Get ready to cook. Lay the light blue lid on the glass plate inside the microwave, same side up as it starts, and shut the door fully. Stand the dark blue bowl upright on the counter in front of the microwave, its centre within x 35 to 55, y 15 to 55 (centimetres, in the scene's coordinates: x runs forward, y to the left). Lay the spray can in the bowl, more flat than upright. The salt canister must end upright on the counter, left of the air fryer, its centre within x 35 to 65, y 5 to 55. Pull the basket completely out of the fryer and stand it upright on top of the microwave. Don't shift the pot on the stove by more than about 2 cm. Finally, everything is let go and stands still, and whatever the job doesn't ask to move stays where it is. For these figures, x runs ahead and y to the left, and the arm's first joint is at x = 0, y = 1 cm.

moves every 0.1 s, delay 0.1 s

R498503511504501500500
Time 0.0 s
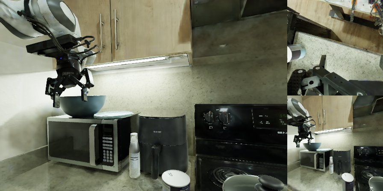C500 R444506356516594471402519509089e423433257

R497506521507502501500
R493513541514504501492
R490519556518506502492
R485524568522507503487
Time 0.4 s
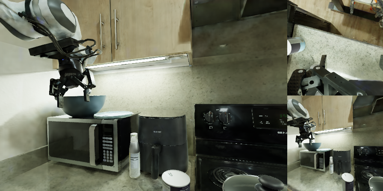C500 R444508365516597482403519513081e423433259

R483526574524508504495
R482527576525508505489
R482526575525508505494
R484523568523508505491
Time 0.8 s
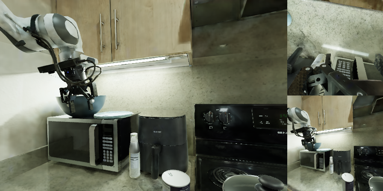C500 R441515388514599507403512523069e425432265

R485520561521507505500
R488516550517506504494
R491512542515506504500
R494508531511505503500
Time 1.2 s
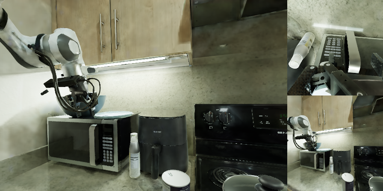C500 R437521405511596526404504529063e426432271

R497505522508504502500
R499502513505503501500
R500500507503502500500
R501499504
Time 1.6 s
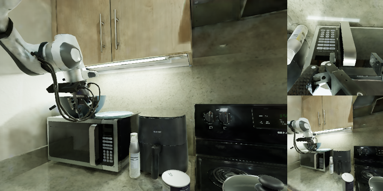C500 R436522410510595530405500531063e427432275

R501499503
R501499503
R501499503
R501499502
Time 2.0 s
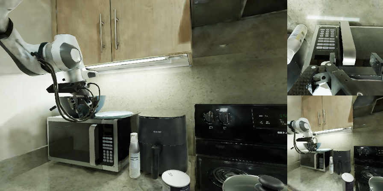C500 R436522411510594531405500532063e427432275

hold
hold
hold
hold
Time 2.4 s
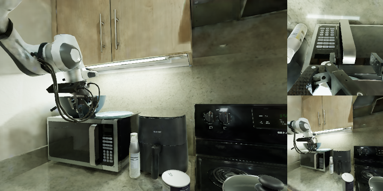C500 R436522411511594532405500532063e427432276

hold
R501510506
R502519512
R503533521500501500500
R504544528
R504547529500501501493
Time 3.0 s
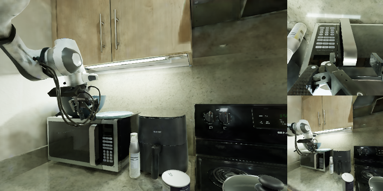C500 R437528414512594533406500533063e428432280

R504545527499500501493
R503533521499500501491
R503521517
R502508513
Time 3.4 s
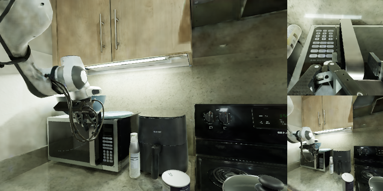C500 R438542419511594532406499533053e432433290

R501501509
R501497507500500499465
R500497506500500499465
R500497505500500499466
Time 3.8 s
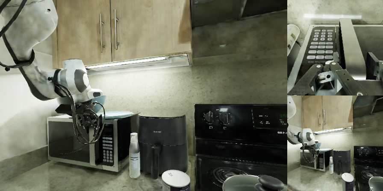C500 R438542421511594532406499533035e433434292

R501498505500500500483
R501498504500500500486
R501498504500500500486
R501498504500500500486
R501498504
R501498504
R501498504
R501498504
R501498504
R501498504
R501498504
R501498504
R501498504
R501498504
R501498504
R501498504
R496498494499504500490
R490498483498507501490
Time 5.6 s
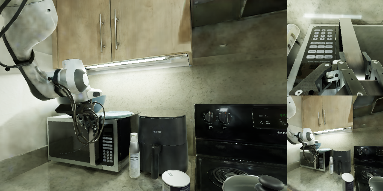C500 R438542421511594532406500534032e433434292

R480498468496513501490
R471498454495517502490
R462498443495519503490
R455498438496520503490
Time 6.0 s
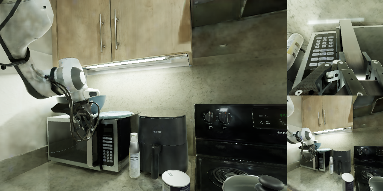C500 R434542414514596526411501546032e431433289

R449498437496520504490
R445497438496520505490
R447497445497518506490
R449497452498515506490
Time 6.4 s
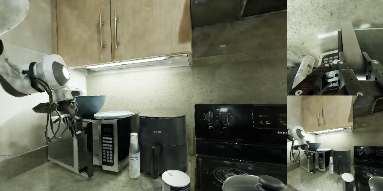C500 R423543400518597518423503564032e426432280

R458497463499511505490
R465497472499507505490
R474497480500503505490
R480497485500501505490
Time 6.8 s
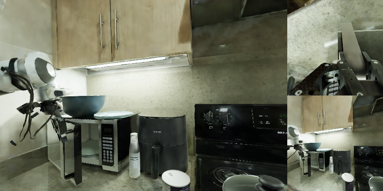C500 R416543393519597514430503572032e423432275

R483497488501500505517
R484497489501500504517
R484497489501500504517
R487497488500500504508
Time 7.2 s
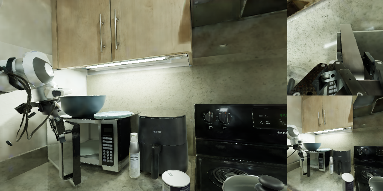C500 R414543393517597514430502571049e423432275

R493497489500500503500
R499498491
R502499493
R504500495
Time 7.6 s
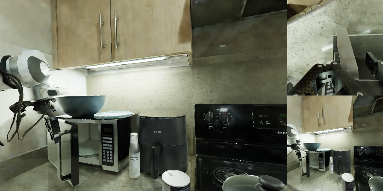C500 R411541391515598515430500572049e422432273

R505502496
R503502498
R501502500
R498489501
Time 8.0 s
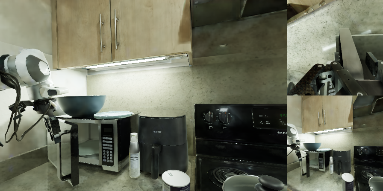C500 R412542389515598514430500571049e422432270

R496476500500500501500
R494452499499500502500
R492432497497500502500
R502430515496496502500
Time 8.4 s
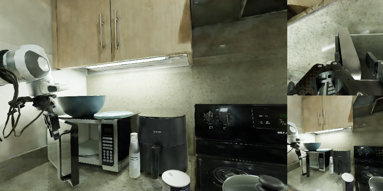C500 R411533389513598514430499571049e422432268

R513438534495491503500
R527464557493487504500
R537488574491484506500
R540515582489483506500
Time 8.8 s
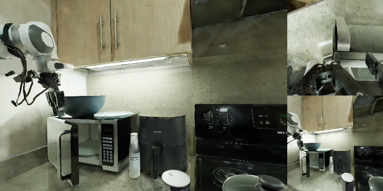C500 R416514397509598515421498562049e424432271

R540534584489483505500
R528552564490488503500
R518561542493492500500
R505551518496494498500
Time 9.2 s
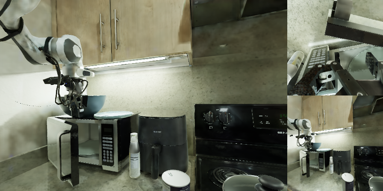C500 R424525414500600507413496550049e431433289

R496537500498495497500
R492519489499496496500
R490509482500496495500
R484504476501493495500
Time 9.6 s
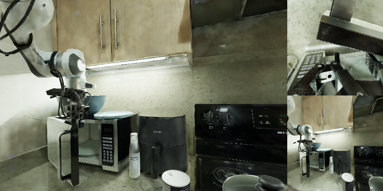C500 R421534413499600505411497546049e432434293

R479502471501489496500
R466502464501483497500
R455503459501478498500
R446503459500475498500
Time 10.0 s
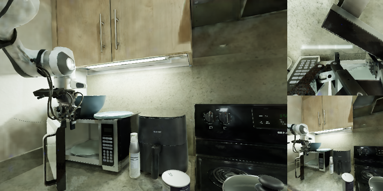C500 R411533404500600506405498531049e429433287

R441503461500474498500
R440503467501475499500
R440503473501477499500
R448504482501480499500
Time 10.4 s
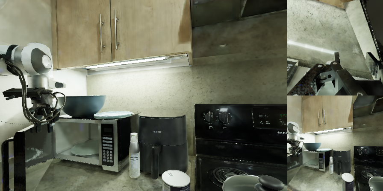C500 R392533393500600506400499504049e425432279

R455504488500483499500
R468503495500488500500
R478503500500492500500
R488503504500495500500
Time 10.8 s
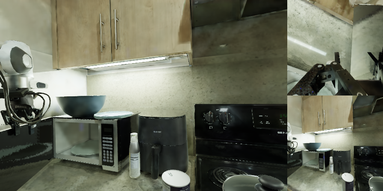C500 R380534388500600507401500489049e424432277

R494503506
R496503507
R497503507
R497503507
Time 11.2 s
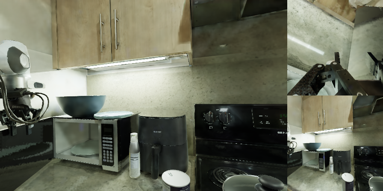C500 R379534388499600507401500486049e424432277

R497503507
R498503506
R498503506
R500502506
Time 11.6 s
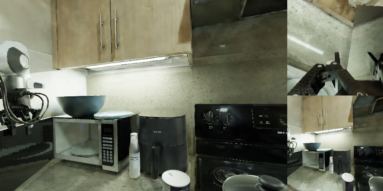C500 R378534388499600507401500486049e424432278

R501501505
R502500503
hold
R502499499
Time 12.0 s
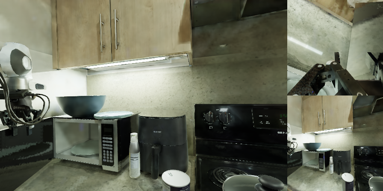C500 R378534390498600506401499486049e424432280

R502499498
R502499498
R502499498
R502499498
R502499498
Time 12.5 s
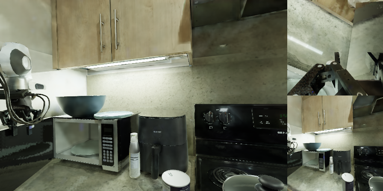C500 R378534390499600507401500486049e424432280

R502499498
R502499498
R502499498
R502499498
R501499498
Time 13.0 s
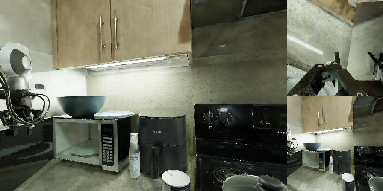C500 R378534390499600507401500486049e424432280

R501499498
R501499498
R509489499502500501500
R518479501505500501500
R535463503509501504500
R550451503513502506500
R566454502516507512500
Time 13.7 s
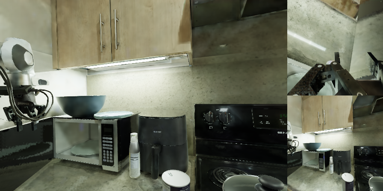C500 R385527393499599513401500488049e424432273

R576460502518513516500
R582473504518518520500
R585482505518520522500
R584489509517521525500
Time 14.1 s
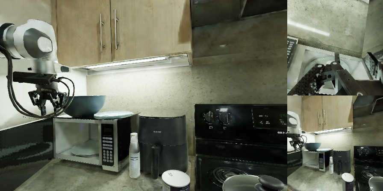C500 R410515395487594530401485504049e426433260

R583491514516521526500
R582493520515520529500
R581494525514520530500
R579496533513518533500
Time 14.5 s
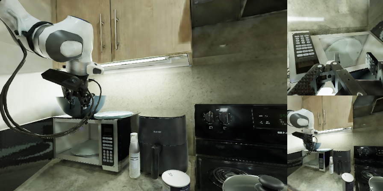C500 R436511399471583548412457521049e432433256

R578500541512517534500
R577504550510515536500
R578506558509513536500
R576507561508512533500
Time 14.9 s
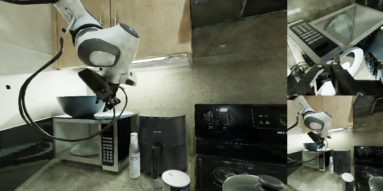C500 R459508405452561563440425527049e439432264

R574509561508512530500
R563511555506510524500
R555511548505508520500
R543510538504507513500
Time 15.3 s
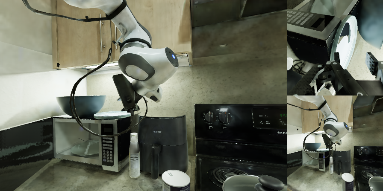C500 R477509417443541571468409527049e445433284

R534507531504506509500
R523505523504504505500
R516503517503503503500
R512502513503503501500
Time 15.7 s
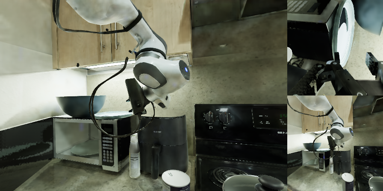C500 R482510422442536573476407527049e447435294

R511502511503503501500
R511503510503503501500
R511504510502503501500
R510505509502502500500
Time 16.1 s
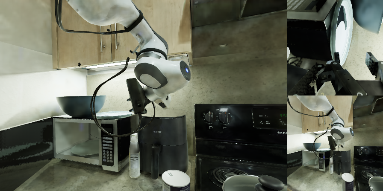C500 R483509423442535574477406526049e448436295

R507505507
R504504505
R501502502
hold
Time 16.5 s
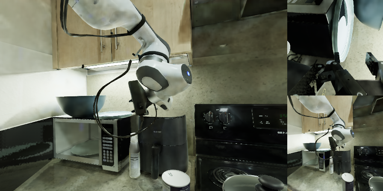C500 R485511425443534575477406526049e448437297

R499498499
R499497498
R499498498
R499498498
R499498498
R492501506494502496489
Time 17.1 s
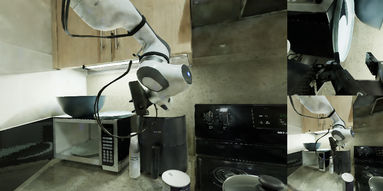C500 R485511425443534575477406525049e448437298

R486505515488503492489
R477509528478505487473
R467511537470505482483
R464510542467506480469
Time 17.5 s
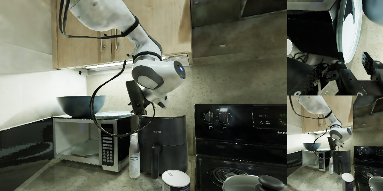C500 R481515431449551569470414541021e446437299

R466508544468506478483
R476515536474506481480
R488524530479505484495
R500530521486504488500
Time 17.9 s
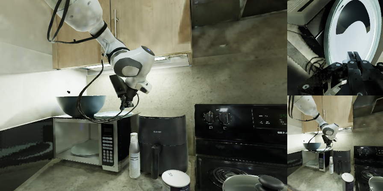C500 R469516441462576553459435564000e442438304

R507530514490503491500
R509523510494502493500
R508516506496502494500
R507508505498502495500
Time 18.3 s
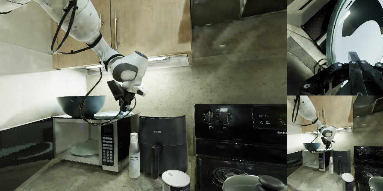C500 R469525444465581548457441568000e440440309

R506503504498502495500
R505501504498501495500
R505501503498501495500
R509501500498501496500
R514501496498502496500
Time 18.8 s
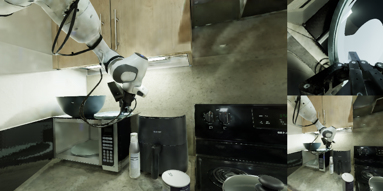C500 R470525444466581547456442569000e440441310

R517501493499502497500
R520501490499501497500
R521501487499501497500
R520501485499500497500
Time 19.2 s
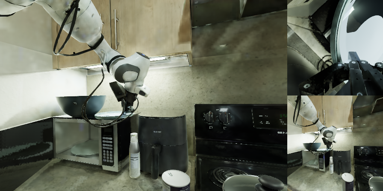C500 R474525443468582548457442570000e441441310

R516501484499499497500
R512501484499498498500
R506502485498498498500
R502502487498498498500
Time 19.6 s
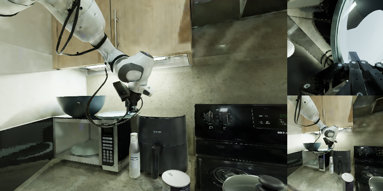C500 R479525442469582549458442570000e442441309

R499491488498498498500
R498481489498498498500
R500469484504496503514
R503458480511494508510
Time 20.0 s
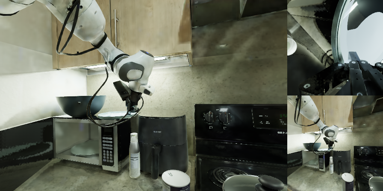C500 R479523441469582548456443569002e443440308

R508463472519492513522
R511470466525490518511
R511482461528489519526
R509488460528490520514
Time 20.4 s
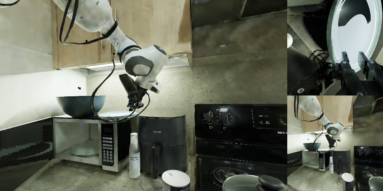C500 R483514435453565560461424552026e446438303

R505490466525491517520
R502490472522493515508
R500492482517495511511
R499495490512497508500
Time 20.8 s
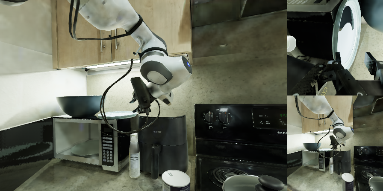C500 R486511425438541567471409529046e450438301

R498498496508498504500
R497500500505499502500
R497500501503500502500
R497500501
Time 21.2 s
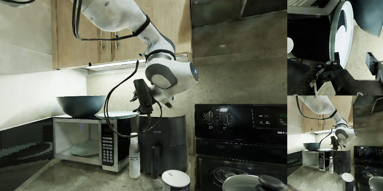C500 R486510423436536568473407524049e451438301

R497500501
R498501501
R498502501
R498502500
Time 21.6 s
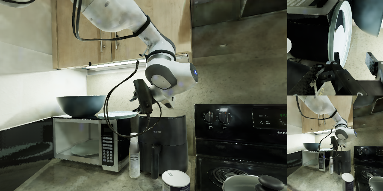C500 R486510424436534569475406523049e451439301

hold
hold
hold
hold
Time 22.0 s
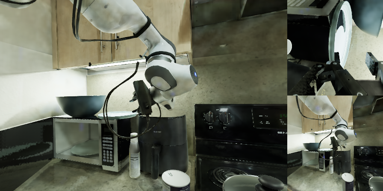C500 R486511424436534569475406523049e451439301

hold
R498508503503502503500
R496517505506505507500
R491532510510507511500
R487545513512509514500
R483542518509507511500
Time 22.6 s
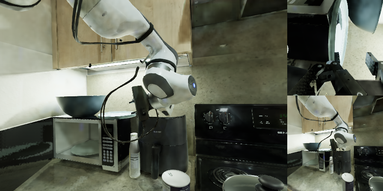C500 R484515427438520576486402514049e451440304

R481534523506505508500
R482519525503502504500
R482506526
R487500522
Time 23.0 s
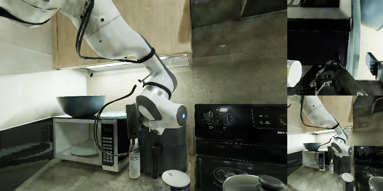C500 R477525433440511579494401509049e452444311

R492499519
R497501514
R500503511
R501504509
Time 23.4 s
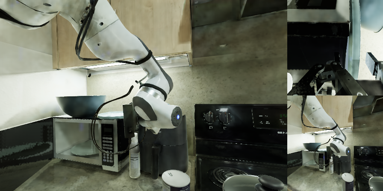C500 R475524435440510579494400508049e452444312

R501504508
R501504508498500499460
R501504508498500499460
R501503507498500499460
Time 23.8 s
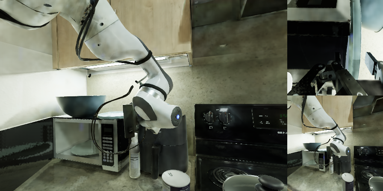C500 R475524436440510579493401508030e452444312

R500503505498500499470
R500501503498500500484
R500500500498500501484
R500500499499500501484
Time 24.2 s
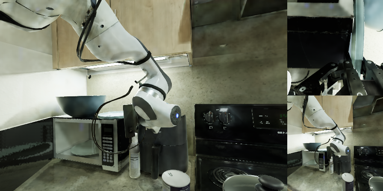C500 R475525438440512579492401509016e452445313

R500500498
R500501498
R500501498
R500501498
R500501498
R500501498
R500501498
R500501498
R500501498
R500501498
R500501498
R500501498
R500501498
R500501498
R500500498
R500500498
R500500498
R499500498
R499500498
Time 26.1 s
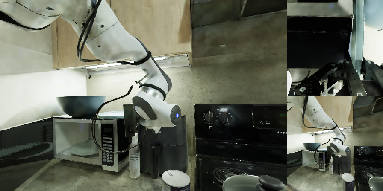C500 R476525438441512580493401510016e452445313

R498500499
R498499499
R498499499
R498499499
R498499499
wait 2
R504492491
R510485483
R516476463499500499490
R520467444498501498490
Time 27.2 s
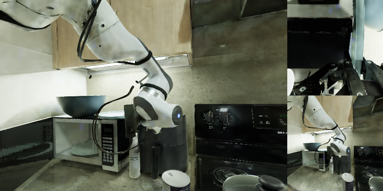C500 R477525435439513578492401511016e452443310

R508460429498503498490
R493455421498504498490
R469458424498507499490
R447465430498509499490
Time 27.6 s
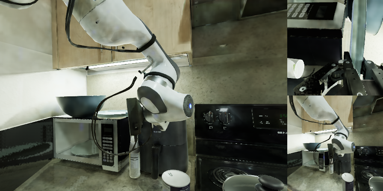C500 R479519415440518578489402515016e449437294

R431471435498510498490
R422476438497510498490
R419481441497509497490
R421483445497510498490
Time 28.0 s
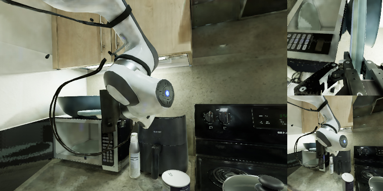C500 R459515399446525581487403521016e439433266

R424496459498510498490
R425508472498509498490
R430525489497507498490
R435537504496505498490
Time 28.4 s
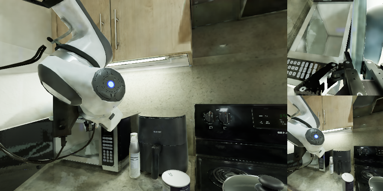C500 R435519388453531583485405527016e430435247

R443545521496504497490
R449550533496504497490
R462555552495505498490
R472557568495506498490
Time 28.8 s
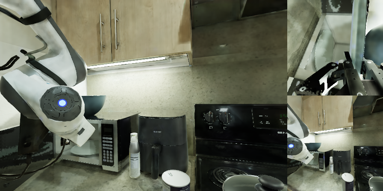C500 R418533391455534583483406530016e429434256

R486555584496508499490
R496554594497510500490
R503552598498511500490
R507550599499511500490
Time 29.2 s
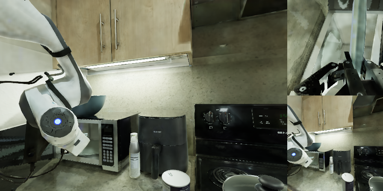C500 R413547410460537584484407534016e432433285

R510544599500513500490
R511539599501514500490
R514531596501515500490
R514525592501515500490
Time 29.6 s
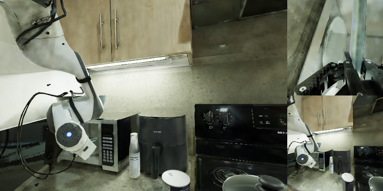C500 R416559436469536588488407534016e436442312

R512519581501514500490
R510516571501513500490
R506518553500510500490
R504520539499507499490
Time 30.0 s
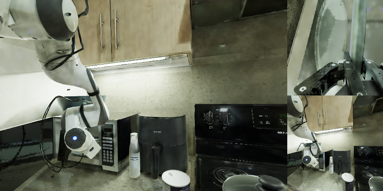C500 R420564455478534591493406533016e436452326

R501521528499505499490
R500520521499505500490e472520518
R500517516500505501517e473517514
R499513514500504501517
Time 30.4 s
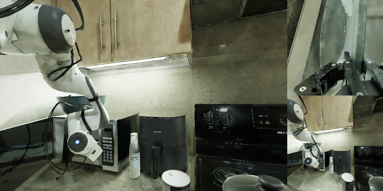C500 R421572460480536591492407535016e431458332

R497506512501504501517
R499501511502504501507
R502498510502504501500
R502497510502504501500e498504503
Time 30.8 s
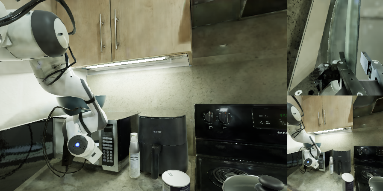C500 R420574460479537591491407535032e426460333

R501497509502504501500e499504503
R501497509502504501500
R500498508501503501500
R500500506
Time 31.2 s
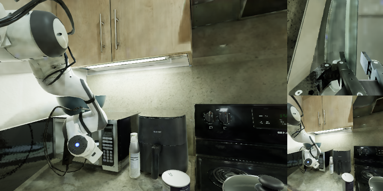C500 R420573462481535592493406535032e426460334

R500501503
R502501501
R503501500
R504499500500503501500
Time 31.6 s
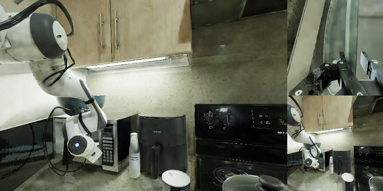C500 R419573463480535591492406534032e425461334

R504499500500503501500
R503499500500503501500e505499500
R502499500500503502500e506499500
R502499500500503502500
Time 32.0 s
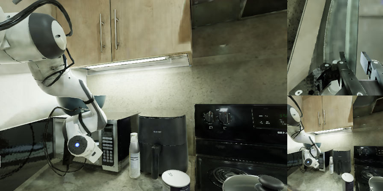C500 R419573463480535592491406534032e424461334

R503499500500503502500
R504499500500503501500
R504499500500503501500
R503499500500503501500
R503499500500503502500
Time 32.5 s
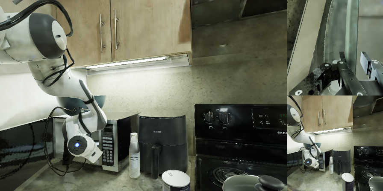C500 R419573463481535591492406534032e425461334

R502499500500503502500e505499500
R502499500500503502500e505499500
R503498500500503501500
R503498500500503501500
R502497500500503501500
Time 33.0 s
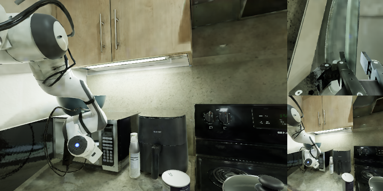C500 R420574463481536591492407535032e425461334

R502497500501503501500e502499499
R501498500501503501500e502499499
R501498500500503502500
R501498500500503502500
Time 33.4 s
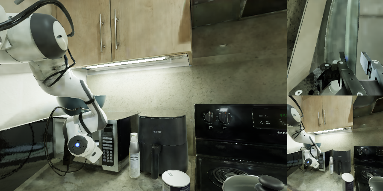C500 R420574463481536591491407535032e425460334

R503496489500502502500
R506495478500503502500
R508490461499501502500
R510484446499499502500
R508471429497493501490
R505460416495486499490
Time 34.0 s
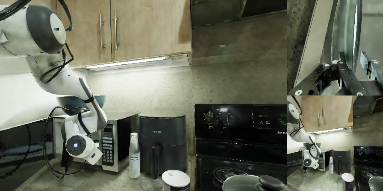C500 R423573453483538591493408538031e426454328

R492447414493475492483
R477439414490463483492
R463435427488455475487
R457434440489453470495
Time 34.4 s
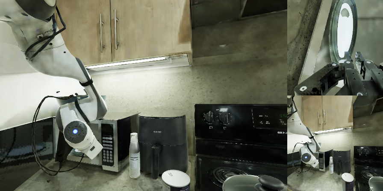C500 R423558434472547584485412545014e430442311

R455442452490454469492
R462460464493461472500
R465468468493462471500
R474478473494467473500
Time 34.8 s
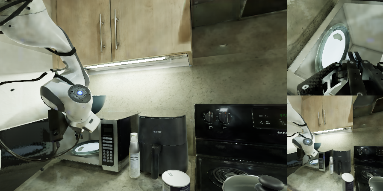C500 R412541426459559570459420543006e432434294

R472478473493467472500
R476482475494470474500
R470477472494468472490
R473481473495471474494
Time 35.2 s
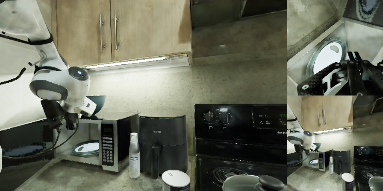C500 R405533422456569557440430539006e432433287

R462477467493466470495
R453475462490462465500
R443474459487459461500
R439472460487459458500
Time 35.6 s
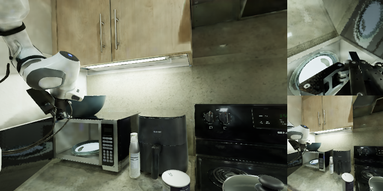C500 R387524414455580539421444526000e431432281

R440475465488461457500
R446481472490463457500
R450495485493471462500
R450509500497479467500
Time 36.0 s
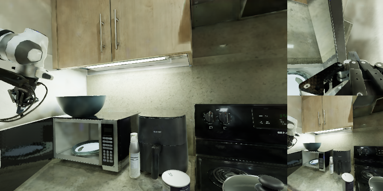C500 R358510398465593513406465501000e428432281

R463536514500487472500
R476556522503491476500
R503569526504493478500
R523571528507494480500
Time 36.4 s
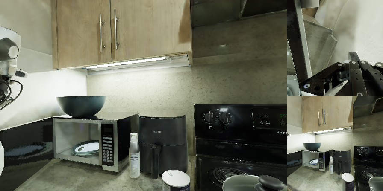C500 R339518395471595505404471496000e423434291

R542555527508494480500
R554538522509494481500
R565523517511495480500
R573514513513497480500
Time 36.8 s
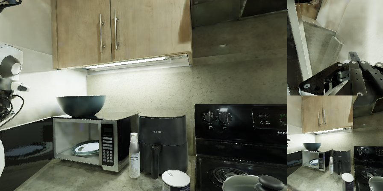C500 R342530399472596504404471499000e421436296

R589511509515502479500
R603509505518506478500
R612508507519509478500
R615507507519511478500
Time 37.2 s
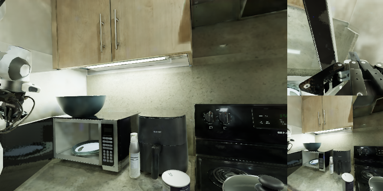C500 R358531403475595516404473510000e425434291

R616507514518511477500
R613507519517511477500
R604508526515511478500
R596508532514510479500
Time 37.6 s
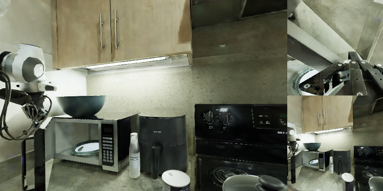C500 R385530410485594532407476528000e429432283

R584507537513509479500
R575507541512507480500
R560508539510504481500
R547511538508502481500
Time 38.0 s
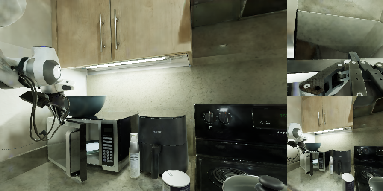C500 R406529420497590544414475544000e430432284

R534512533505497482500
R524511529503494483500
R519510525502491483500
R518509523501491482500
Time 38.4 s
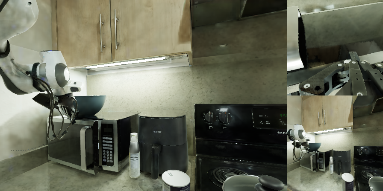C500 R412530427501588547417475549000e431433289

R518509522501490482500
R519509522501490482500
R520509521501490482500
R520510520500489482500
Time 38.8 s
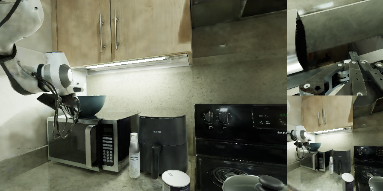C500 R413530431501588547417474550000e431434292

R518510516500489482500
R516510512500489482500
R514510509500488482500
R514509507500488482500
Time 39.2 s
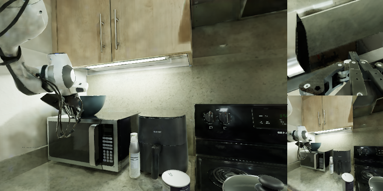C500 R414530434501588548418474550000e431434294

R514509506500488482500
R514509506500488482500
R513508506500488482500
R512506506500489483500
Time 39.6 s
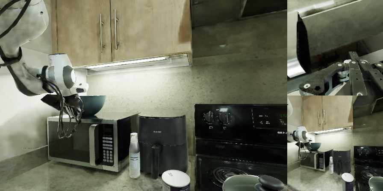C500 R415532433502588547416476549000e431435295

R510503507501490485500
R509500507502490485500
R509498507502490486500
R509498507502491488500
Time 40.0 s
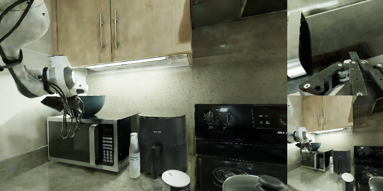C500 R416533433505589546415479548000e431435296

R505491497502494491500
R500485488502498494500
R493467472500505500500
R485449457499511505500
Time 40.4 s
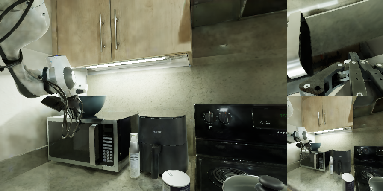C500 R415532433504589546419476553000e431434294

R480426455496517509500
R477411457494521511500
R479406468492523511521
R483408480492525512521
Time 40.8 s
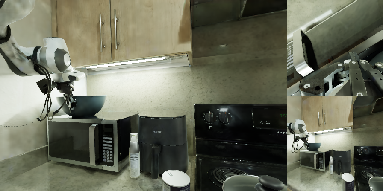C500 R409510425497592539442466574002e430432285

R495427502491526510540
R506444520491526509540
R517469533492522505540
R522487542492517502540
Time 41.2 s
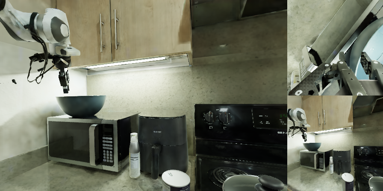C500 R406487426491594533474466590045e430433286

R521500538494511499540
R518504529495506497531
R513503516497502494518
R511499504499499492505
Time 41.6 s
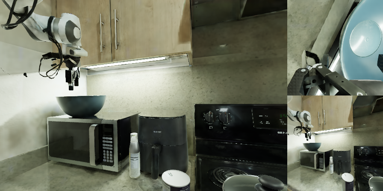C500 R409488437488595529488470595088e431435298

R509496496500498491500
R509495492500497491500
R509496491500497491500
R509498491500496491500
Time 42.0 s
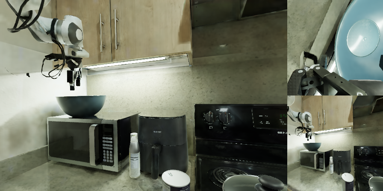C500 R409488439487595528489470595088e432436300

R509498492500497491500
R510499493501497491500
R512498494501497491500
R511499496501498493500
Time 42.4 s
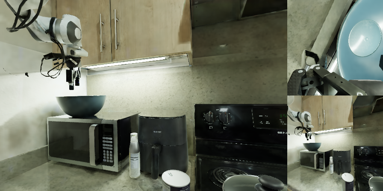C500 R409487437491596528486471595088e431436300

R509501496501499496500
R506502498
R504503498
R502503499
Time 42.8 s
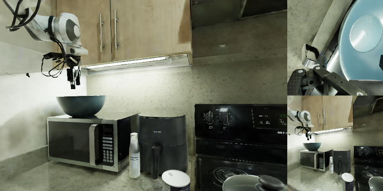C500 R412487436494596528484472595088e431436299

hold
R499500502
R498499503
R499499502
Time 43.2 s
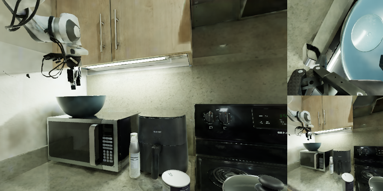C500 R412488436494596528484471594088e431436298

hold
hold
hold
hold
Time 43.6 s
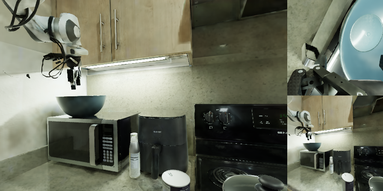C500 R412487436494596529484471594088e431436298

hold
R498510502
R497520503
R497531506
R497537508
R497537510
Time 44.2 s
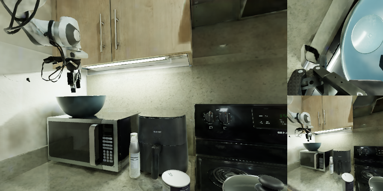C500 R411494437494596529484470594088e431436298

R497534512
R498526512
R498520512
R499512511
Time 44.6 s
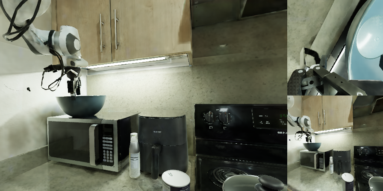C500 R411502438494596529484471594088e431436299

R499507510
R499504509
R499504509
R499504509499500500460
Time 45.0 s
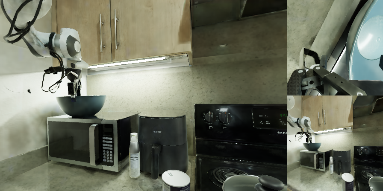C500 R411503438494596529484471594088e431436300

R498503508499500500460
R498502508499501500460
R499500507500501500460
R499499505500501500460
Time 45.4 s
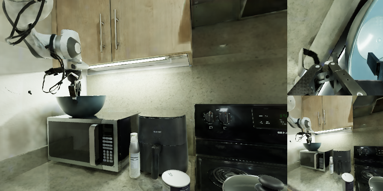C500 R410504440494596529483471594046e431437302

R500498502500501500460
R500498499499501500471
R500496498500500500476
R500495498500500500476
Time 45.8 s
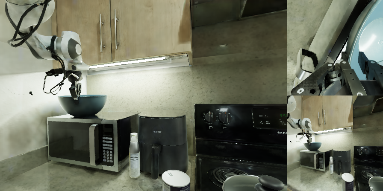C500 R410505441494596528484471594024e431437303

R500496498500500500476
R500496498
R500497498
R500498498
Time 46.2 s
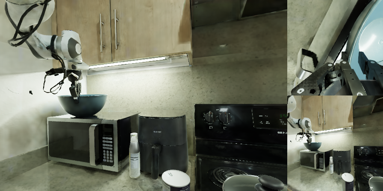C500 R410504441494596528484471594024e431437303

R500499498
R500499498
R500499498
R501499498
R501499498
R501499498
R501499498
R501499498
R500499498
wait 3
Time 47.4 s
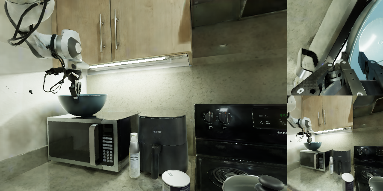C500 R410503441494596528484471594024e431437302

R500490499
R500479499
R497473480500496500490
R494471463501492500490
R490479440501486500490
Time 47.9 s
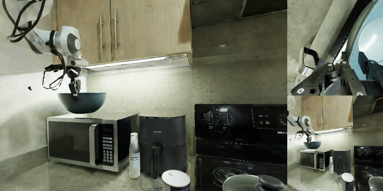C500 R410497437495596528482472594024e431436298

R487489421500482501490
R485498408500479503490
R485503402500479503490
R487510402500478503490
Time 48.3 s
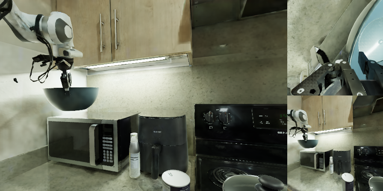C500 R407494416492596526465473590024e431432280

R488515404501477503490
R492536420501474504490
R497555436501472505490
R502573458502472505490
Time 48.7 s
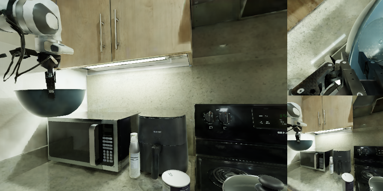C500 R405501390486597521444475579024e432432260

R504583475502474505490
R502587489502480505490
R499586496502485504490
R496585504502490504490
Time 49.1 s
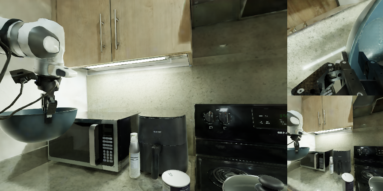C500 R409526382481597517428475565024e434433257

R494586510502493504490
R494582513502495504490
R496579514501496503490
R497569514501497503490
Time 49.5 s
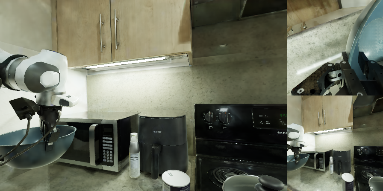C500 R408551382479596517425473560024e433432268

R498559514501498503490
R498545513
R498534511
R497524510
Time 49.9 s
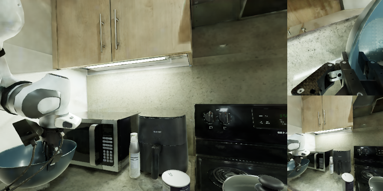C500 R409566383478596516424473559024e432432281

R497517510
R497514510
R497513510
R498510510
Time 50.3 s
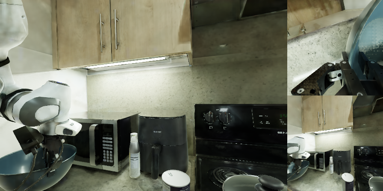C500 R408570383477596516424472559024e431432286

R498508510
R498506510501500501538
R498504510502500501538
R498503510502500501538
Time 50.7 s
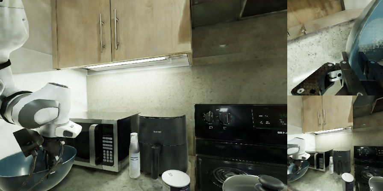C500 R408571383477596516424472559034e431433287

R498505508501500501528
R498506505500500501515
R499507504
R500506503
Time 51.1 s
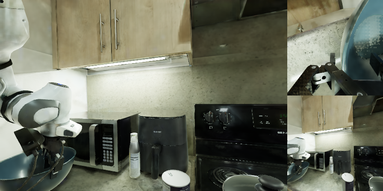C500 R408571385476596517424471558062e431433288

R500504502
hold
hold
R500498499
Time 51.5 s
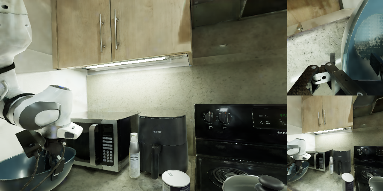C500 R408573386476596517424471558062e430433290

R500497498
R500498498
R500498498
R500498498
R500498498
R500498498
R500498498
R500498498
R500498498
R500498498
R500498498
R500498498
R500498498
R500498498
R501499497
R501500497
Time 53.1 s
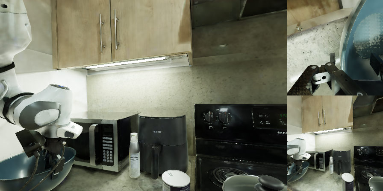C500 R408572386476596517424471558062e430433290

R500500498
R500500499
hold
hold
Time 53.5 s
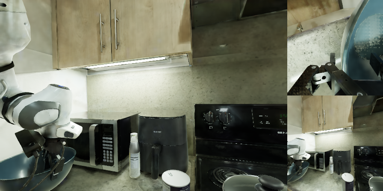C500 R408572385476596517424471558062e431433287

R503488498
R506476496
R514453493501499500500
R522434490502498499500
R540425497509493497500
R554424505516489496500
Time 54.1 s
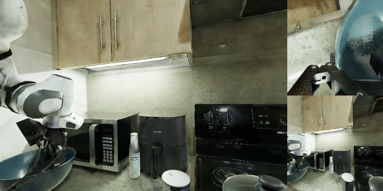C500 R411557386474595519423468555062e433432276

R566431512521484494500
R571440517522481493500
R577454521521480490500
R581464526519481487500
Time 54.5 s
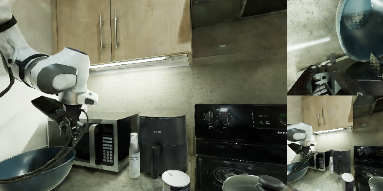C500 R429536390472588537414459532062e438432260

R585480531515483483495
R589492537512486480495
R592505540509488477493
R595517544506490475500
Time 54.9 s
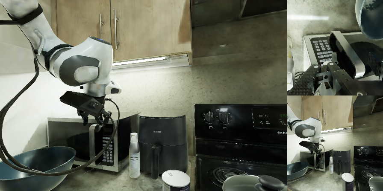C500 R452529396476584549406467510057e441433260

R592523544504492475495
R587525544502493476500
R574523540501494479500
R562519537501495482500
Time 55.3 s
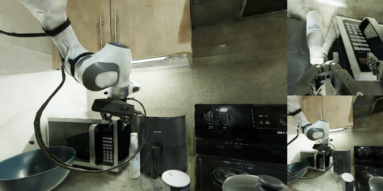C500 R475534404489584553401487501052e443432271

R547515532501496487500
R536511527501497490500
R525508522500499492500
R518505518500500494500
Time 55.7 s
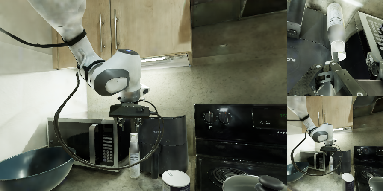C500 R485536408494584554400496497052e443432280

R513505515500500495500
R511505513500500496500
R512505513499501496500
R512505512499501496500
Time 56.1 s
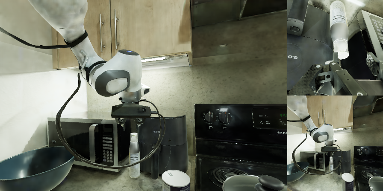C500 R485536409495584555400497496052e443432282

R511506511499501497500
R508507508
R505506505
R502504502
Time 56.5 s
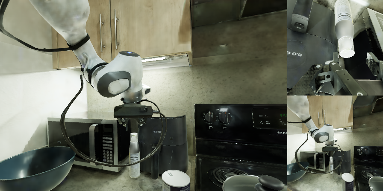C500 R488537412498584554400500497052e442433285

hold
R499498498
R498496498
R498496498
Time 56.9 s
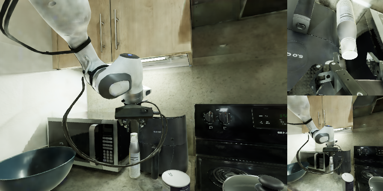C500 R489538413499585553400500497052e442433287

R497497498
R497497497
R497497497
R497497497
R497497497
R497498497
R497499497
R497500497
R497501497
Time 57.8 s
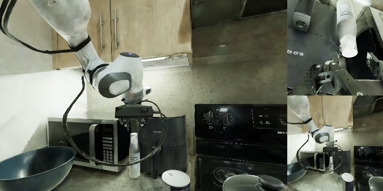C500 R489537413498584554400500497052e442433286

R498502497
R499501498
hold
hold
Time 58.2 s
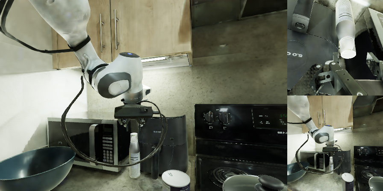C500 R488537412498584554400499497052e442433286

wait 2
R500510506
R500519512
R500529518
R503538523
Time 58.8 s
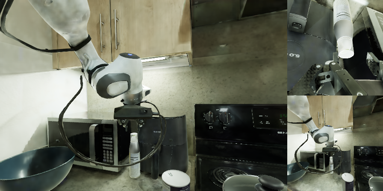C500 R486539412495583555400497496052e442433288

R507541527497501497500
R511540531497502496500
R513534530498502495500
R512528527499502495500
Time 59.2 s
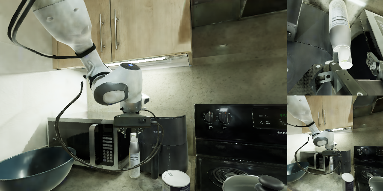C500 R485548416494584554400496495052e441435295

R512520521499502496500
R511514516499502496500
R511510513499502497500
R510508511499502497500
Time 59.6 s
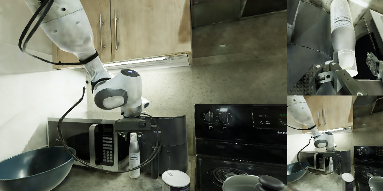C500 R485551419495584554400497495052e440437301

R510508510499502497460
R510508510499502497460
R509508509499502497460
R507508507499502498466
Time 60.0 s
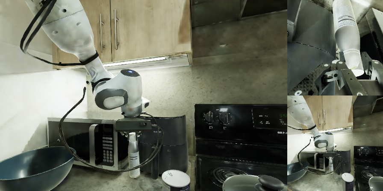C500 R486551421497584554400499496032e439437302

R505509503499502499468
R503509499499501500468
R502509496498501500468
R502509494
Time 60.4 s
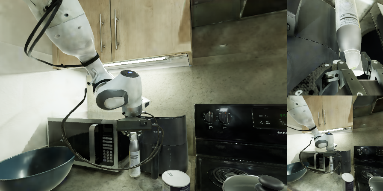C500 R487551423498583555400500497032e439438304

R501509494
R501509494
R501509494
R501509494
R501509494
R501509493
R501509493
R501509493
R501509493
R501509493
R501509493
R494504484
R488499475
R477491461
R466483447
R455471439497500502490
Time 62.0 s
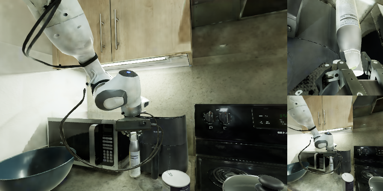C500 R486551420501585553400502499031e439437300

R458470447499500503490
R454458449500501504490
R454446458497505504490
R463449465496507503490
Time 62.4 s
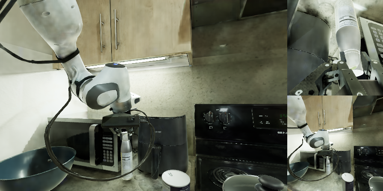C500 R476544410501587549400500502031e439433286

R459438468493511502490
R457431468488517502490
R452425469484522502490
R449430471482527505490
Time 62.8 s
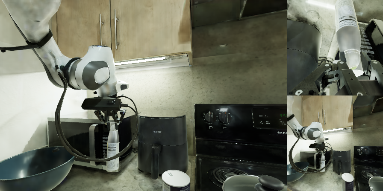C500 R461529405502592539402495517031e435431273

R451439474480531507490
R456461477479535510490
R461479481478537512490
R462494486478539515490
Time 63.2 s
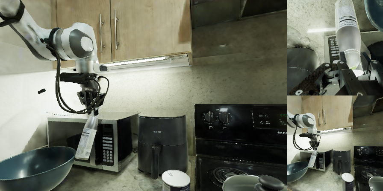C500 R442515399500598518413490549031e430431270

R460504491479540518490
R458509494479540519490
R457509494478540520490
R456513493479540520490
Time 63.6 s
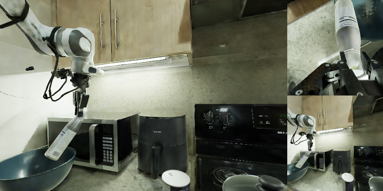C500 R427519398482598501442489581031e431432279

R455517492479540521490
R460534493483537520490
R464551494485534519490
R474567495490529516490
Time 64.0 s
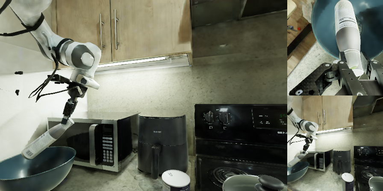C500 R412528399458591495479496598031e433433288

R480576495494525513490
R485572494496520510490
R487564494497516509490
R489549494499512507490
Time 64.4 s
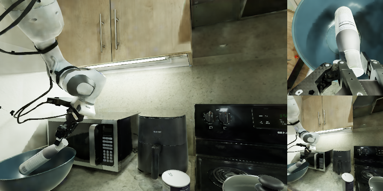C500 R406553401445583502503500600030e435435297

R491537494500509505490
R495527493500505502490
R496521491
R498521488
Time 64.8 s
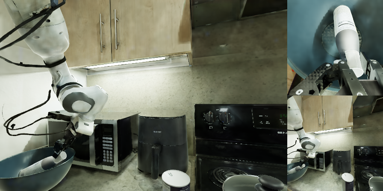C500 R404561403440579507512501599029e436437303

R498525487
R499525487500498497490
R499525486499498497490
R499525485499498497533
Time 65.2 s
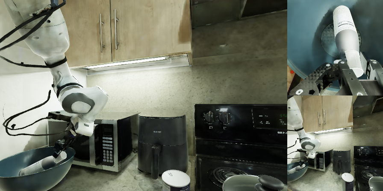C500 R404561403439579508513500599029e436438304

R499525485499498497533
R499525485499498497533
R499520486499498497523
R499506491500499498510
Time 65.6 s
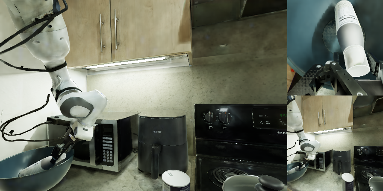C500 R404569400441580506511502599062e436439306

R500492497
R503487498
R504487498
R504488497
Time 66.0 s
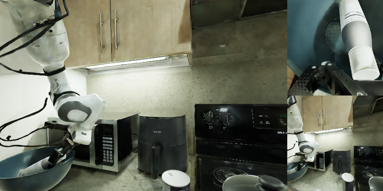C500 R404569400441581506511501599062e436439307

R501491496
R499494495
R498497495
R498500497
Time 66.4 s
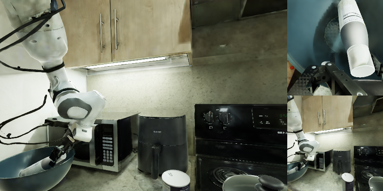C500 R404567400442581507511499599062e436438304

R498501499
R499501501
R499501502
R499501502
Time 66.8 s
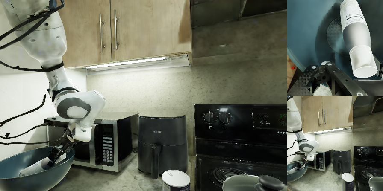C500 R404567399442581507511500599062e435438304

R499501502
R499501502
R500501502
R500501503
R500501503
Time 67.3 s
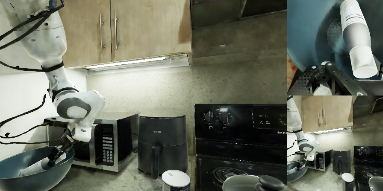C500 R404567399442581507512500599062e435438304

R500501503
R500501503
R500501503
R500501502
R500502502
R500502501
R500503501
R500502501
hold
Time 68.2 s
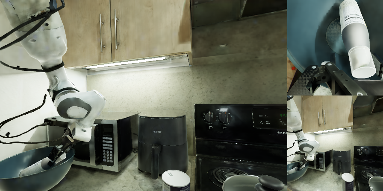C500 R404567399441581507512500599062e435438304

hold
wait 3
R506489499
R511478498
R521458496500499500500
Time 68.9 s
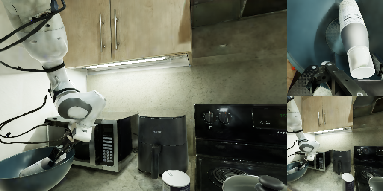C500 R404566400441580506512501599062e436438303

R531440493500498498500
R545434483502490491507
R556435473504482485507
R562445465505475480513
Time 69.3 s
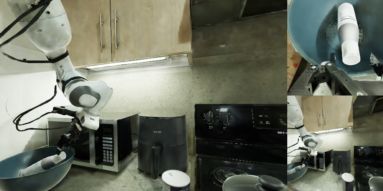C500 R415551399444583502503500600069e436435297

R563454462506471477506
R566463460507468476510
R568468460507467475500
R574475458507468477508
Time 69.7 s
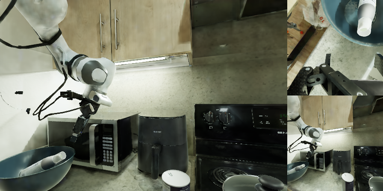C500 R434539390465594493473497596079e435432285

R578480456507470478500
R580490452507475481509
R580500449507479484505
R579510448507484488505
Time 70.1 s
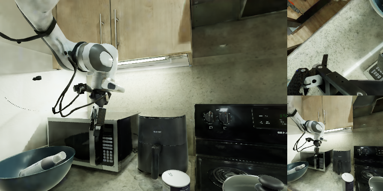C500 R457535380485599492448500586088e434432277

R578517450507487490500
R577520451507489491500
R576522452506489491500
R574521454506490491500
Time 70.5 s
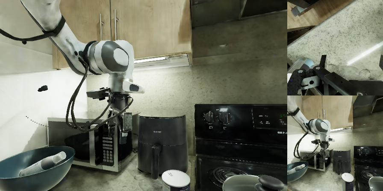C500 R482541368493600496440499580088e435431272

R572520455506490491500
R565518459506491492500
R560517463505491492500
R550515470504492493500
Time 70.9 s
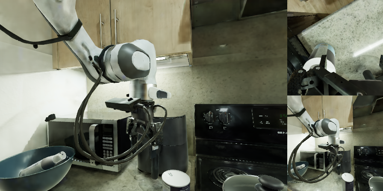C500 R503547356499600501435498576088e436431270

R542514475502492494500
R531512482501493495500
R523510487501494495500
R514507492500495496500
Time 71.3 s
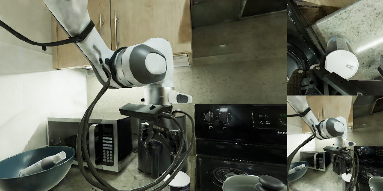C500 R513550351501600504432498573088e438431271

R509505495500496496500
R505503496500497496500
R505502496500497496500
R504502495499497497500
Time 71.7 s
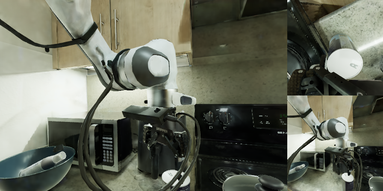C500 R515550350502600505432498573088e439431271

R504502495499497497500
R503502496500497497500
R501502497
R499501498
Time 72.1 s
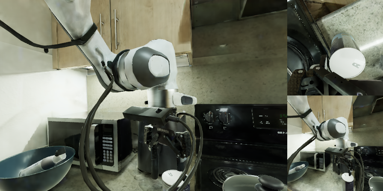C500 R516551350504600504430500571088e438431271

R498500499
R499498500
R499497500
R499497500
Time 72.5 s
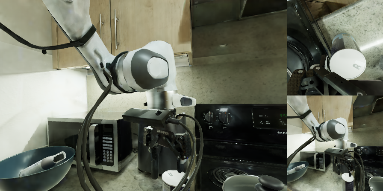C500 R516551349505600504429500571088e438431271

R499497500
R499497500
R499497500
R499497500
R499497499
R499498499
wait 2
R499501498
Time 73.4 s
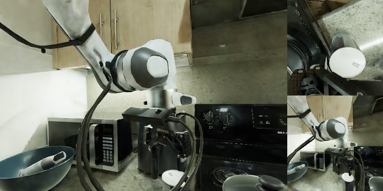C500 R515551349505600505429500571088e438431271

R499501498
R499501499
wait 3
R500511499499500502500
R499522499498500502500
R500540499497500503500
R502555501496500504500
R509561507496501504500
R514562512497501504500
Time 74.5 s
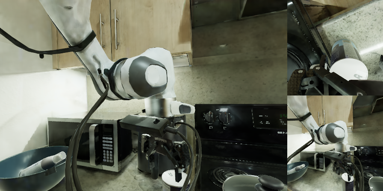C500 R514560347503600501429501570088e441432275

R519549520498501504500
R524534526499501503500
R527520530
R527513532
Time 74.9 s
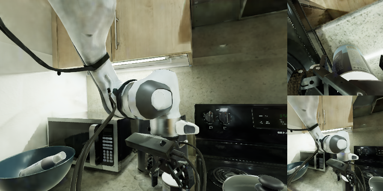C500 R517570349501600498429502570088e447434285

R522510529
R518510526
R513511521501502502500
R510511517501502502500
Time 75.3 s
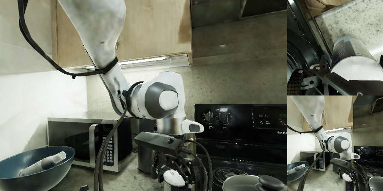C500 R522570354501600499429502570088e450435290

R507511513501502503500
R506510512
R506510511500501502460
R506510511500501502460
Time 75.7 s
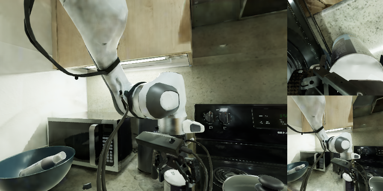C500 R522571355501600499429501570087e451435291

R506510510500501502460
R505510507500501501461
R504511506500501501461
R503511504500500501461
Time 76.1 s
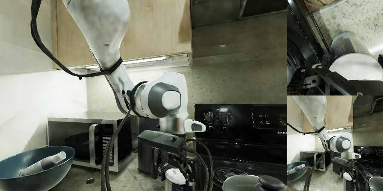C500 R523570356500600500430500571084e452436292

R502511504
R501512503
R501512502
R501512502
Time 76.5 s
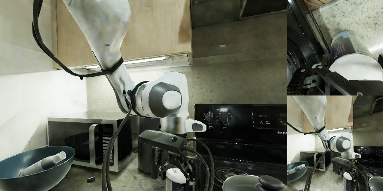C500 R524570356500600500429500571084e452436292

R501512502
R501512502
R501512502
R501512502
R501512502
R501512502
R501512502
R501512502
R500500502
R500489502
R484478507499497500490
R467467512499493500490
R445467519500489499490
R428467521501485499490
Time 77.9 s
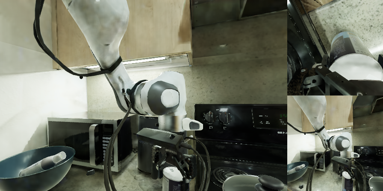C500 R518568360497600498426499567084e450435292

R416471519501484498490
R411476514501483497490
R412478510501483497490
R414480509501483496490
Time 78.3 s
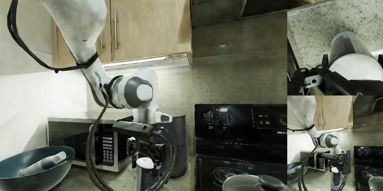C500 R493565370496600498415497552084e443433288

R418480510501484496490
R419480511501484496490
R421480512502484496490
R421481512502484496490
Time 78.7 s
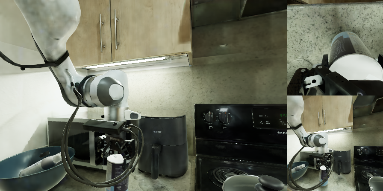C500 R467564376496600498406497535084e438432285

R425481511502485497490
R428481511502486497490
R442488508502489498490
R454495507502492498490
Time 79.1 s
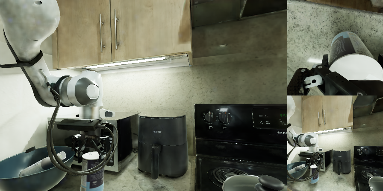C500 R444563381498600497402498518084e434432285

R474503505502496498490
R489510503
R498512503503501499490
R501510502503502499490
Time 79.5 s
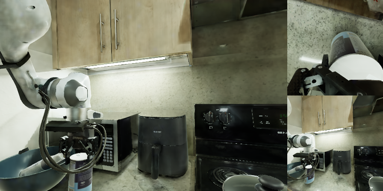C500 R437566382498600497401499513084e433433286

R502507502502502498490
R502503501503502498490
R502500501503502498490
R502500501503502498490
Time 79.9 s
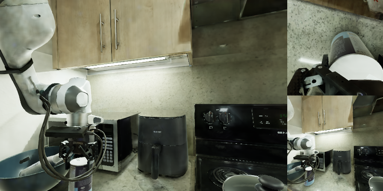C500 R437569382498600497401498513084e434433289

R502500501503502498490
R502500501503502498490
R502500500503502498514
R502500500503502498505
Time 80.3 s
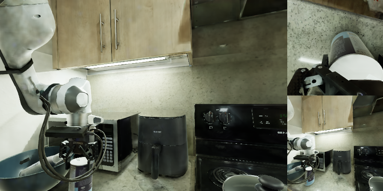C500 R437569382498600497401498513084e434433289

R502500500502502498505
R502500498
R502500496
R502500495
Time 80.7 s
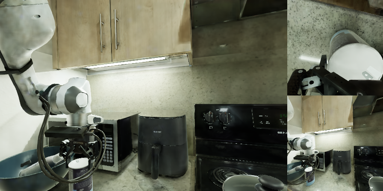C500 R437569384498600499401498515088e434433289

R502500495
R502499496
R502498497
R502498498
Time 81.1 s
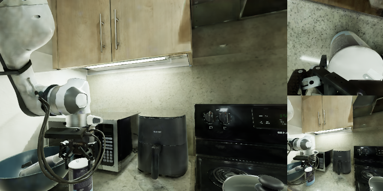C500 R437570383499600499401499515088e434433289

R502497498
R502498498
R502498498
R501498498
R501498498
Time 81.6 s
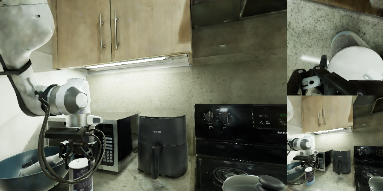C500 R437569383500600499401500515088e434433289

R500499499
hold
hold
hold
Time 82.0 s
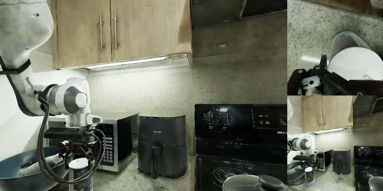C500 R437569382500600499401500515088e433433288

hold
R500487500
R500476500
R500458500
R501445501
R518441501504504500500
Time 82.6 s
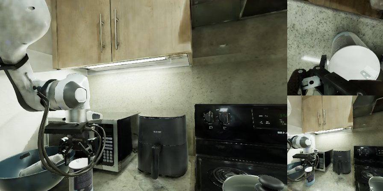C500 R438562381500600498401501515088e432432282

R536443500506508500500
R556453499508512499500
R568462498509515499500
R575474503510513499495
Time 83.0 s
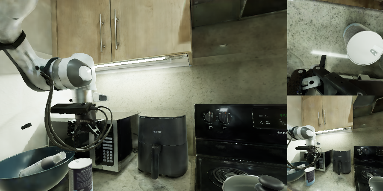C500 R452545381503600506404502527088e431431271

R576484508511511499495
R576496519512507498492
R576505529512503497500
R574514538512500496491
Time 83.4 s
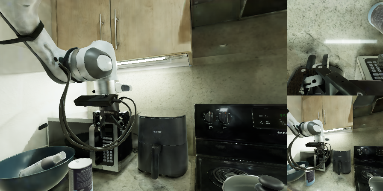C500 R476539382507598517408500538080e432431269

R574522545511498496494
R569525548509497497490
R565526549508497498500
R555524545507498499494
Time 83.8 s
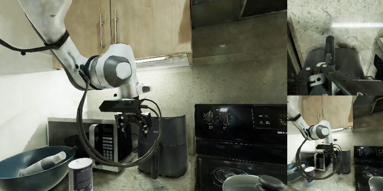C500 R497542390513595528407501537070e437432277

R547521541506498500500
R535518534505499500500
R526514529504499501500
R516511523503499501500
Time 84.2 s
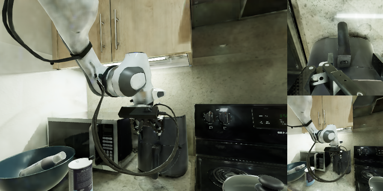C500 R508545396514594532407501536068e442433286

R510510519
R506509516
R505510515
R505510514
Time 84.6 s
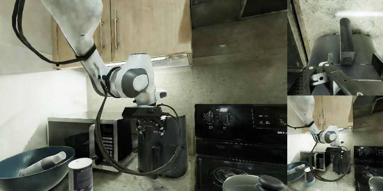C500 R509545397514593533407501536068e444434289

R505510514
R504510513
R503510510
R501507507
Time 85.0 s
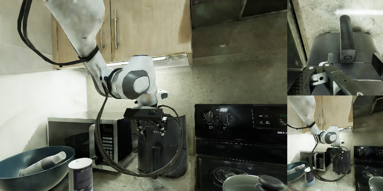C500 R511546400513593534406500535068e445434291

R500503504
hold
R498497498
R498496497
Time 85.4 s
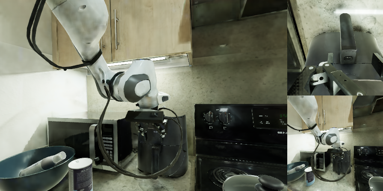C500 R511548402513593534407500536068e446435294

R498497496
R497497497
R497497497
R497497497
R497497497
R497497497
R497498496
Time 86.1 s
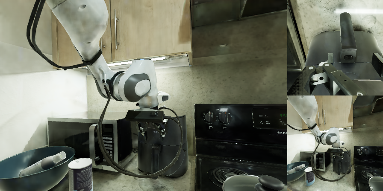C500 R511547402513593534407500536068e445435293

R497500496
R497501496
R498502497
R499501498
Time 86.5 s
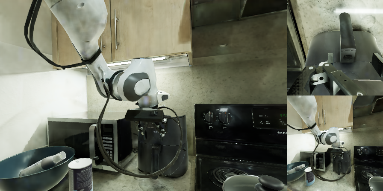C500 R511547401513593534407500536068e445435293

hold
hold
hold
R502511504500500500495
R503522507500499500495
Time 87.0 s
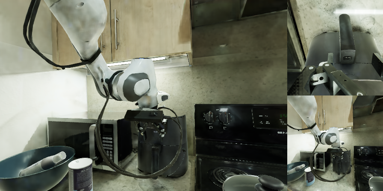C500 R510547401512593534407499536068e445435293

R505536512500499500493
R509548518
R512552523
R514553525
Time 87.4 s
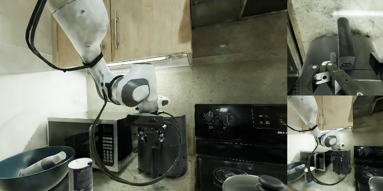C500 R510555401510593534406498534061e447436297

R513542525
R513532524
R512520520
R511512517
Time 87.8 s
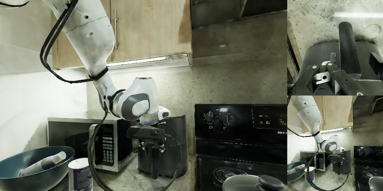C500 R511565404511594533406499534061e449440305

R510508514
R509507512
R508507511501500498460
R508508511501500498460
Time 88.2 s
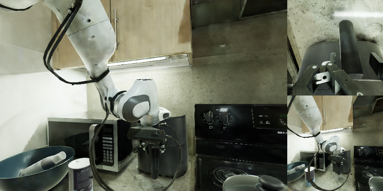C500 R511565405511593534406499534059e450441306

R507508510501500499460
R506508508500500499460
R504506507500500499466
R504506507500500499466
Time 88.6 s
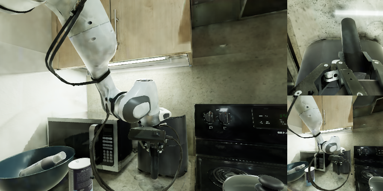C500 R512565406512593534406499534034e450441307

R504506507500500499466
R504506507
R504506507
R504506507
R504506507
R504506507
R504506507
R504506507
R504506507
R504506507
R504506507
R504506507
R504506507
R502505502
R500504497499500500490
R494504485497500500490
R489503472496500501490
R481503455493500502490
R473503438491500503490
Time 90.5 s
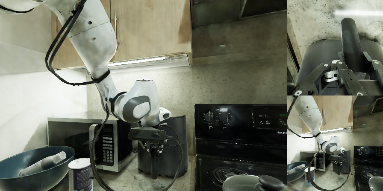C500 R512566405512593534406499534034e450440305

R467503424489500503490
R461502416489500504490
R458503411488501505490
R456505411488501506490
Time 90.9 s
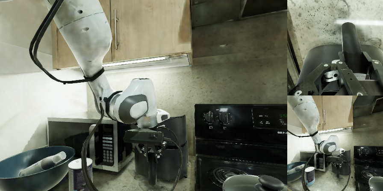C500 R507567391511596527406501534034e447437298

R456505413489501505490
R458504418490501504490
R460501423491500504490
R463498426492500503490
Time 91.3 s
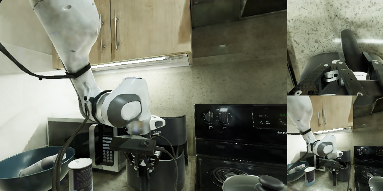C500 R497571370506598517406500534034e443433287

R469495435493500502490
R472493442494501502490
R476494452495501501490
R480495461495501501490
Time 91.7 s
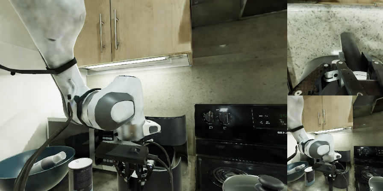C500 R491572357503599512406499534034e440432278

R485495470496501500490
R488495477497501500490
R490496480
R491496482
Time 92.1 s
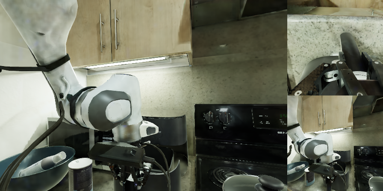C500 R489571354502599511406498534034e438431274

R491496482497501499527
R491496482497501499527
R492496483498501499527
R496494490500500499518
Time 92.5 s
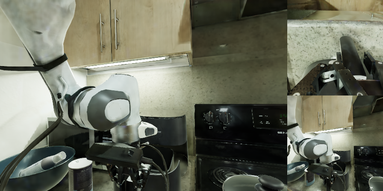C500 R487572350502600507406499535055e437431272

R500491499502500498505
R502492504
R503495506
R503499505
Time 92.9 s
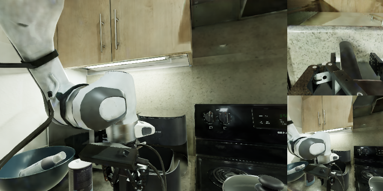C500 R487570349503600509406500535060e436431268

R502502503
R502502503
R502502503
R503502503
R503502503
R503502503
R503503502
R502503502
R502503501
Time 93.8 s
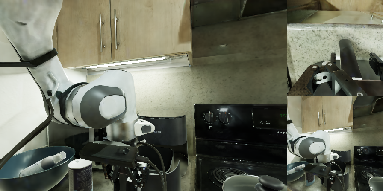C500 R487570350503599510406500535060e435431268

R502503501
R501502501
hold
hold
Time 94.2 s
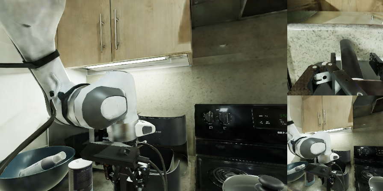C500 R487570350503600509406500535060e436431269

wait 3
R499488501
R497478501
R494457503
R490438503
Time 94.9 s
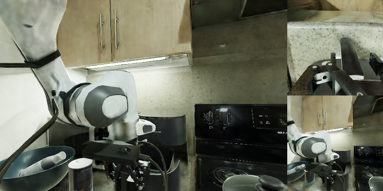C500 R488568351503600508406500535060e435432267

R480436520498499498500
R470442535496498495500
R462463549494497493506
R459481558492496493506
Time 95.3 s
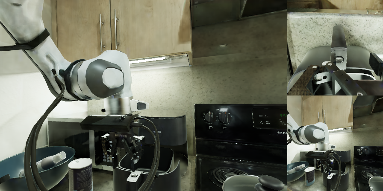C500 R481551361507600506406505534061e430432264

R463495557491496494508
R469502556490497495500
R478506548491498497500
R483505541492498498500
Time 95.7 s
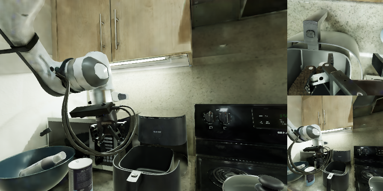C500 R470549377514599500405514530068e431432273

R490503530493499498500
R493500520494499498500
R496498510496500499500
R498497504
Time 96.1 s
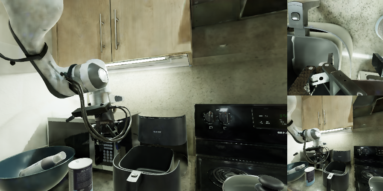C500 R467551386516599496405516528068e434432283

R499496499
R500496497
R500496497
R499497497
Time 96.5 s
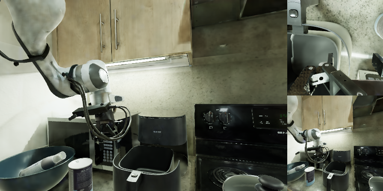C500 R467551386516599496405516528068e434432284

R499497498
R500498498
R500499499
R501499499
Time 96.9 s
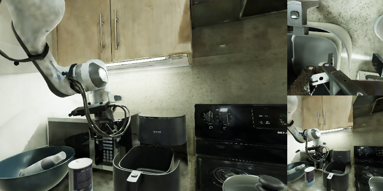C500 R466550386516599494405517528068e434432284

hold
hold
hold
hold
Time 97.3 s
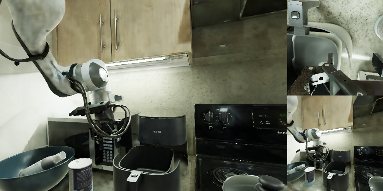C500 R467550386516599494405517528068e434432285

R504501510502499499500
R508502520504498498500
R512519522505499498495
R513537521504499499495
R512549515503500500494
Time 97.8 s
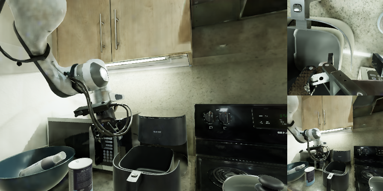C500 R469551390519598498406519527063e436433287

R510554510
R509550506
R507544503
R506533501
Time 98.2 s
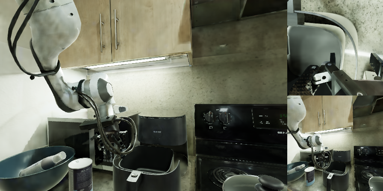C500 R472566392519598498406519527062e440435296

R504525500
R503515500
R502508499
R501505499
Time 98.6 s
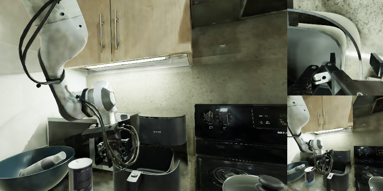C500 R473571392519598497406519527062e442437300

R501504499
R501504499502500501460
R501504499502500501460
R501504499502500501460
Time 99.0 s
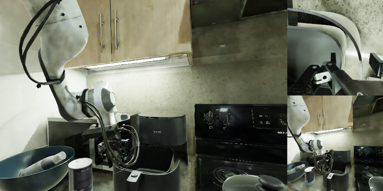C500 R473571392519598498406518527044e442437300

R500503498501500501460
R498503498500500501460
R498503498500500501460
R498503497500500501460
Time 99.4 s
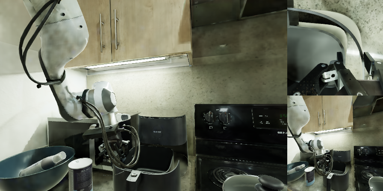C500 R473571392519598499406518527040e442437300

R498503497
R498503497
R498503497
R498503498
R498503497
R498503497
R498503497
R498503497
R499503497
R498503497
R498503497
R498503497
R495495489499500501490
R492487481497500502490
R490466476496500502490
R487445471495500503490
R487418474496499502490
R489394482
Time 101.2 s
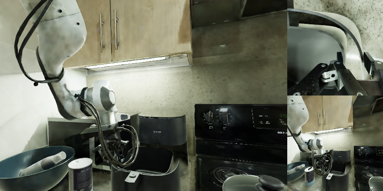C500 R472567387516598493406517528040e440435295

R490379490
R488372494503497500490
R485374497503496500490
R482378499503495501490
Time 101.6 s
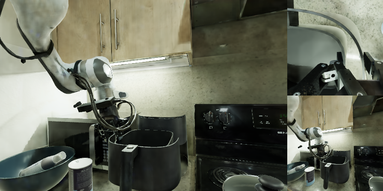C500 R471539384517598492406519528040e434432281

R479383502502493501490
R477385504502491502490
R474387507502489502490
R471387510502487502490
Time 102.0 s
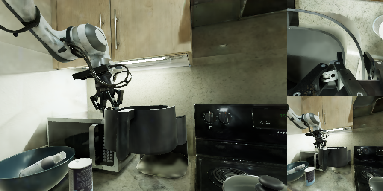C500 R468512385518598493405519523040e430431273

R460397522502479502490
R449407533502473502490
R438433548502465501490
R431456560501461501490
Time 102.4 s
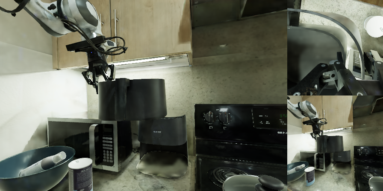C500 R457490391520598499402520503040e430432275

R429475569500458501490
R431485573500458501490
R435487576501457501490
R438484577502457500490
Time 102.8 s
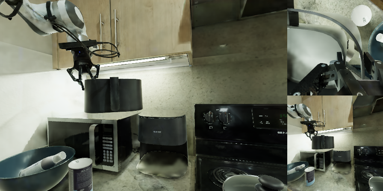C500 R436491408517599504408517464040e431433286

R441480574503458498490
R443477572505460498490
R451479564505466498490
R458482556505470498490
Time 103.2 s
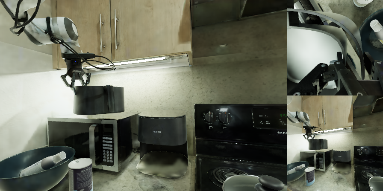C500 R418495427513599509428516432040e431437302

R473487543505479498490
R485491533506485498490
R494490523506491498490
R498486515506494498490
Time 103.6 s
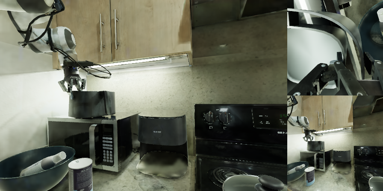C500 R411501436511599512440516422040e431441311

R499483510506495498490
R499487508505496498490
R499491508505496498490
R500495508504496498490
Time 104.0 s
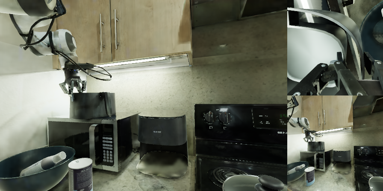C500 R411502437511599513440517422040e431442312

R500499507504496498490
R501502506504496498490
R502501506503496498490
R502501505503496497490
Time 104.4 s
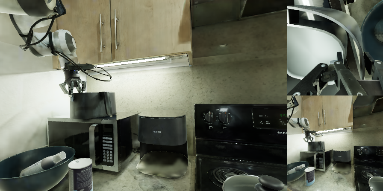C500 R411502438511598514440518422040e431442312

R502501504503497497526
R502501504503497497526
R502501504503497497526
R500501501501497498519
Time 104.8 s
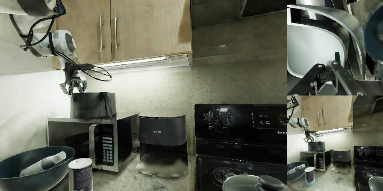C500 R412503440513598517441521422060e431442312

R497499496499497499506
R496497495
R498496496
R500496496
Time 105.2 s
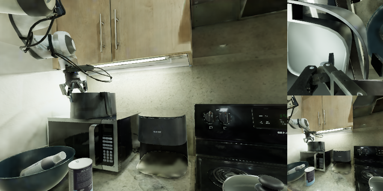C500 R411504440513598517444522420066e431442312

R501496496
R501497496
R500499497
R499500498
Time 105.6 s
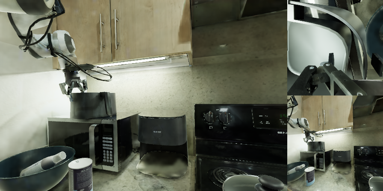C500 R412502439514598517444522420066e431441311

hold
hold
hold
hold
R498500501
R498500501
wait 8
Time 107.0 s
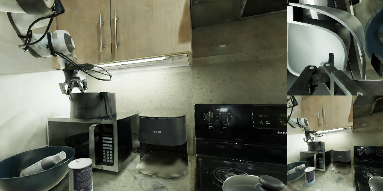C500 R412502439513598517444521420066e430441311

R498490499
R497479497
R494461490
R492447485
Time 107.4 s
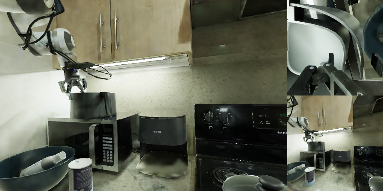C500 R411498438513598516443521420066e430441310

R490449470
R490455458
R493468454
R496478454
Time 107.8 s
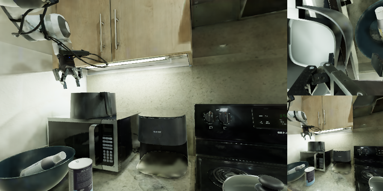C500 R406483430511598516444520420066e429439306

R500490462
R502497470
R504503480
R505505487
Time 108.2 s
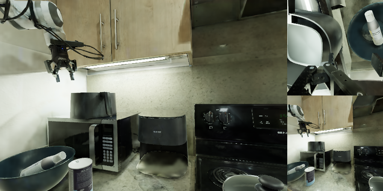C500 R405478422512598516444520420066e428436299

R506506491
R506505493
R505504494
R505503494
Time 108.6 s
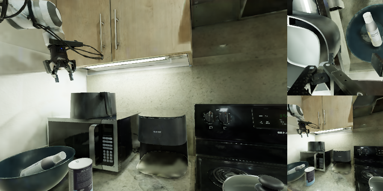C500 R405479421512598516444520419066e428435297

R505503495
R504502497
R502501499
hold
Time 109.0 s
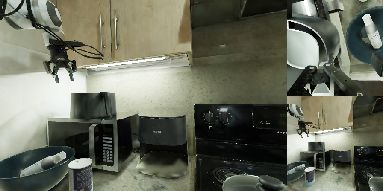C500 R406480419513598516444521420066e428435295

hold
R500500502
R500500502
hold
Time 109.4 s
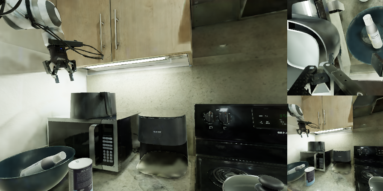C500 R406480419513598517444521420066e428435295

hold
R499500502
R498500501
R498500501
R498500501
R499500502
R499500502
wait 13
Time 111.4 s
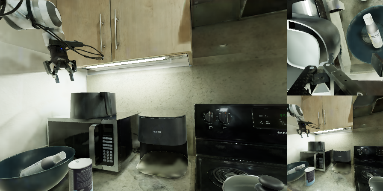C500 R406480420513598517444521420066e428435295

hold
hold
hold
hold
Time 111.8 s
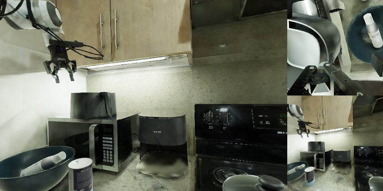C500 R406480420513598517444521420066e428435295

done
